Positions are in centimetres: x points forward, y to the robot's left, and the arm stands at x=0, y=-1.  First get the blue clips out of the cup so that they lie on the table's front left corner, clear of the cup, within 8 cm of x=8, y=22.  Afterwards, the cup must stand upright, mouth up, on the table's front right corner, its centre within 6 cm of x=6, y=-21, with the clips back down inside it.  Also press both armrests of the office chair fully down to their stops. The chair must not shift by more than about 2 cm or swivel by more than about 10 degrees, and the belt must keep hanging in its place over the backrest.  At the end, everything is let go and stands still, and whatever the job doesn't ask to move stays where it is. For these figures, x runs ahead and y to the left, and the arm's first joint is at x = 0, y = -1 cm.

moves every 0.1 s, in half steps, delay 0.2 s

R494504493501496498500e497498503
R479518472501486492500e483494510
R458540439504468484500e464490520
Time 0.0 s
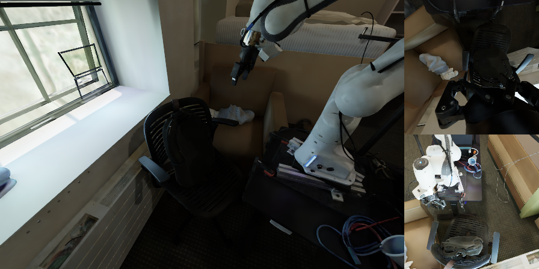C541 R538582429486598512434500425089e636478352

R435568395507446473500e439484531
R419594351508424464500e414482540
R416620307509406458500e388482544
R423638264507388453500e365486543
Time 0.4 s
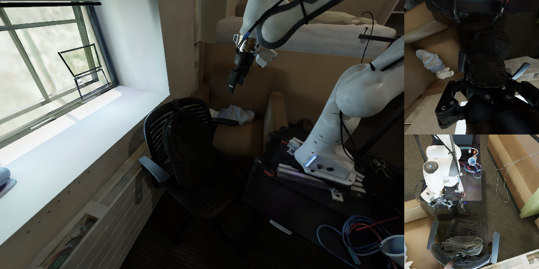C541 R531589416494599512452508413089e631477354

R444602327503416467500e390492534
R459612297501406466500e377500529
R489622257498390464500e364508519
R494596307496412472500e391510513
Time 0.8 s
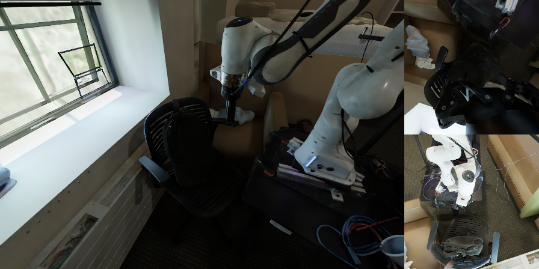C541 R525607383508598516500516401089e617476358

R532610251492398466500e378518501
R582614216487382464500e368530488
R569586277488406471500e394526488
R623588241483396469500e388536477
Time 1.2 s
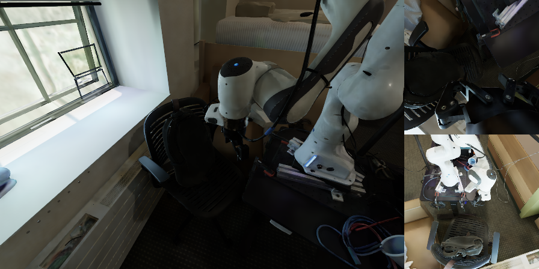C541 R530623346516596521553510416089e603477358

R677576232476386464500e386544466
R641556292479412472500e407538474
R696544279474404468500e405548463
R736526287470398464500e407554453
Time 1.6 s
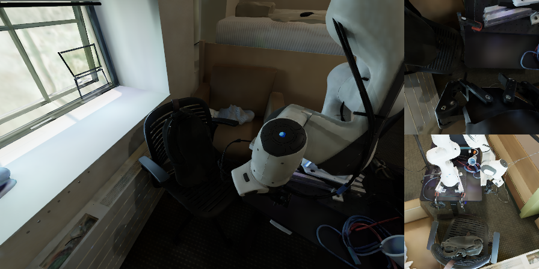C541 R555635308520595523589493455089e590482353

R684516339473422471500e424546464
R722500343470420468500e428552455
R736480365469418465500e433554453
R679482399475438472500e446544464
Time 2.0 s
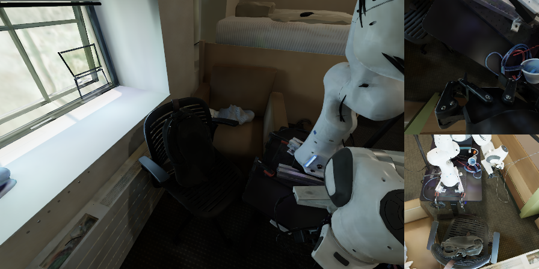C541 R588638282524595522597476498089e581487346

R690468408475440472500e450546459
R676460426474446474500e454544464
R668456436474450474500e458544465
R629464452479462478500e466536473
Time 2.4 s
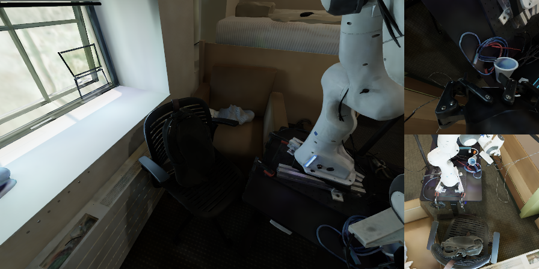C541 R619633269529594520588466533089e575492340

R570478468486476486500e475526483
R524492478490488492500
R501498483493494495500
R495500485494496498500
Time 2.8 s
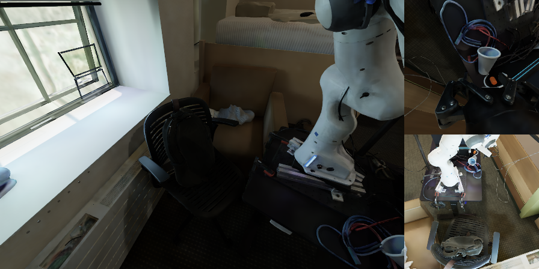C541 R636629265534592518579461548089e573495337

R493500486
R491500485
R492500488
R494502493
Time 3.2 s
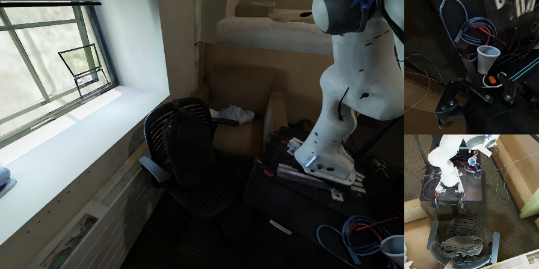C541 R636629264534592518578461549089e572496337

R497502497
hold
hold
hold
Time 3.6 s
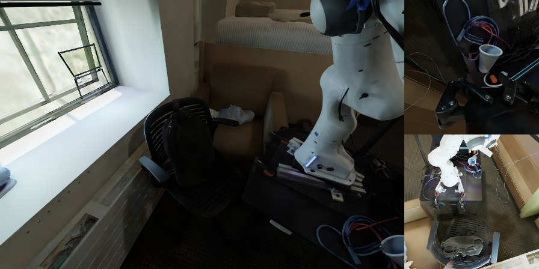C541 R635629263535592517577462550089e571496337

hold
R514512519498502504500
R527526535498504510500
R541542556496506514500
R549556570497508518500
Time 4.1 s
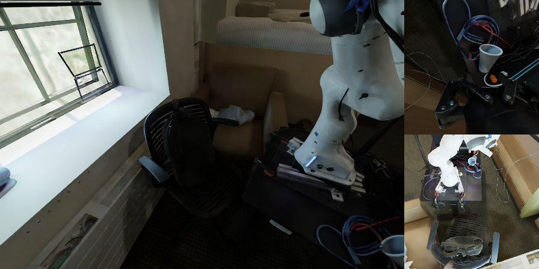C541 R636630263535592516577462551089e572496336

R539554568498508521500
R524558556500508522500
R512556540498508521500
R504552528499506519500
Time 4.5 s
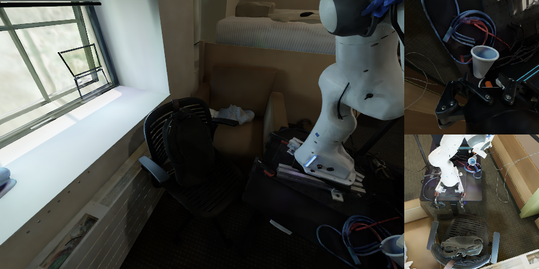C541 R645637272533593514579465550089e575496332

R499536519498506514500
R496530514499506513500
R494526510500506511500
R494526510500506511500
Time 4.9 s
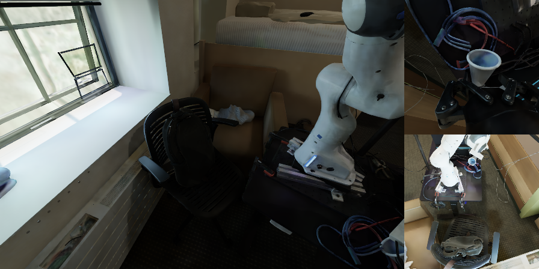C541 R648644275530595513581468550089e580496326

R497522507501506509500
R500518506499506508500
R500516504500506506500
R500518504500504506500
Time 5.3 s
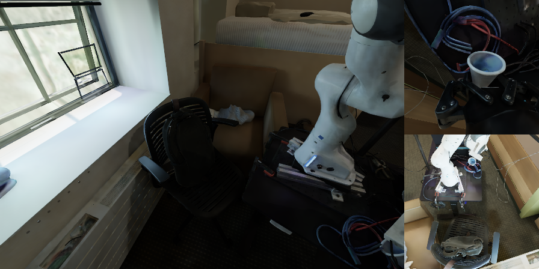C541 R647648276528595513581469550089e582497323

R501516503500504504500
R501510503500506504500
R503506499501506503500
R503502499501506503500
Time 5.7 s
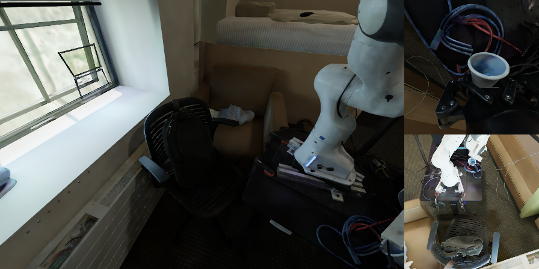C541 R647650277527596513581471550089e584497321

R503502499501506503500
R503502499501506503500
R503502499501506503500
hold
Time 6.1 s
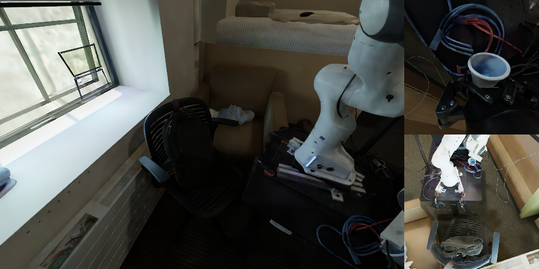C541 R647650277527596512582471550089e584498321

hold
hold
hold
hold
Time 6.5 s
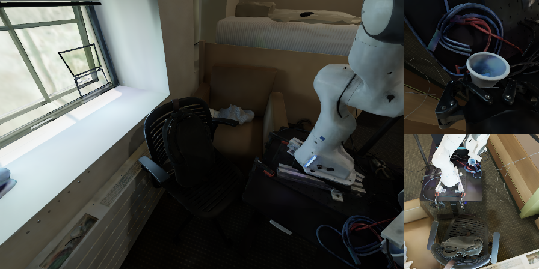C541 R648651276526596512583471548089e584498320

hold
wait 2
R500498500499500502460
R500498500499500502460
R499498502500500500460
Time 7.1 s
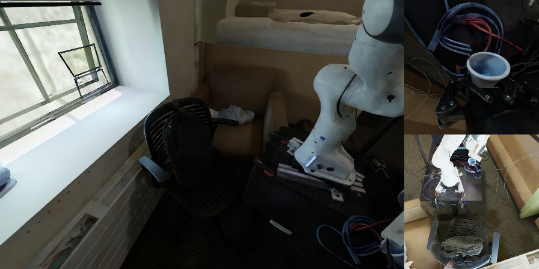C541 R648651276526596512583471548087e584498320

R497498501500500500460
R496498500500500500460
R496498500500500500460
R496498500500500500460
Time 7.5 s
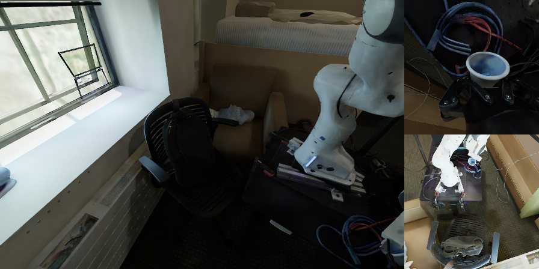C541 R648651276526596512583471548070e584498320

R496498500
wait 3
R487474501
R477448499
R453420504500494500490
R434402513500490500490
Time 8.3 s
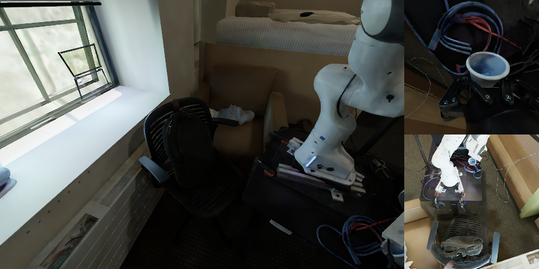C541 R647649275527596511583471547070e583497322

R415422523499480497490
R405450530500474496490
R412472530499470491490
R420484530497468486490
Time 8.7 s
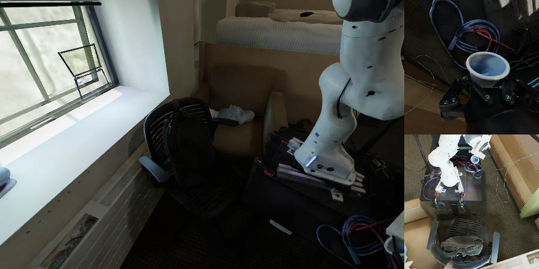C541 R635636274526596511581472552070e577491339

R428486526496466483490
R434486522493464480490
R438490530492464477490
R442492536489464474490
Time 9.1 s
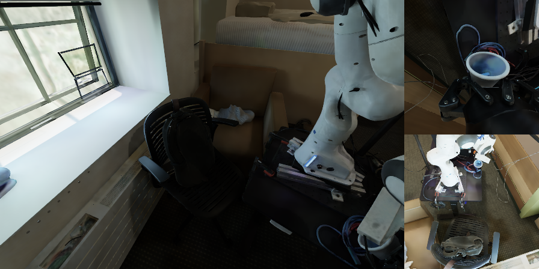C541 R619635279527595514572471563070e572491350

R451494534489468474490
R464498546488470471490
R472502556488470471490
R478504562488472471490
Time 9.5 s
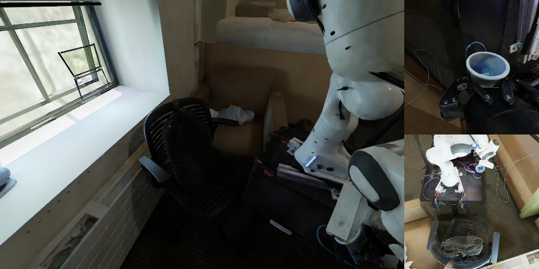C541 R607635286532594515559468574070e566494361

R482508568486474470490
R485512572484476470490
R485514576484476470490
R498508551487482475490
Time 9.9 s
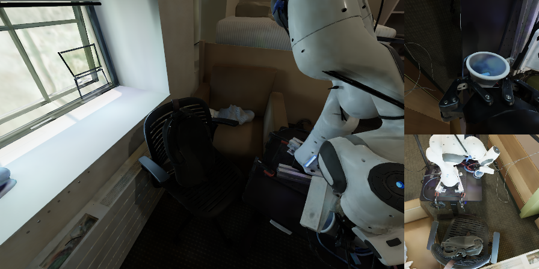C541 R600637297539591516547465581070e562498373

R498508551487482475490e475554587
R497510555485480474490e481554587
R492512562486478472490
R495508548487482475490
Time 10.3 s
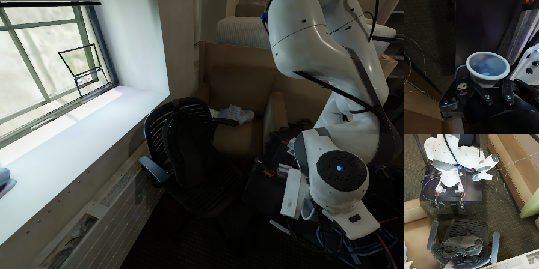C541 R596640308545588517538464586070e561502385

R497506538486484477490
R500504530487486479490
R499506528488486482490
R497504523489486485490
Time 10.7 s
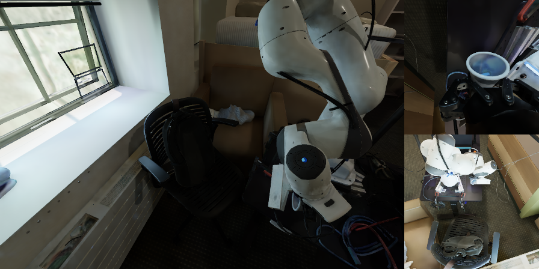C541 R593642317552584517529464589070e562505393

R498504516488488486490
R498502510490490487490e490538539
R499502508490490487490e488540538
R498502504490492487490
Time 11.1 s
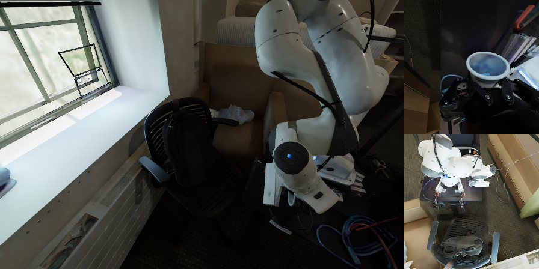C541 R592643323554582517524465591070e562506397

R499502502490492487490
R498502504490492487490
R501502498491492490490
R502500494491494490490
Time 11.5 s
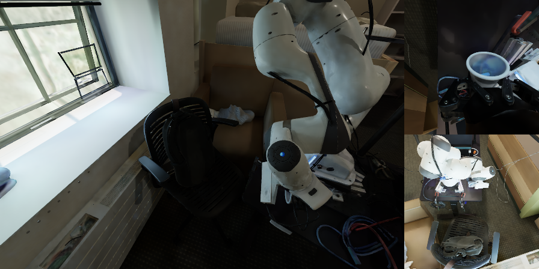C541 R591643325556581517522466591070e563507400

R504498491493494491490
R505498489492494492490
R505498489492496492490
R507498488492496492490
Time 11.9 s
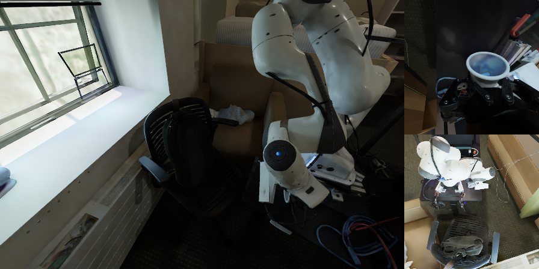C541 R591644326556581518521466592070e563508401

R505498489494496493490
R504500491496498494490
R502500494
hold
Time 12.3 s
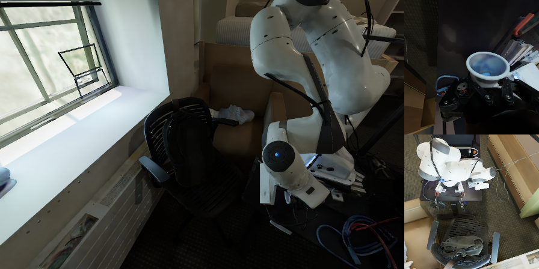C541 R591643325558580517518468593070e562510402

hold
hold
hold
R498500504
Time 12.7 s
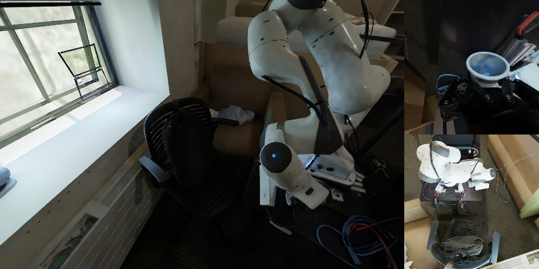C541 R592643324559579516518468593070e561512403

R498500504
R498500504
R498500504
R498500504
R496502505500500496490
R496502505498500490490
R491504505496500483490
R491504501494500474490
R496502494492502468490
R500500485490502466490
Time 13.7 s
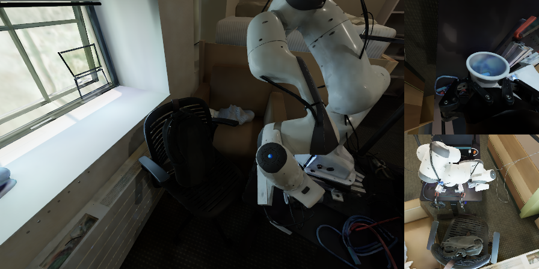C541 R590644327561577517515468593070e560514404

R505498478490504468490
R506494476492504473490
R507492477492504477490
R507490479493502480490
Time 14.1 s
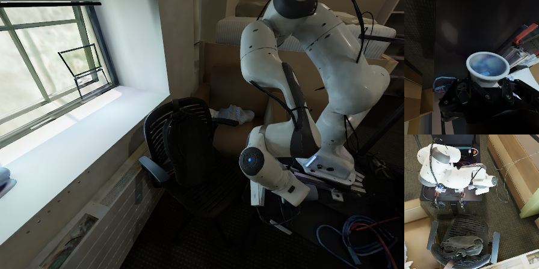C541 R588645328570570515511469594070e558519406

R508490482495502481490
R507490483495502481490
R507490483494502482490
R507490483494502482490
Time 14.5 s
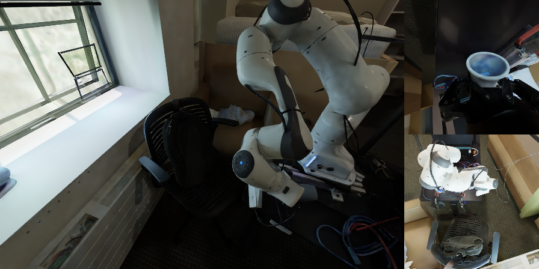C541 R588645327574566514510470595070e557522407

R513488479495504481490
R521488476496504479490
R526486474494504478490
R529486473493502480490
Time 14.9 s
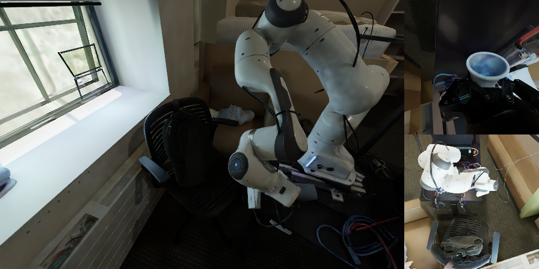C541 R588644327577563513508470595070e556524407

R529486473495502481490
R529486473495502481490
R526486474494502482490
R526486474494502482490
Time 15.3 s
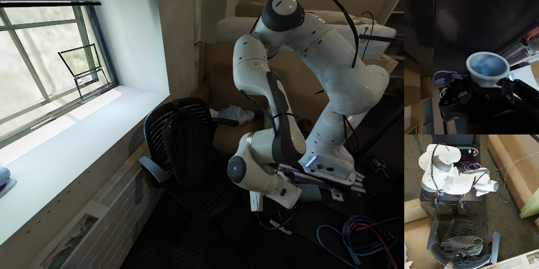C541 R591643325580558512506471596070e554527407

R523488477496504483490
R517488481497504486490
R513490484498504488490
R509490484498502490490
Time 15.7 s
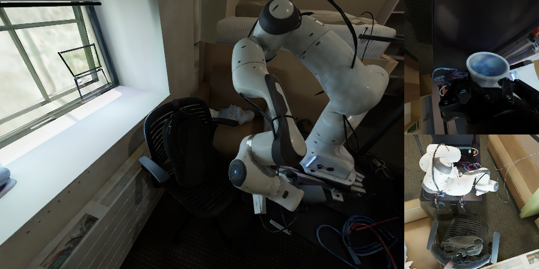C541 R593643324582555511506472596070e554529407

R508490486498502490490
R508490486498502490490
R507494488499502493490
R503496493
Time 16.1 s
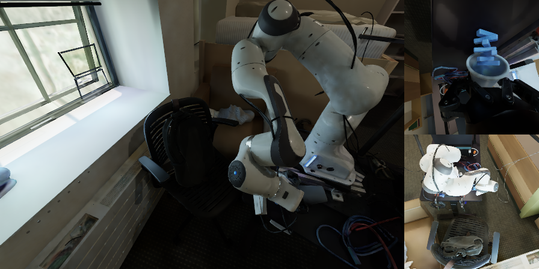C541 R594642323584554511505472596070e553530407

R502498496
hold
hold
hold
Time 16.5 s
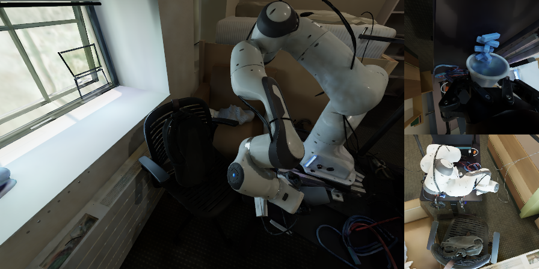C541 R594641322585552510505473596070e552531406

hold
R505500498499500497490
R509498493499500493490
R512498492498500490490
R514500488496500488490
R513500484496500488490
R513500484498500490490
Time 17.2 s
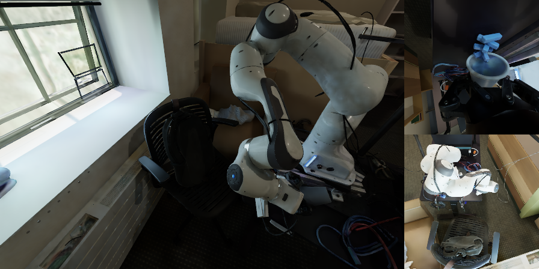C541 R596641321587549509504473596070e552532406

R507500488499500493490
R503500493
hold
hold
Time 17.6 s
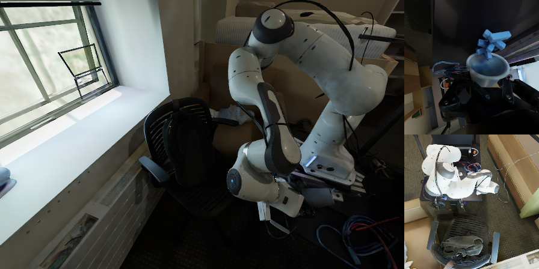C541 R597641320589545509503474597070e550535406

hold
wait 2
R501480498506506500490
R499462497514512502490
R496432498527522503490
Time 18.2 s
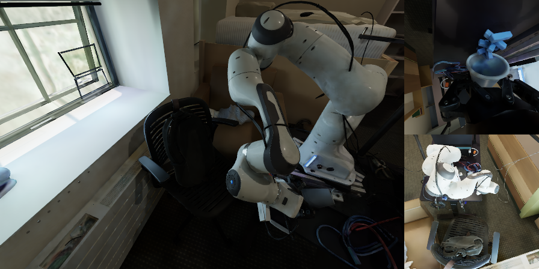C541 R597641319589544508504474597070e551535406

R492408503538530507490
R483406521546534508490
R477414540552534511490
R465438563553534509490
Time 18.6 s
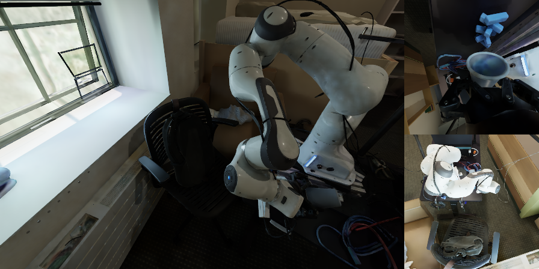C541 R596630315591541502515463592070e554531408

R455458577555536508490
R447476586554536505490
R443484589553534503490
R455490572542526502490
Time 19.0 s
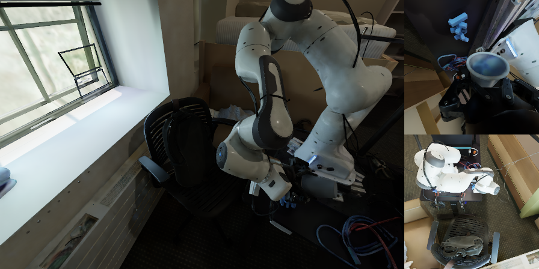C541 R588622323591542495530444578070e562520412

R452492569542526502490
R447492571543526501490
R455494561539522499490
R450492568542526498490
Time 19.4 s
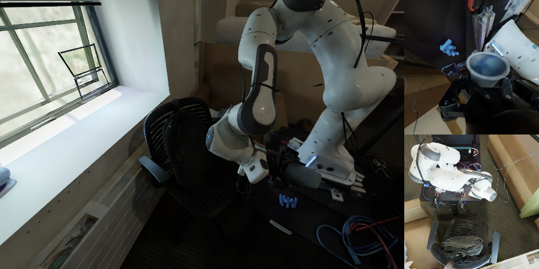C541 R581620332590543490539432562070e569513414

R448492573545528497490
R460492564539524499490
R461492573542526498490
R462490582545530497490
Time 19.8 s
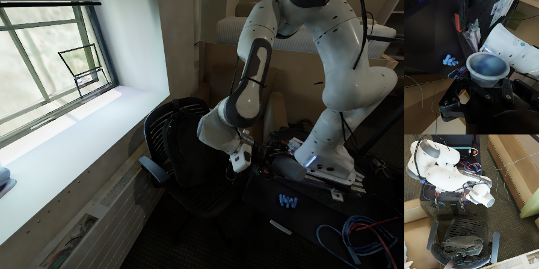C541 R573620340589542486544423546070e572509413

R465490594550534495490
R468490602552536494490
R479490606555538493490
R489490608556538491490
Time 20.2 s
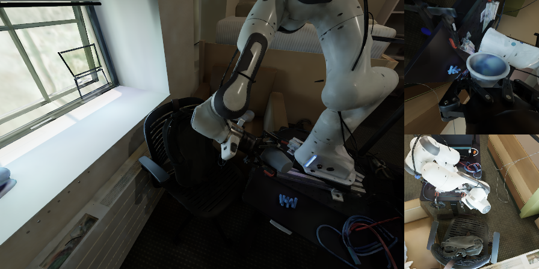C541 R567619350588543481547415525070e575506412

R502490609555538488490
R511490609553536487490
R514490582541526489490
R521490578541526489490
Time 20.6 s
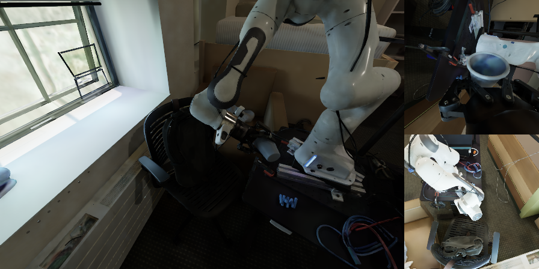C541 R565619365586543474544410498070e580501412

R529490581544528488490
R526492572539524490490
R536492580540526488490
R544494588543528485490
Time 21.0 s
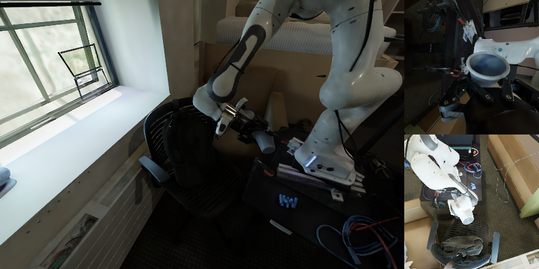C541 R567619375585543469538410480070e584499411

R541494573538522488490
R549496579540524486490
R556498584544524484490
R552498572538518486490
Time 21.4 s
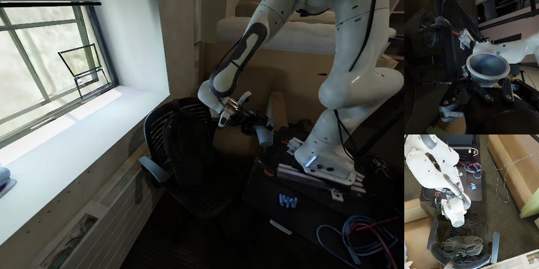C541 R570618384583542463529411464070e587496410

R562500576542520483490
R569502579545522480490
R564500566537518483490
R572500567538520481490
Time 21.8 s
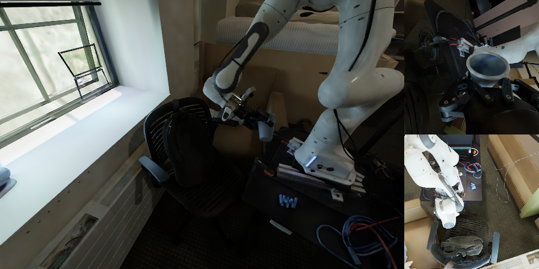C541 R575619393581542459518416449070e590495411

R579502570542522478490
R571502558538518481490
R579502559539520479490
R586504560542522478490
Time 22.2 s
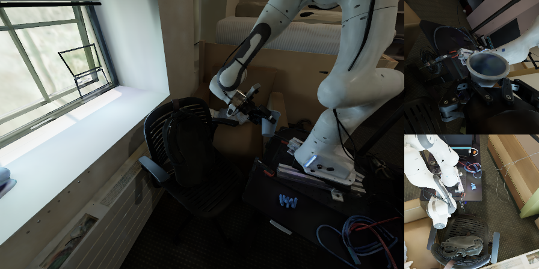C541 R582620401579541455504422437070e593494411

R578504552538516481490
R583506554539520479490
R588510554542522478490
R578510548538518481490
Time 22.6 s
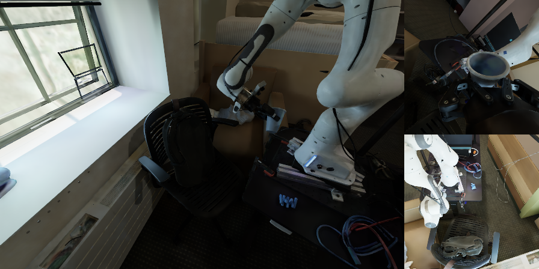C541 R590620408577539451490431429070e596494412

R585516546541520480490
R592520545544522477490
R577516534538516481490
R586520527539520479490
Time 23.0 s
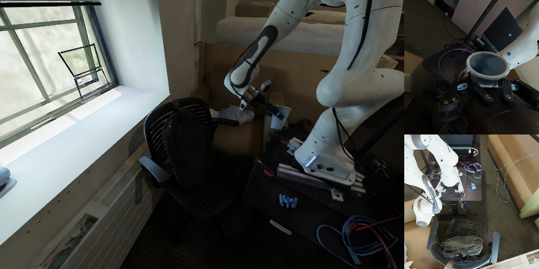C541 R600621415575539447474443422070e599494414

R592524523540522476490
R577520517534516480490
R586526512535518478490
R591532505539520475490
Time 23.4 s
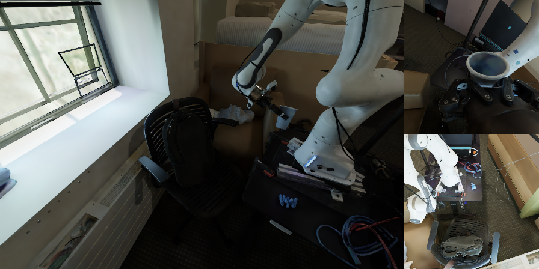C541 R609624418573538443460456420070e602494415

R577528502534516480490
R585534494533518477490
R589538489535520473490
R580536490532516476490
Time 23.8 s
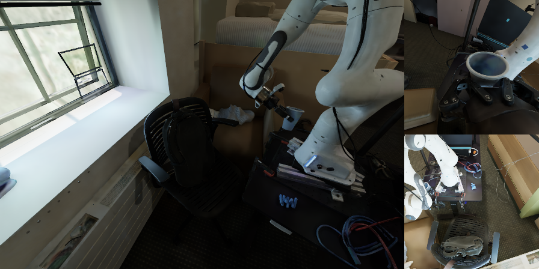C541 R619626419570538440448469420070e605494416

R584544485532518474490
R582548485532520474490
R569542485528516479490
R557550487522512483490e510518522
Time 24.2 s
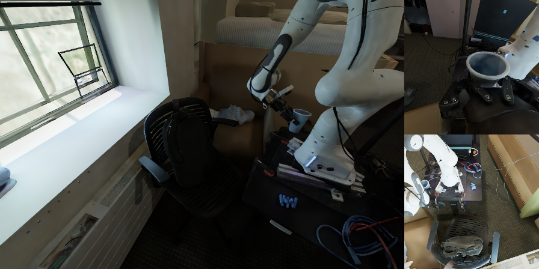C541 R629630418568538437437485424070e608495418

R545552491519508486490e505522524
R540554493518504488490
R530552495515500489490
R522546498513498490490
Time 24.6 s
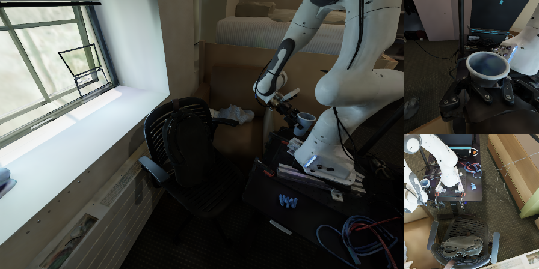C541 R635636416565538434431494428070e609498421

R517540501510496491490
R516536504509496493490
R515536506509496495490
R514536508509496495490
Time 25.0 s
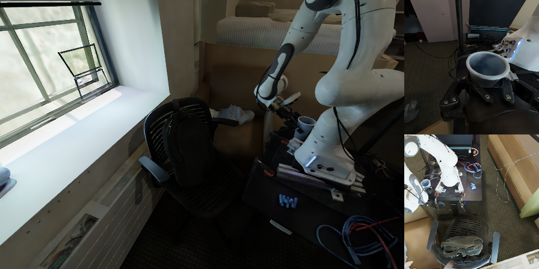C541 R636640415565538434430496429070e609501424

R515536506509496495490
R515530506509496493490
R515524506509496493490
R515518506509496495490
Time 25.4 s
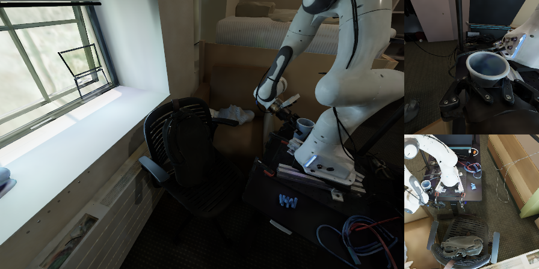C541 R636643415565538434430495429070e609503426

R515516506510496496490
R515516506510496496490
R513514505508496497490
R510514502507496499490
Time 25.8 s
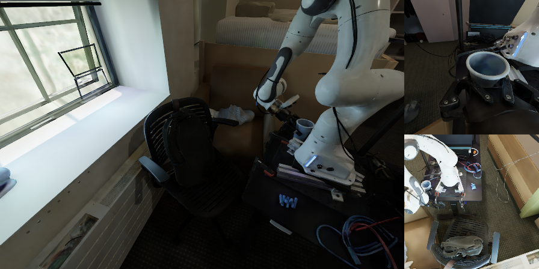C541 R636644416566537435430498428070e608504427

R506514500
R504514502
R504514502
R504514502
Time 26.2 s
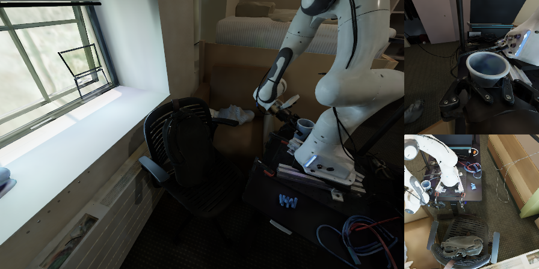C541 R637644416567537436431500428070e608504427

R502512501
R502512501
R502512501
R502512501
R502512501
R502512501
R502512501
R502508501503500503519
R502502501503500503519
R488494514503500503519
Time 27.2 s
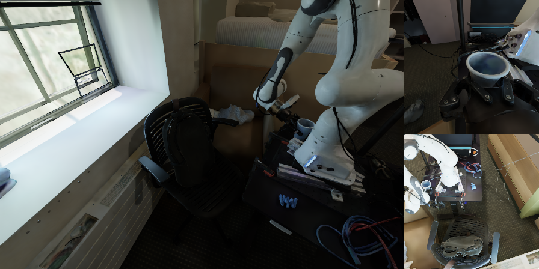C541 R637644416568537436431500427070e608504427

R472480525502500501513
R448464537
R428450543
R427444535
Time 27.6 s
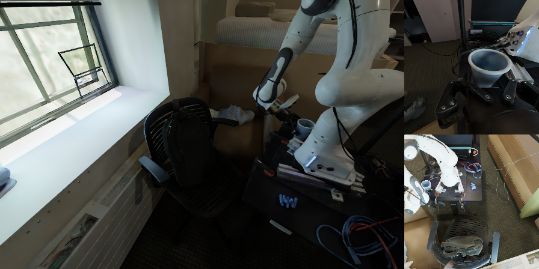C541 R636645420568541439432501426089e607504426

R416438515494502500500
R408436496494502500500
R407436485493502501500
R403434477494502500500
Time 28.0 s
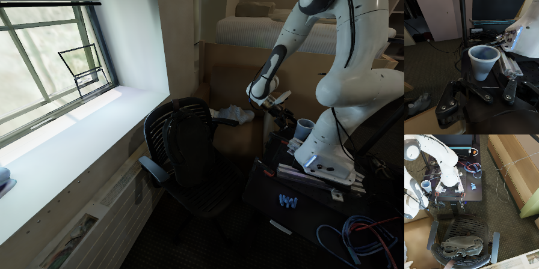C541 R625642425569541440434502425089e604503425

R402432470496502500500
R401432467
R427440472
R430442466496502498500
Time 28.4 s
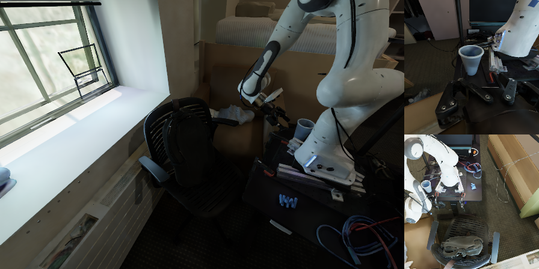C541 R612638423569542442435501424089e600502423

R426444458496502500500
R419442451
R414442440496500500494
R415444434496498498494
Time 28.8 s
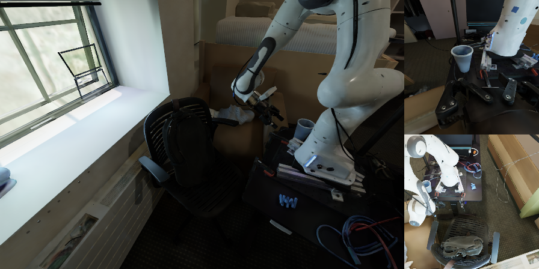C541 R602635420570543443436501423089e597500420

R420446432498496499500
R427450422498496499495
R433454416497496501495
R441456408497496501500
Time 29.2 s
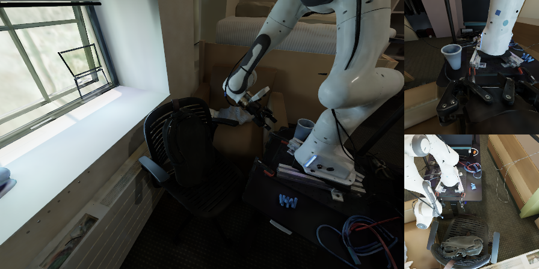C541 R589633413571545446439500421082e592499416

R444460405497496501494
R447464404499496502494
R448468402501496503495
R464472426
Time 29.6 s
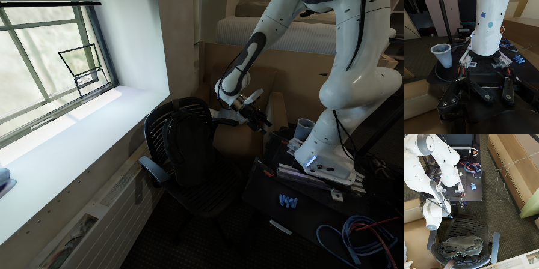C541 R579631401573545449443500418071e588498413

R464472424501498503494
R463474424501498503494e483474452
R455474412500498504494
R467474430
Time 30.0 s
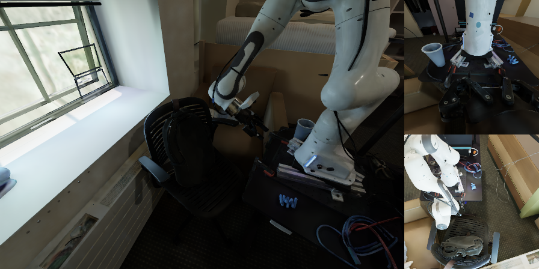C541 R573631392574547452446500416067e584497410

R469476424501496503495
R469478418501496503495
R468480411501496503500
R471486399501496503500
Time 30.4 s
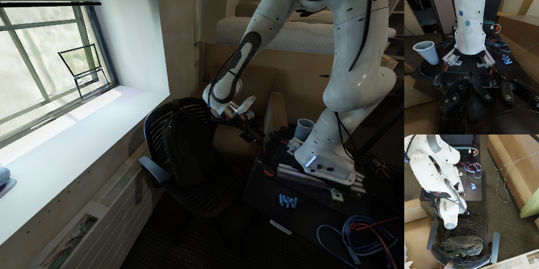C541 R566631382575548455449500414060e580497406

R477492395501496503500
R483496395501496503500
R492502395499496502500
R499506393499496502500
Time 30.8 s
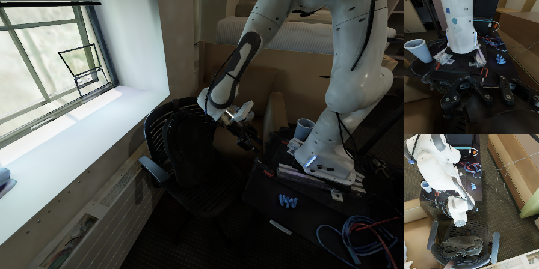C541 R561632370576551460453501412060e577497402

R503508393497496501500
R511512392497496501500
R515514391497496501500
R517514397497496501500
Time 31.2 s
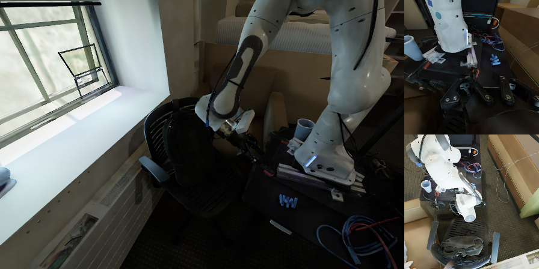C541 R560635356576554464457501410060e573498399

R515506417
R515504428498500499500
R513500438499500497500
R513498443
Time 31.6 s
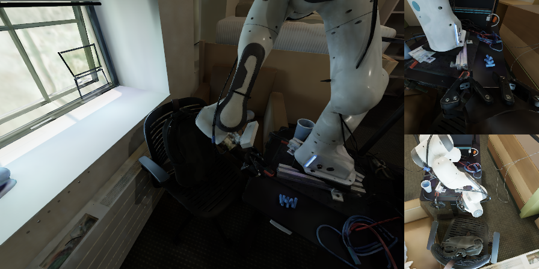C541 R562639345577556468461500408060e568500397

R512496446499500497500
R512494451
R511492457
R512492462
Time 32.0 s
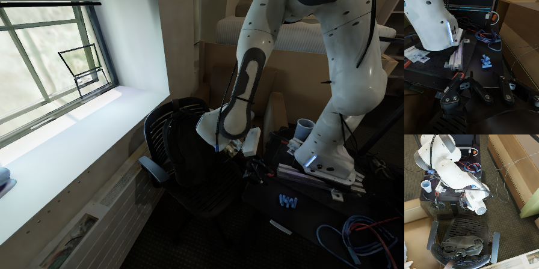C541 R563642339577556470463501407060e566502395

R510490465
R510490465496502498500
R511490463
R509488469
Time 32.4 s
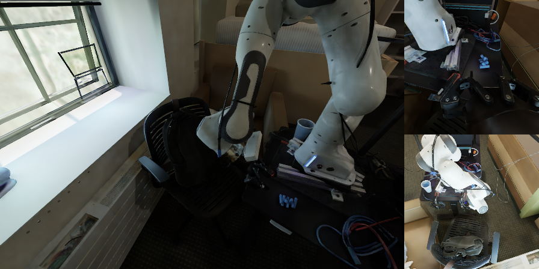C541 R563643336577557470463501407060e564503394

R511484474
R508484480
R508482482
R507482483
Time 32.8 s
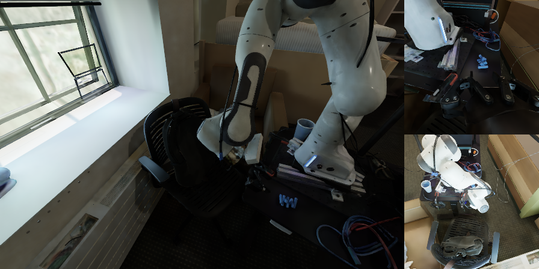C541 R563643334577557470464500407060e563503394

R507482483
R507484488
R507486494
R504490500
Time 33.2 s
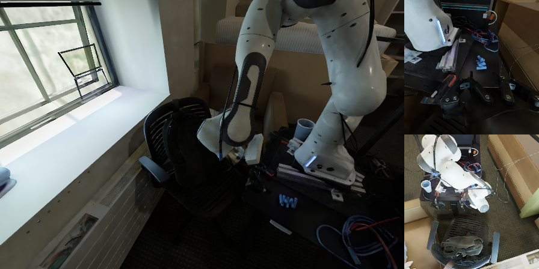C541 R564643332577556469462500407060e563503394

R502492505
R501494507
R501494509
R501494507
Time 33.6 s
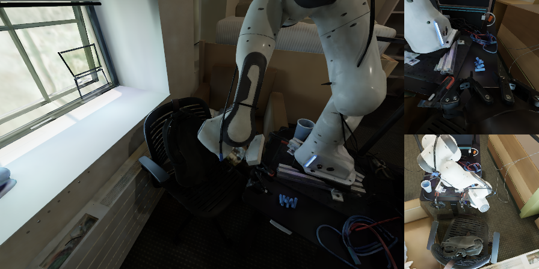C541 R564642331577556468462500408060e563503394

R502494505
R503496503
hold
hold
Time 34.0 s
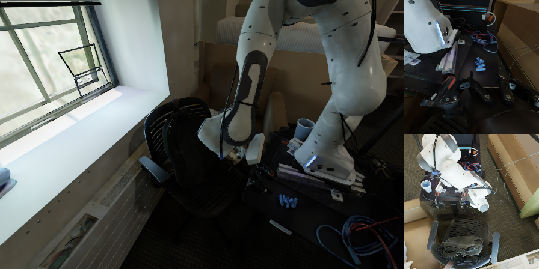C541 R564641332577556469462500408060e564502394

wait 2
R508518492495498491500
R517536485492496482500
R524554480489496474500
R524566473488494471500
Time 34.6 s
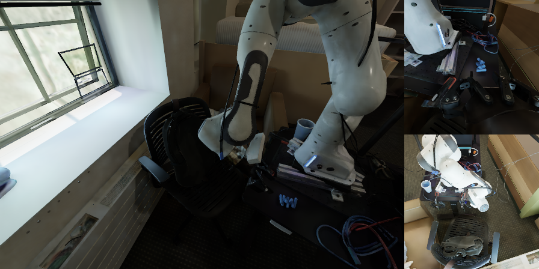C541 R566641332578554469462501407060e563504394

R520572474487494473500
R513564479490494478500
R514556486492494484500
R514546493496494490500
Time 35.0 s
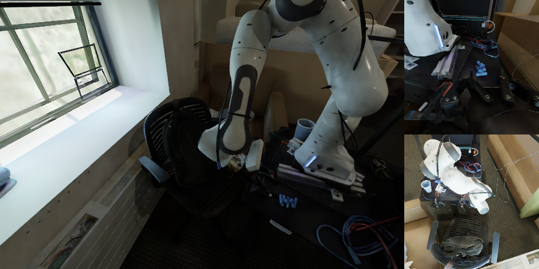C541 R570646328584542467463501407060e556513396

R514538497497494492500
R513534501500492496500
R513530501501492498500
R514530502501492498500
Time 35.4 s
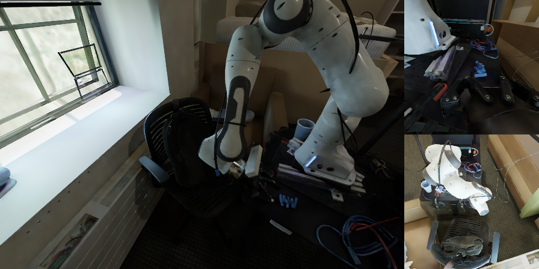C541 R572649326586538465462500407060e553519397

R517528501501492498500
R520530500503494499500
R518528503503494499500
R516528504
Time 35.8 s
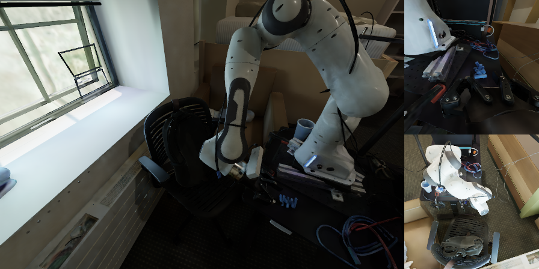C541 R574649325586537466463499407060e552520397

R511530505
R508530506
R508530506
R506526502
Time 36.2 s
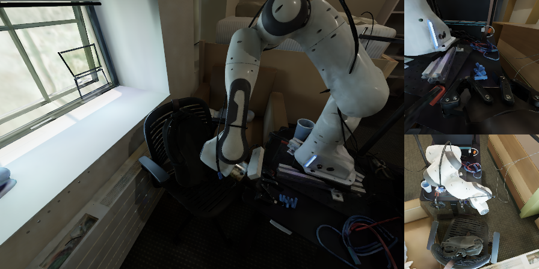C541 R575649326587536466464500407060e552520397

R501522498
R495514496
R493508497
R492502499
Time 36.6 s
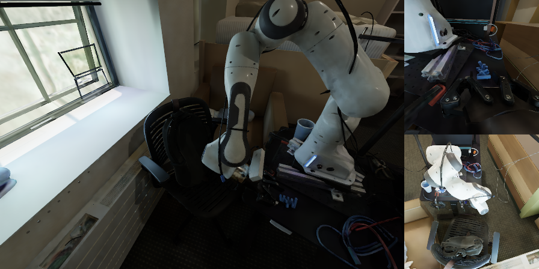C541 R576652326588536468466500406060e551522396

R496500500
hold
hold
hold
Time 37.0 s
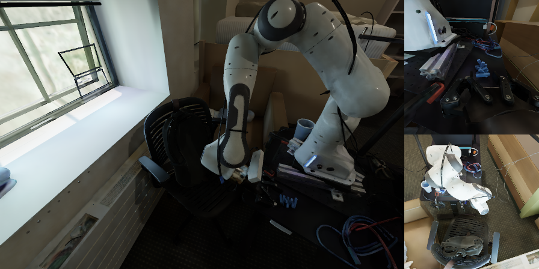C541 R575653326587537468465501406060e550523396

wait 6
R502496501500500500460
R502496501500500500460
R502496501500500500460
R502496501500500500460
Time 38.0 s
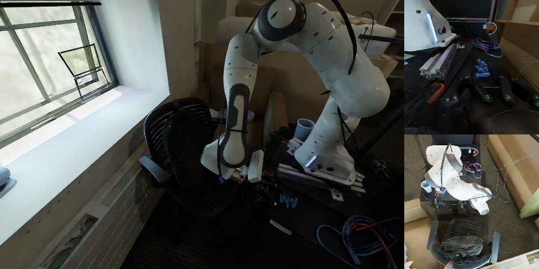C541 R575653326587537468465501406048e550523396

R502496501500500500461
R502496501500500500461
R502498501499500502461
hold
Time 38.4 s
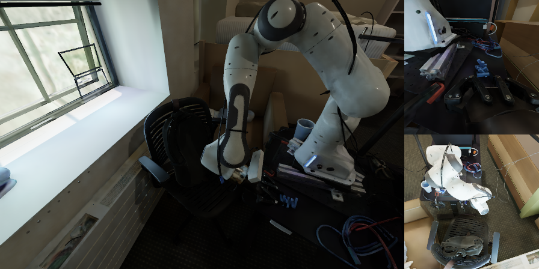C541 R575653326587537468465501406040e551523397

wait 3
R489458506
R482416508
R473378513
R472354516
R481386514
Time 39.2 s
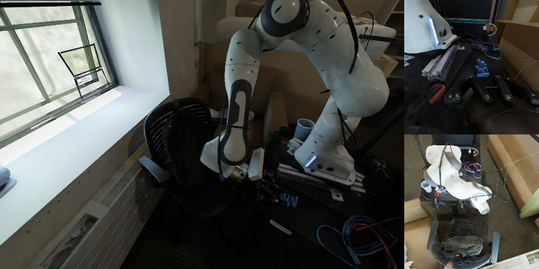C541 R573646326587538468466499406040e554517397

R492426508
R504462502
R507478494499502493490
R503488493496502494490
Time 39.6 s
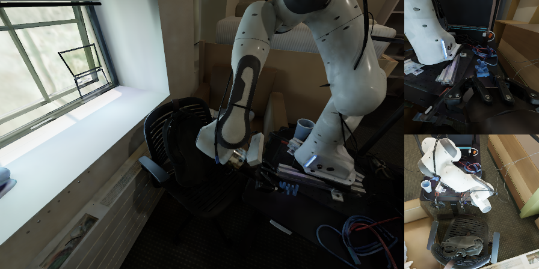C541 R571634328586540470467501406040e561507396

R496494494495502496490
R493498495
R493500497
R494502500
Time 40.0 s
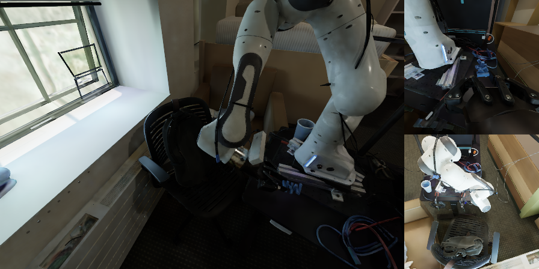C541 R572632327587538468465501406040e562506395

R493502501
R494504500
R494504500
R497504497
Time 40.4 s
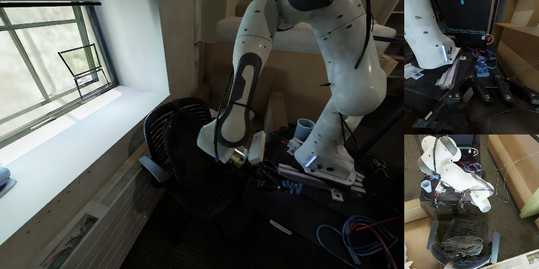C541 R571632328587537468465500406040e562506395

R500502496
R502502496
hold
hold
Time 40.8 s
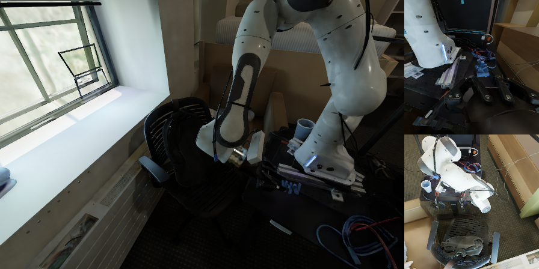C541 R571632327587537468466500406040e561506395

hold
hold
hold
hold
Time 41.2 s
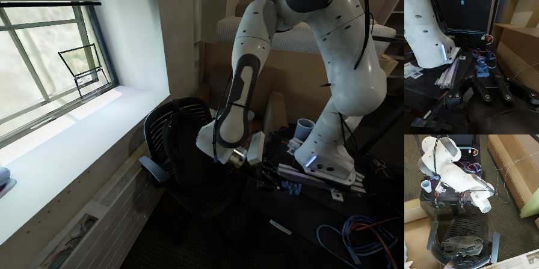C541 R571632327587537468465500406040e562506396

R487494527502500505490
R477486551504498510490
R464478576506498516490
R459474598509496519490
R458470610510492522490
R473476591509492519490
R476476590509490519490
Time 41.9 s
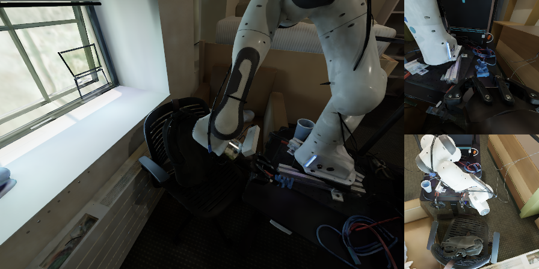C541 R564629336585542467464499407040e565503396

R477476590511490520490
R475474600510490522490
R482478584509492519490
R486478590509490519490
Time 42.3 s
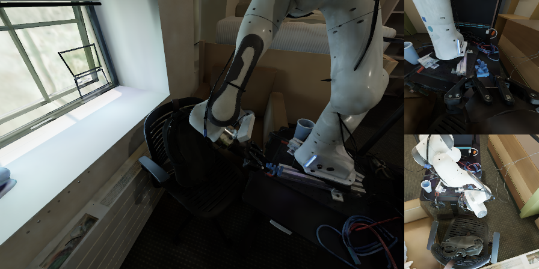C541 R559627347582549469466499406040e571497395

R490478596511488520490
R493478605510488522490
R501478613512488524490
R509478619512486524490
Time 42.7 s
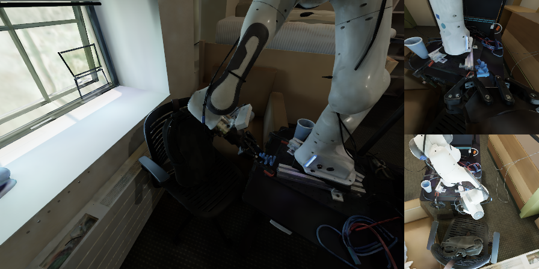C541 R555624358578556472467498405040e577492393

R520480619513486525490
R531484617513484525490
R538488618513484527490
R540494616514484530490
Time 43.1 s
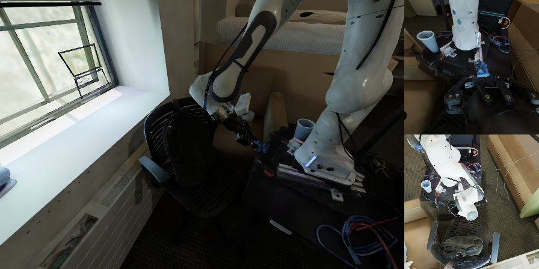C541 R554620373573564475471496404040e585486389

R536498591514486523490
R540500590514486523490
R543500594514484523490
R549500605513484525490
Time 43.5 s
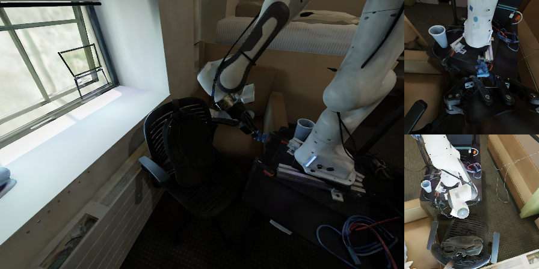C541 R557619385567571479475496403040e592481382

R545500590512486522490
R551498591514486523490
R555498590513484525490
R561498597514482528490
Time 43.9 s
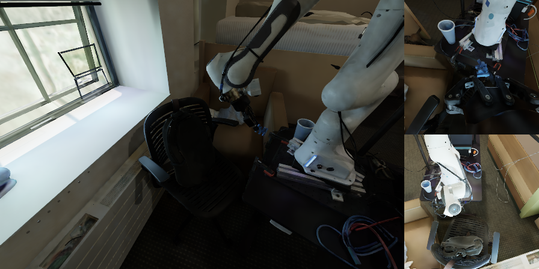C541 R561618396560578483479495402040e598479375

R552498578513484521490
R559496577512484522490
R563496576512484524490
R572496582512482529490
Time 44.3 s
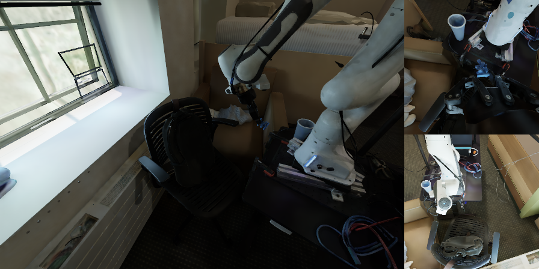C541 R566617407552584487485495401040e604477367

R583496582511482531490
R589494578510482532490
R589494572510482532490
R592494565510482532490
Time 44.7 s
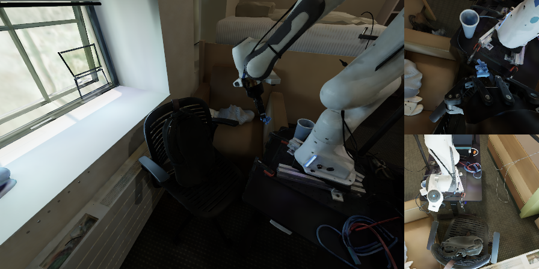C541 R575616418542591491492494400040e609476360

R593494556510482534490
R595494553508482534490
R572496536509486525490
R573496533509486525490
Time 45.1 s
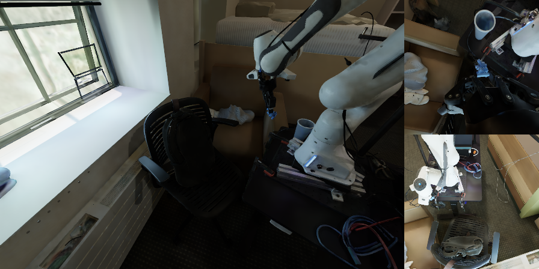C541 R587615428528596494500494400040e616476352

R576498532508484527490
R587498536507484531490
R573500528506488526490
R575498529506486526490e533510473
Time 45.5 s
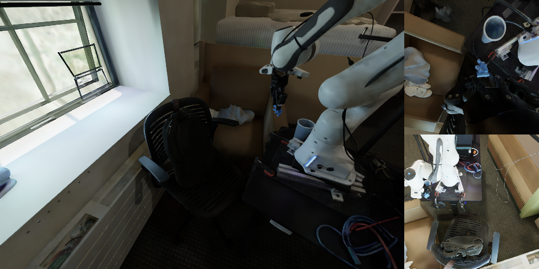C541 R597614433516599495507494400040e621477348

R576498530508484527490
R586498534507482529490
R572500526509486521490
R574500514507486525490
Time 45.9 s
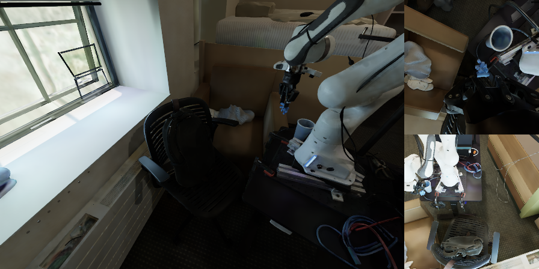C541 R608613437501600494514494401040e625478346

R578498505506486528490
R571496501504486528490
R568496477500490530490
R559496453496490531490
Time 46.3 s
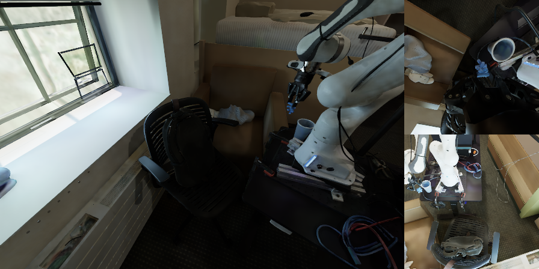C541 R619614438488599494520496402040e629478346

R553498442496492531490
R543496440497492529490
R531496446499494523490
R521494455500496520490
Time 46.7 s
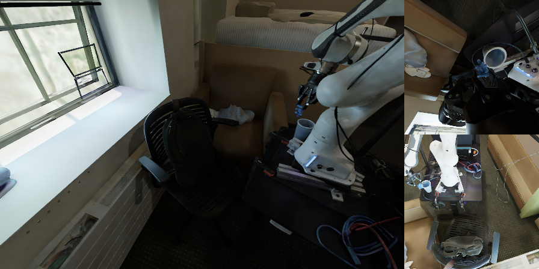C541 R628614430474596488525495403040e632480343

R515496463500496515490
R513496469502498512490
R513498475501498509490
R514498478501498507490
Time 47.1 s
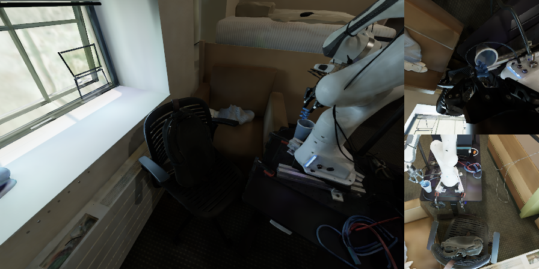C541 R630614424466593485526495404040e633481340

R513498479502498505490e501508477
R515498480502498505490
R517498481502498505490
R516498483
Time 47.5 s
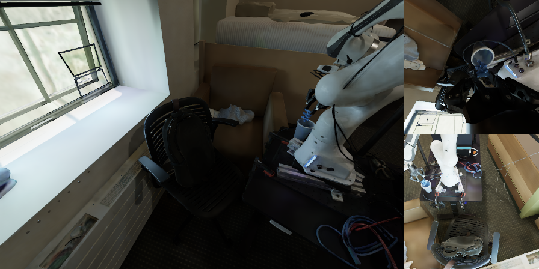C541 R631614421462591484526494404040e634481339

R515498489
R514498493505496498490
R513498495505496498490
R513498495503496497490
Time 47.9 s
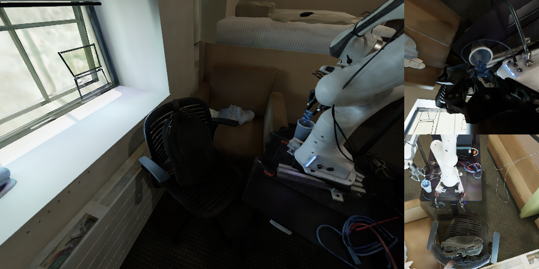C541 R631614420459590484526495404040e634481339

R513498495
R511498494
R506498496
hold
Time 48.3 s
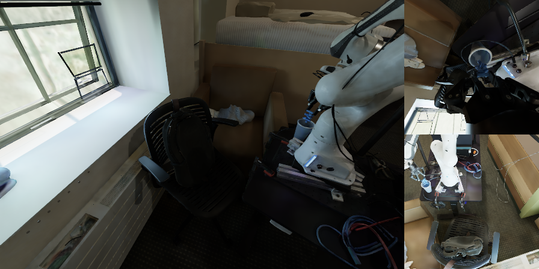C541 R632614419460590484528495404040e634482338

hold
R496504498
R496504498
R496504498
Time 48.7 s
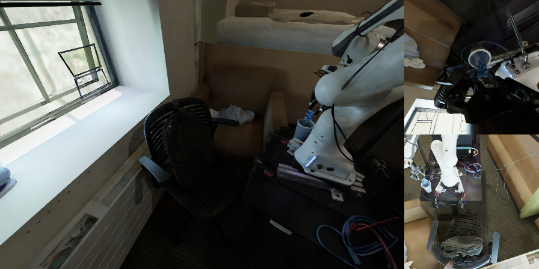C541 R633613419461591485528496404040e633482337

R496504498
hold
hold
hold
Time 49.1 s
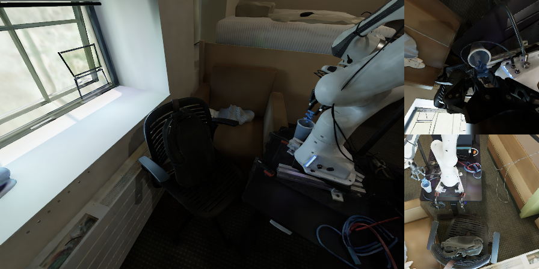C541 R633614419460590484528496404040e633482337

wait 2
R503514503
R503530503
R505546504
R503558503
R503562503
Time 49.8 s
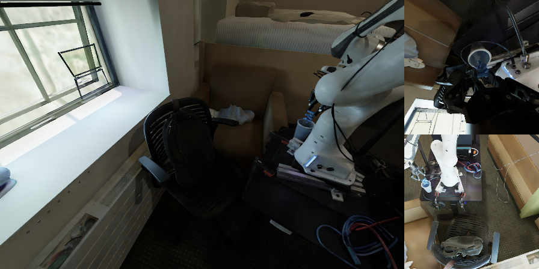C541 R633616419461591485528496404040e634482339

R503562503
R502546505
R505542504
R504540506
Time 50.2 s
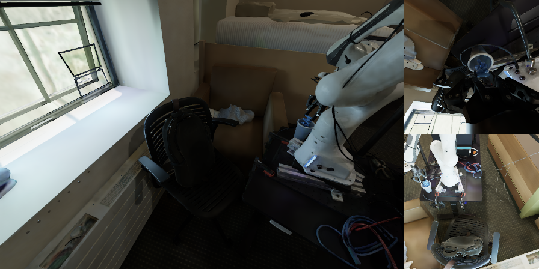C541 R633623418461591485529496404040e635480346

R504538506
R504530506
R505528504
R504526506
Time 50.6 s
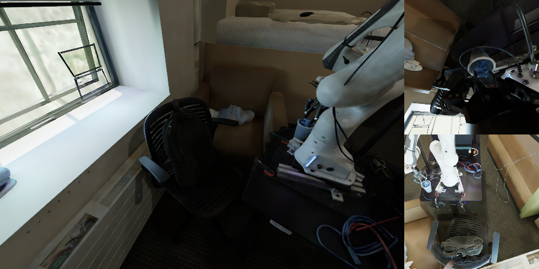C541 R632627418461591484529496404040e636478353

R506528507
R506528507
R507528505
R507524505
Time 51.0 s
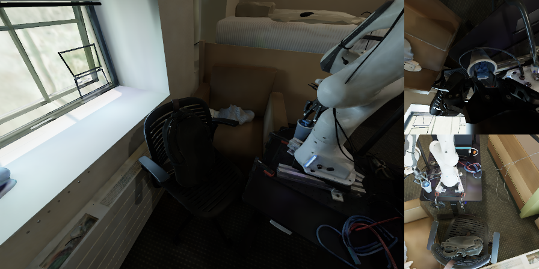C541 R632629418461591484529496404040e636478357

R508518506
R508512506
R510508508
R509506510
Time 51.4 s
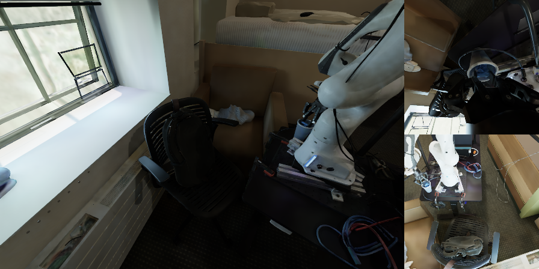C541 R632631418461591484529496405040e636477361

R509506510
R508506508
R508504506
R506504502
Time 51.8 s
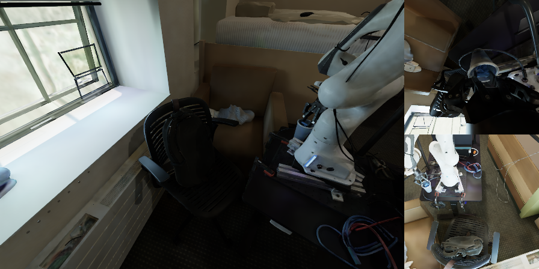C541 R632632419460591485528496404040e635477362

hold
hold
hold
hold
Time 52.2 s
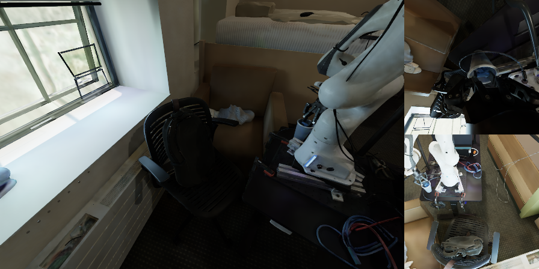C541 R633633419461591484528495404040e635477364

hold
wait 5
R497498501502500501514
hold
hold
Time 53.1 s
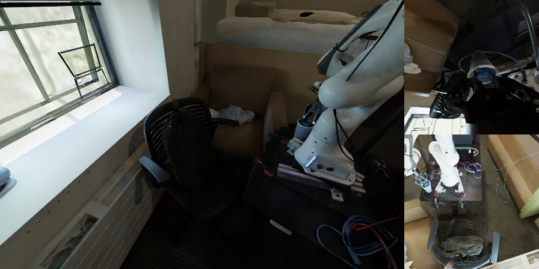C541 R633633419461591484528495404040e635477365

hold
hold
hold
hold
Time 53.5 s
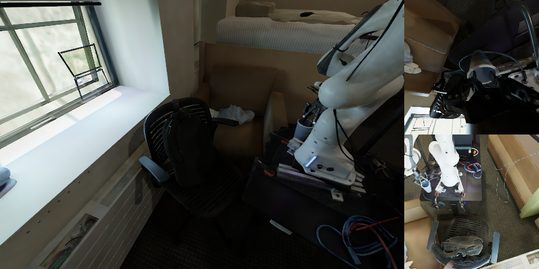C541 R633633419461591484528495404044e635477364

hold
hold
hold
R499500497500500500488
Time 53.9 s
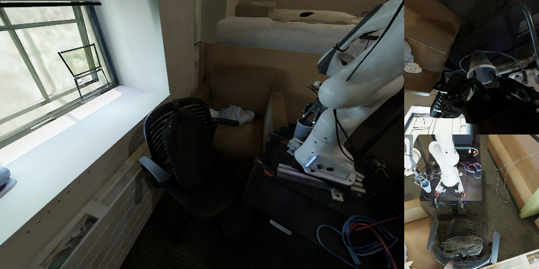C541 R633632419461591485528496404044e635477364

R501500498500500500488
R503500499500500500488
R503500499500500500490
hold
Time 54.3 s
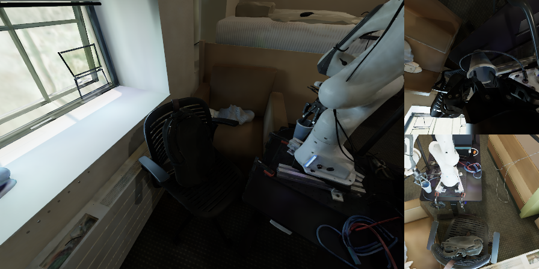C541 R633632419461591485528496404032e635477364

hold
R500500500
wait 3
R502480501
R504460502
R506430502
R504404506
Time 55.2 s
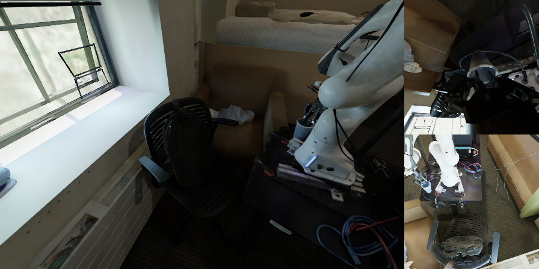C541 R634631419461591485529497404032e635478360

R488402523500512496500
R476412538501518487500
R452440547500524480489
R436468549497528475489
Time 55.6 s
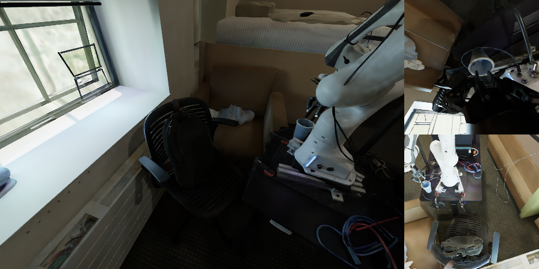C541 R633620422461591488527499404032e635479347

R433490541495526476491
R429504546497530475493
R422510552499532476493
R423512555499532476494
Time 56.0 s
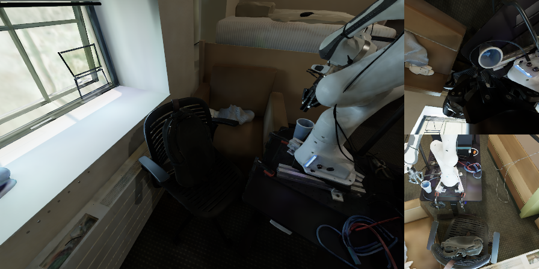C541 R625616430471595493515497401020e633480341

R419514553498530478494
R417520552497532477494
R422522547496530479495
R417526543494530478500
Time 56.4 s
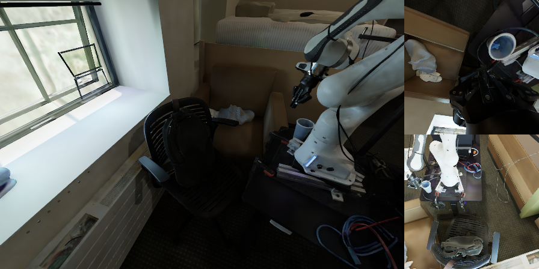C541 R614616438481598500501500400007e631479346

R412526544493530480500
R412526544494528482500
R405528541494526482493
R400532536494526484493
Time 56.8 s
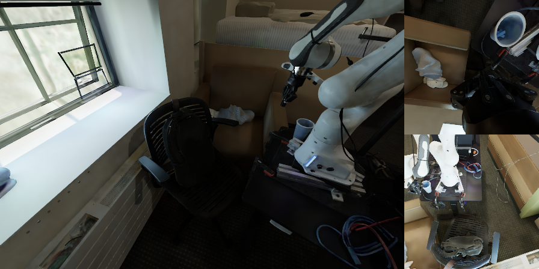C541 R604617443490600502488501401008e626477354

R399534534493526486494
R393536527492524488500
R391540522492524488500
R386542518491522490500
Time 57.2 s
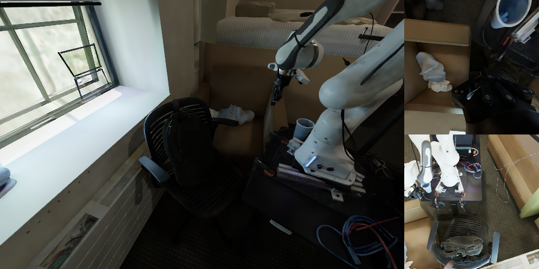C541 R592619447497600502477502403001e619475363

R384542514493522491499
R382544512493520491499
R384544508493520491499
R409540505495516491499
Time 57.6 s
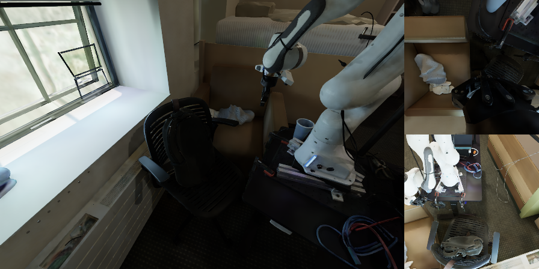C541 R578622449501600501467501405001e613476372

R410542503494516493499
R405542504495516491499
R395544502495516491499
R388556499493516491499
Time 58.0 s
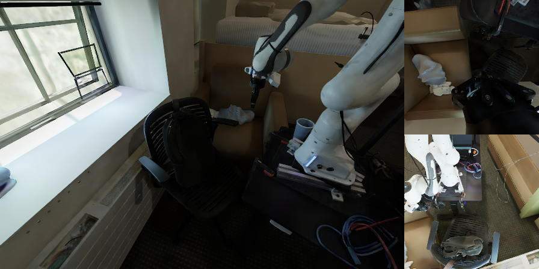C541 R566625450503600500460501408001e608477380

R389566495493518491499
R414562494492514492499
R430576492492512492499
R441586491494510493499
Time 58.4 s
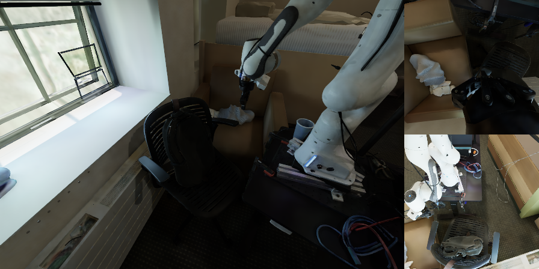C541 R554630450505600499454501411001e602480388

R454602490496508494499
R464616487495504496499
R476622486495504496499
R480618485497502497499
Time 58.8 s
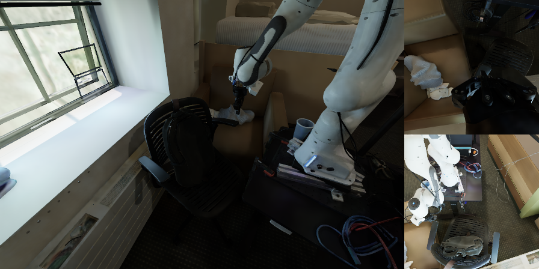C541 R549639450506600497452501412001e595485397

R481594488
R481582488
R481570488
R482564486
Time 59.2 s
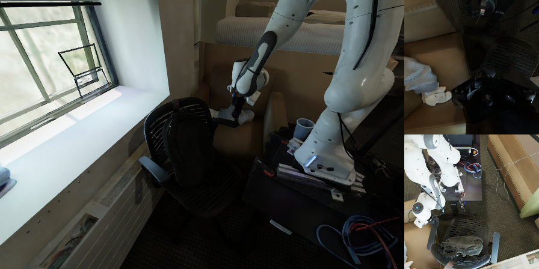C541 R549652449506600496452500413001e590491405

R484556487
R485552485
R484548487
R485546485
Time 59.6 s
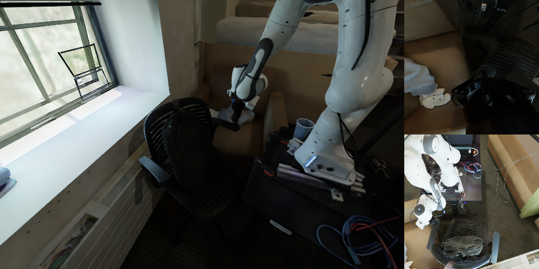C541 R549657448506600497452500412001e587495408

R485546485
R486546486
R486546486
R486540486
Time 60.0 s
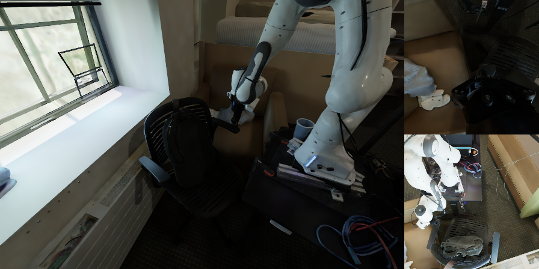C541 R550660448506600497452500412001e585497410

R484534487
R484530487
R484526487
R484524487
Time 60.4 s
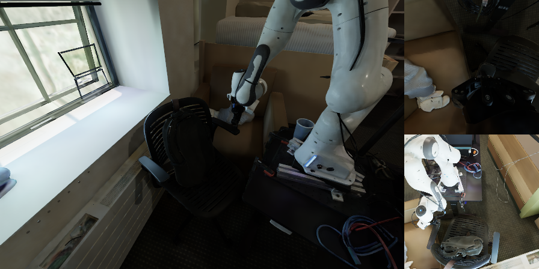C541 R550662448506600496452500412001e584498411

R484524487
R486522488
R490518492
R495516491
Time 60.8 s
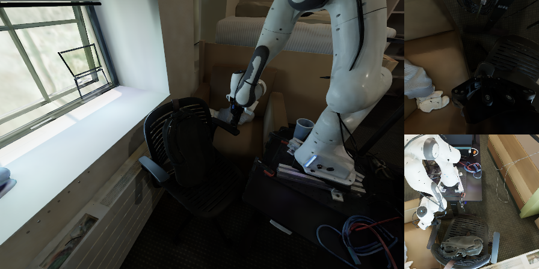C541 R549663447507600497451501413001e583499411

R496516490
R498516488
R498516488
R498516488
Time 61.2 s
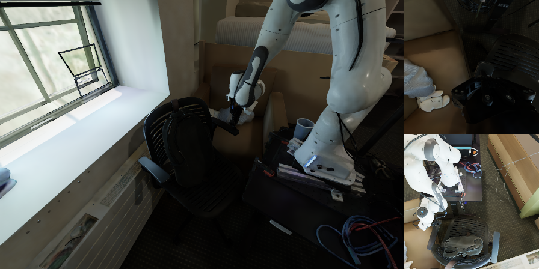C541 R548663448507600497451501413001e583498410

R498516488
R498516488
R498516488
R498516488
R498516488
R504488486
R508462486
R513422475
R516382466
R510362435
R504356406
R508388412
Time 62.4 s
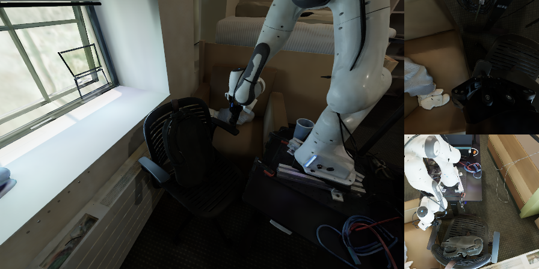C541 R546656447507600498452501413001e585494406

R509410406
R506428407495504496499
R502434401495504496499
R505444422496504498499
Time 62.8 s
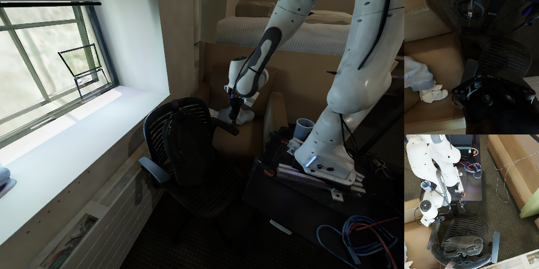C541 R543644436507600498452501412001e591486394

R498446421
R495446420
R488446415497502497499
R475448409
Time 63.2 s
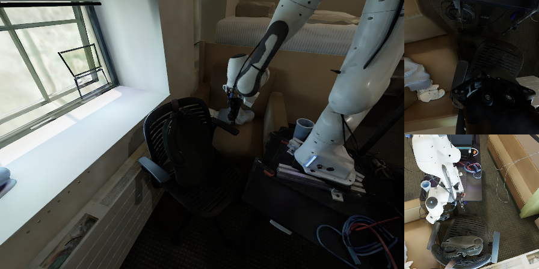C541 R539639426507600497452501412001e593482387

R468452411497498497499
R467458417
R461466423
R453472431497498497499
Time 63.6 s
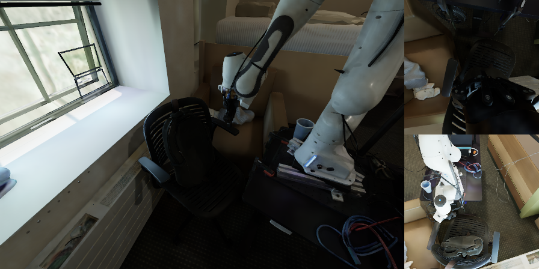C541 R531635414507600497453501412001e594481382

R445476436
R437482439495496496499
R431490441495496496499
R429498442496496494499
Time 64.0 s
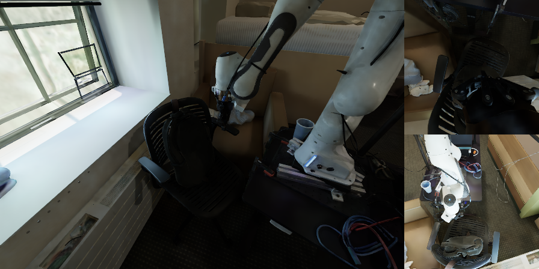C541 R521632405506600498455501411001e592481379

R452502460496496494499
R451504462496496494499
R446504462497496492499
R436502456499494493499
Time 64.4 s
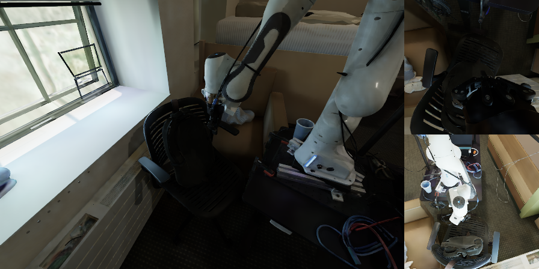C541 R511632397505600497457500410001e587483379

R452498465499494493499
R449498461499494493499
R444498462499494493499
R436498456499494493499
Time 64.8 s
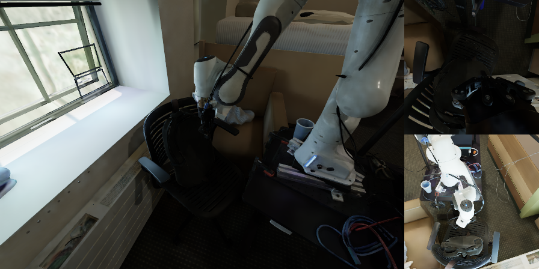C541 R501633391506600497459500409001e581486381

R450498464498496495499
R448500463498496495499
R444502462499496493499
R433500457500494494499
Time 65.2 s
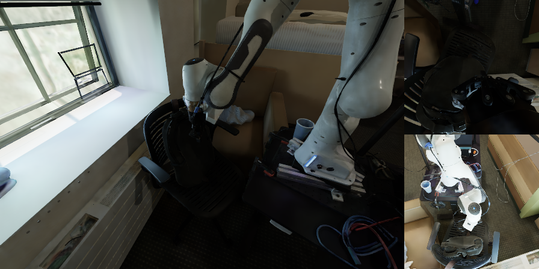C541 R492634384506600497461499408001e575489381

R449498466500496494499e467528512
R446502464499496493499e462532512
R444504463499498493499
R433506459499498493499
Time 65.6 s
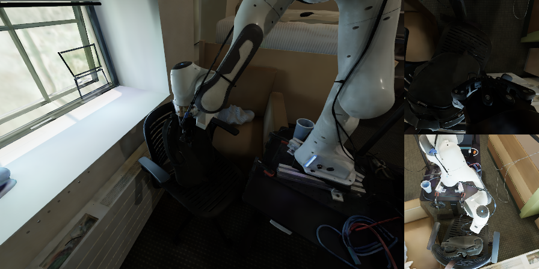C541 R482635378506600498463500407001e569494381

R448502468499498493499
R444504462500498494499
R441506460
R432506456
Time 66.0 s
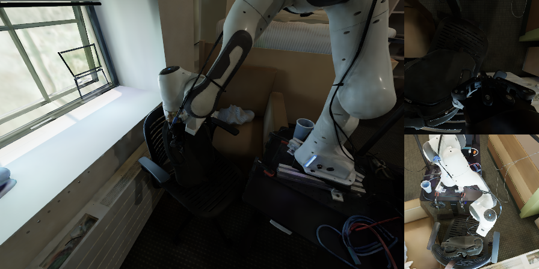C541 R473637372506600497464499407001e563499381

R448504468
R446510469
R441514469
R440514468
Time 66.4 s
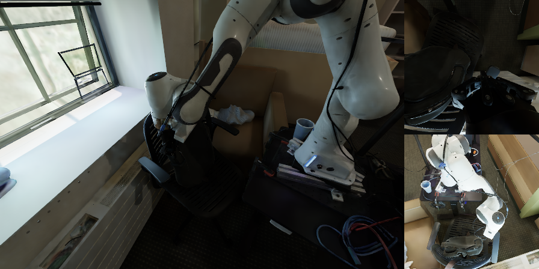C541 R464640365506600497464499407001e556505380

R439528464
R443540465
R458558476
R473566487
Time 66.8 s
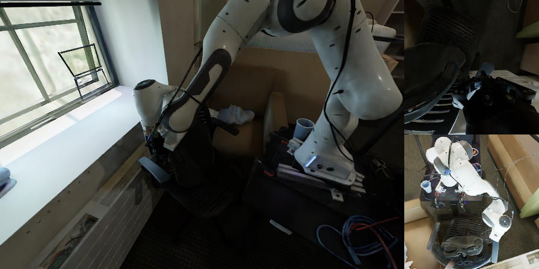C541 R456645358507600497464500407001e550513378

R486550498
R490542504
R489532506
R490526504
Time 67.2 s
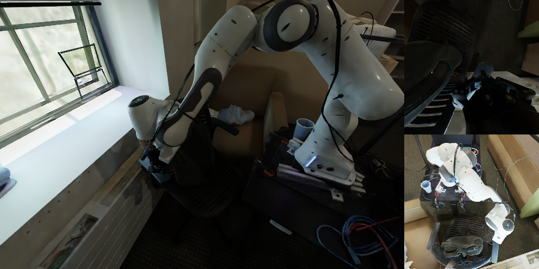C541 R454656356509600497464501407001e545522376

R490520502
R490516502
R492510503
R492506503
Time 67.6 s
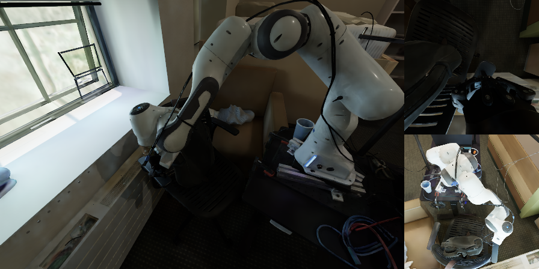C541 R454662356510599498464501407001e543526376

R492504503
R492506503
R493512501
R493514501
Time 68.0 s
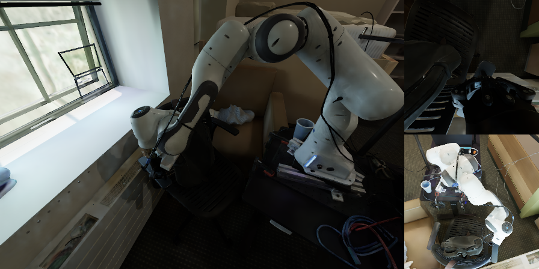C541 R454664356510600498464502407001e543527376

R493514501
R493514501
R493514501
R493514501
R493514501
R493514501
R493514501
R493514501
R493514501
R493514501
R493514501
R493514501
R493514501
R499486497
R506460492
R516430487497498501514
R524400484497498501509
R533386488497498501526
R545386495498500499517
R554394501499500497537
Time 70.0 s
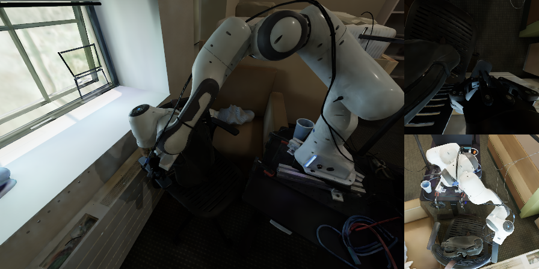C541 R453658353507600498465501406012e544524375

R560402506498502495528
R561408504496502494538
R562408502497502492529
R563408500497502492539
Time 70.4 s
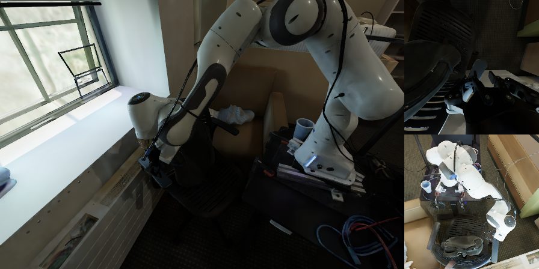C541 R455648353505600499465501406049e548515375

R563408500497500492530
R556424500497500492521
R552442500497500492512
R545458501496500494500
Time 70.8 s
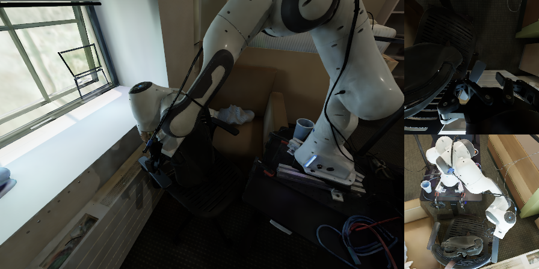C541 R458639353506600499465501406086e552510375

R541468500494500493500
R537470500494500493500
R533470499494500493500
R528470501495500496500
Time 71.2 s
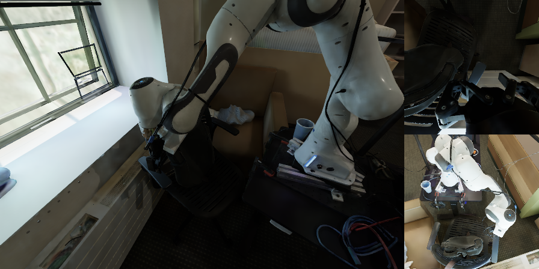C541 R460638353507600499464501407089e554507375

R519474501
R512484503
R506494500
hold
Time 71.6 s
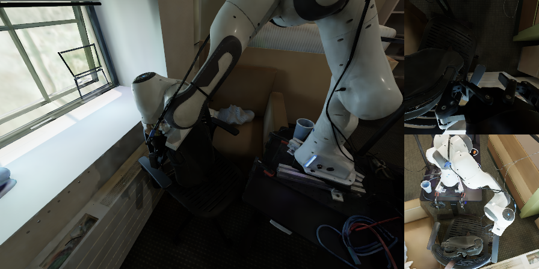C541 R464634353508600497464500407089e557504376

R496506498
R494506500
R492506499
R492506499
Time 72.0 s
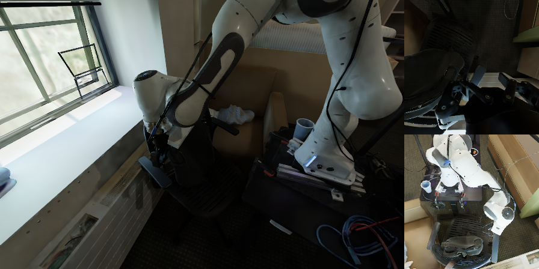C541 R465634353509600497464500407089e557503376

R492506499
R492504499
R492504499
R492504499
R492504499
R492504499
R492502499
R494502500
R496500500
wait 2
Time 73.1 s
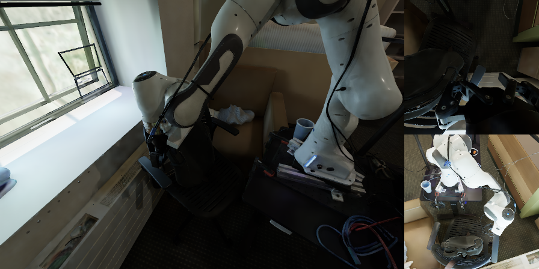C541 R464634353509600496464500407089e557504376

hold
hold
hold
hold
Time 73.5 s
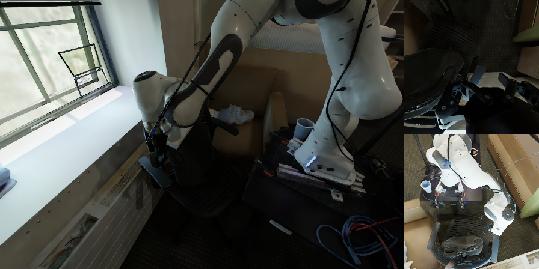C541 R464634353509600496464500407089e557504376

done
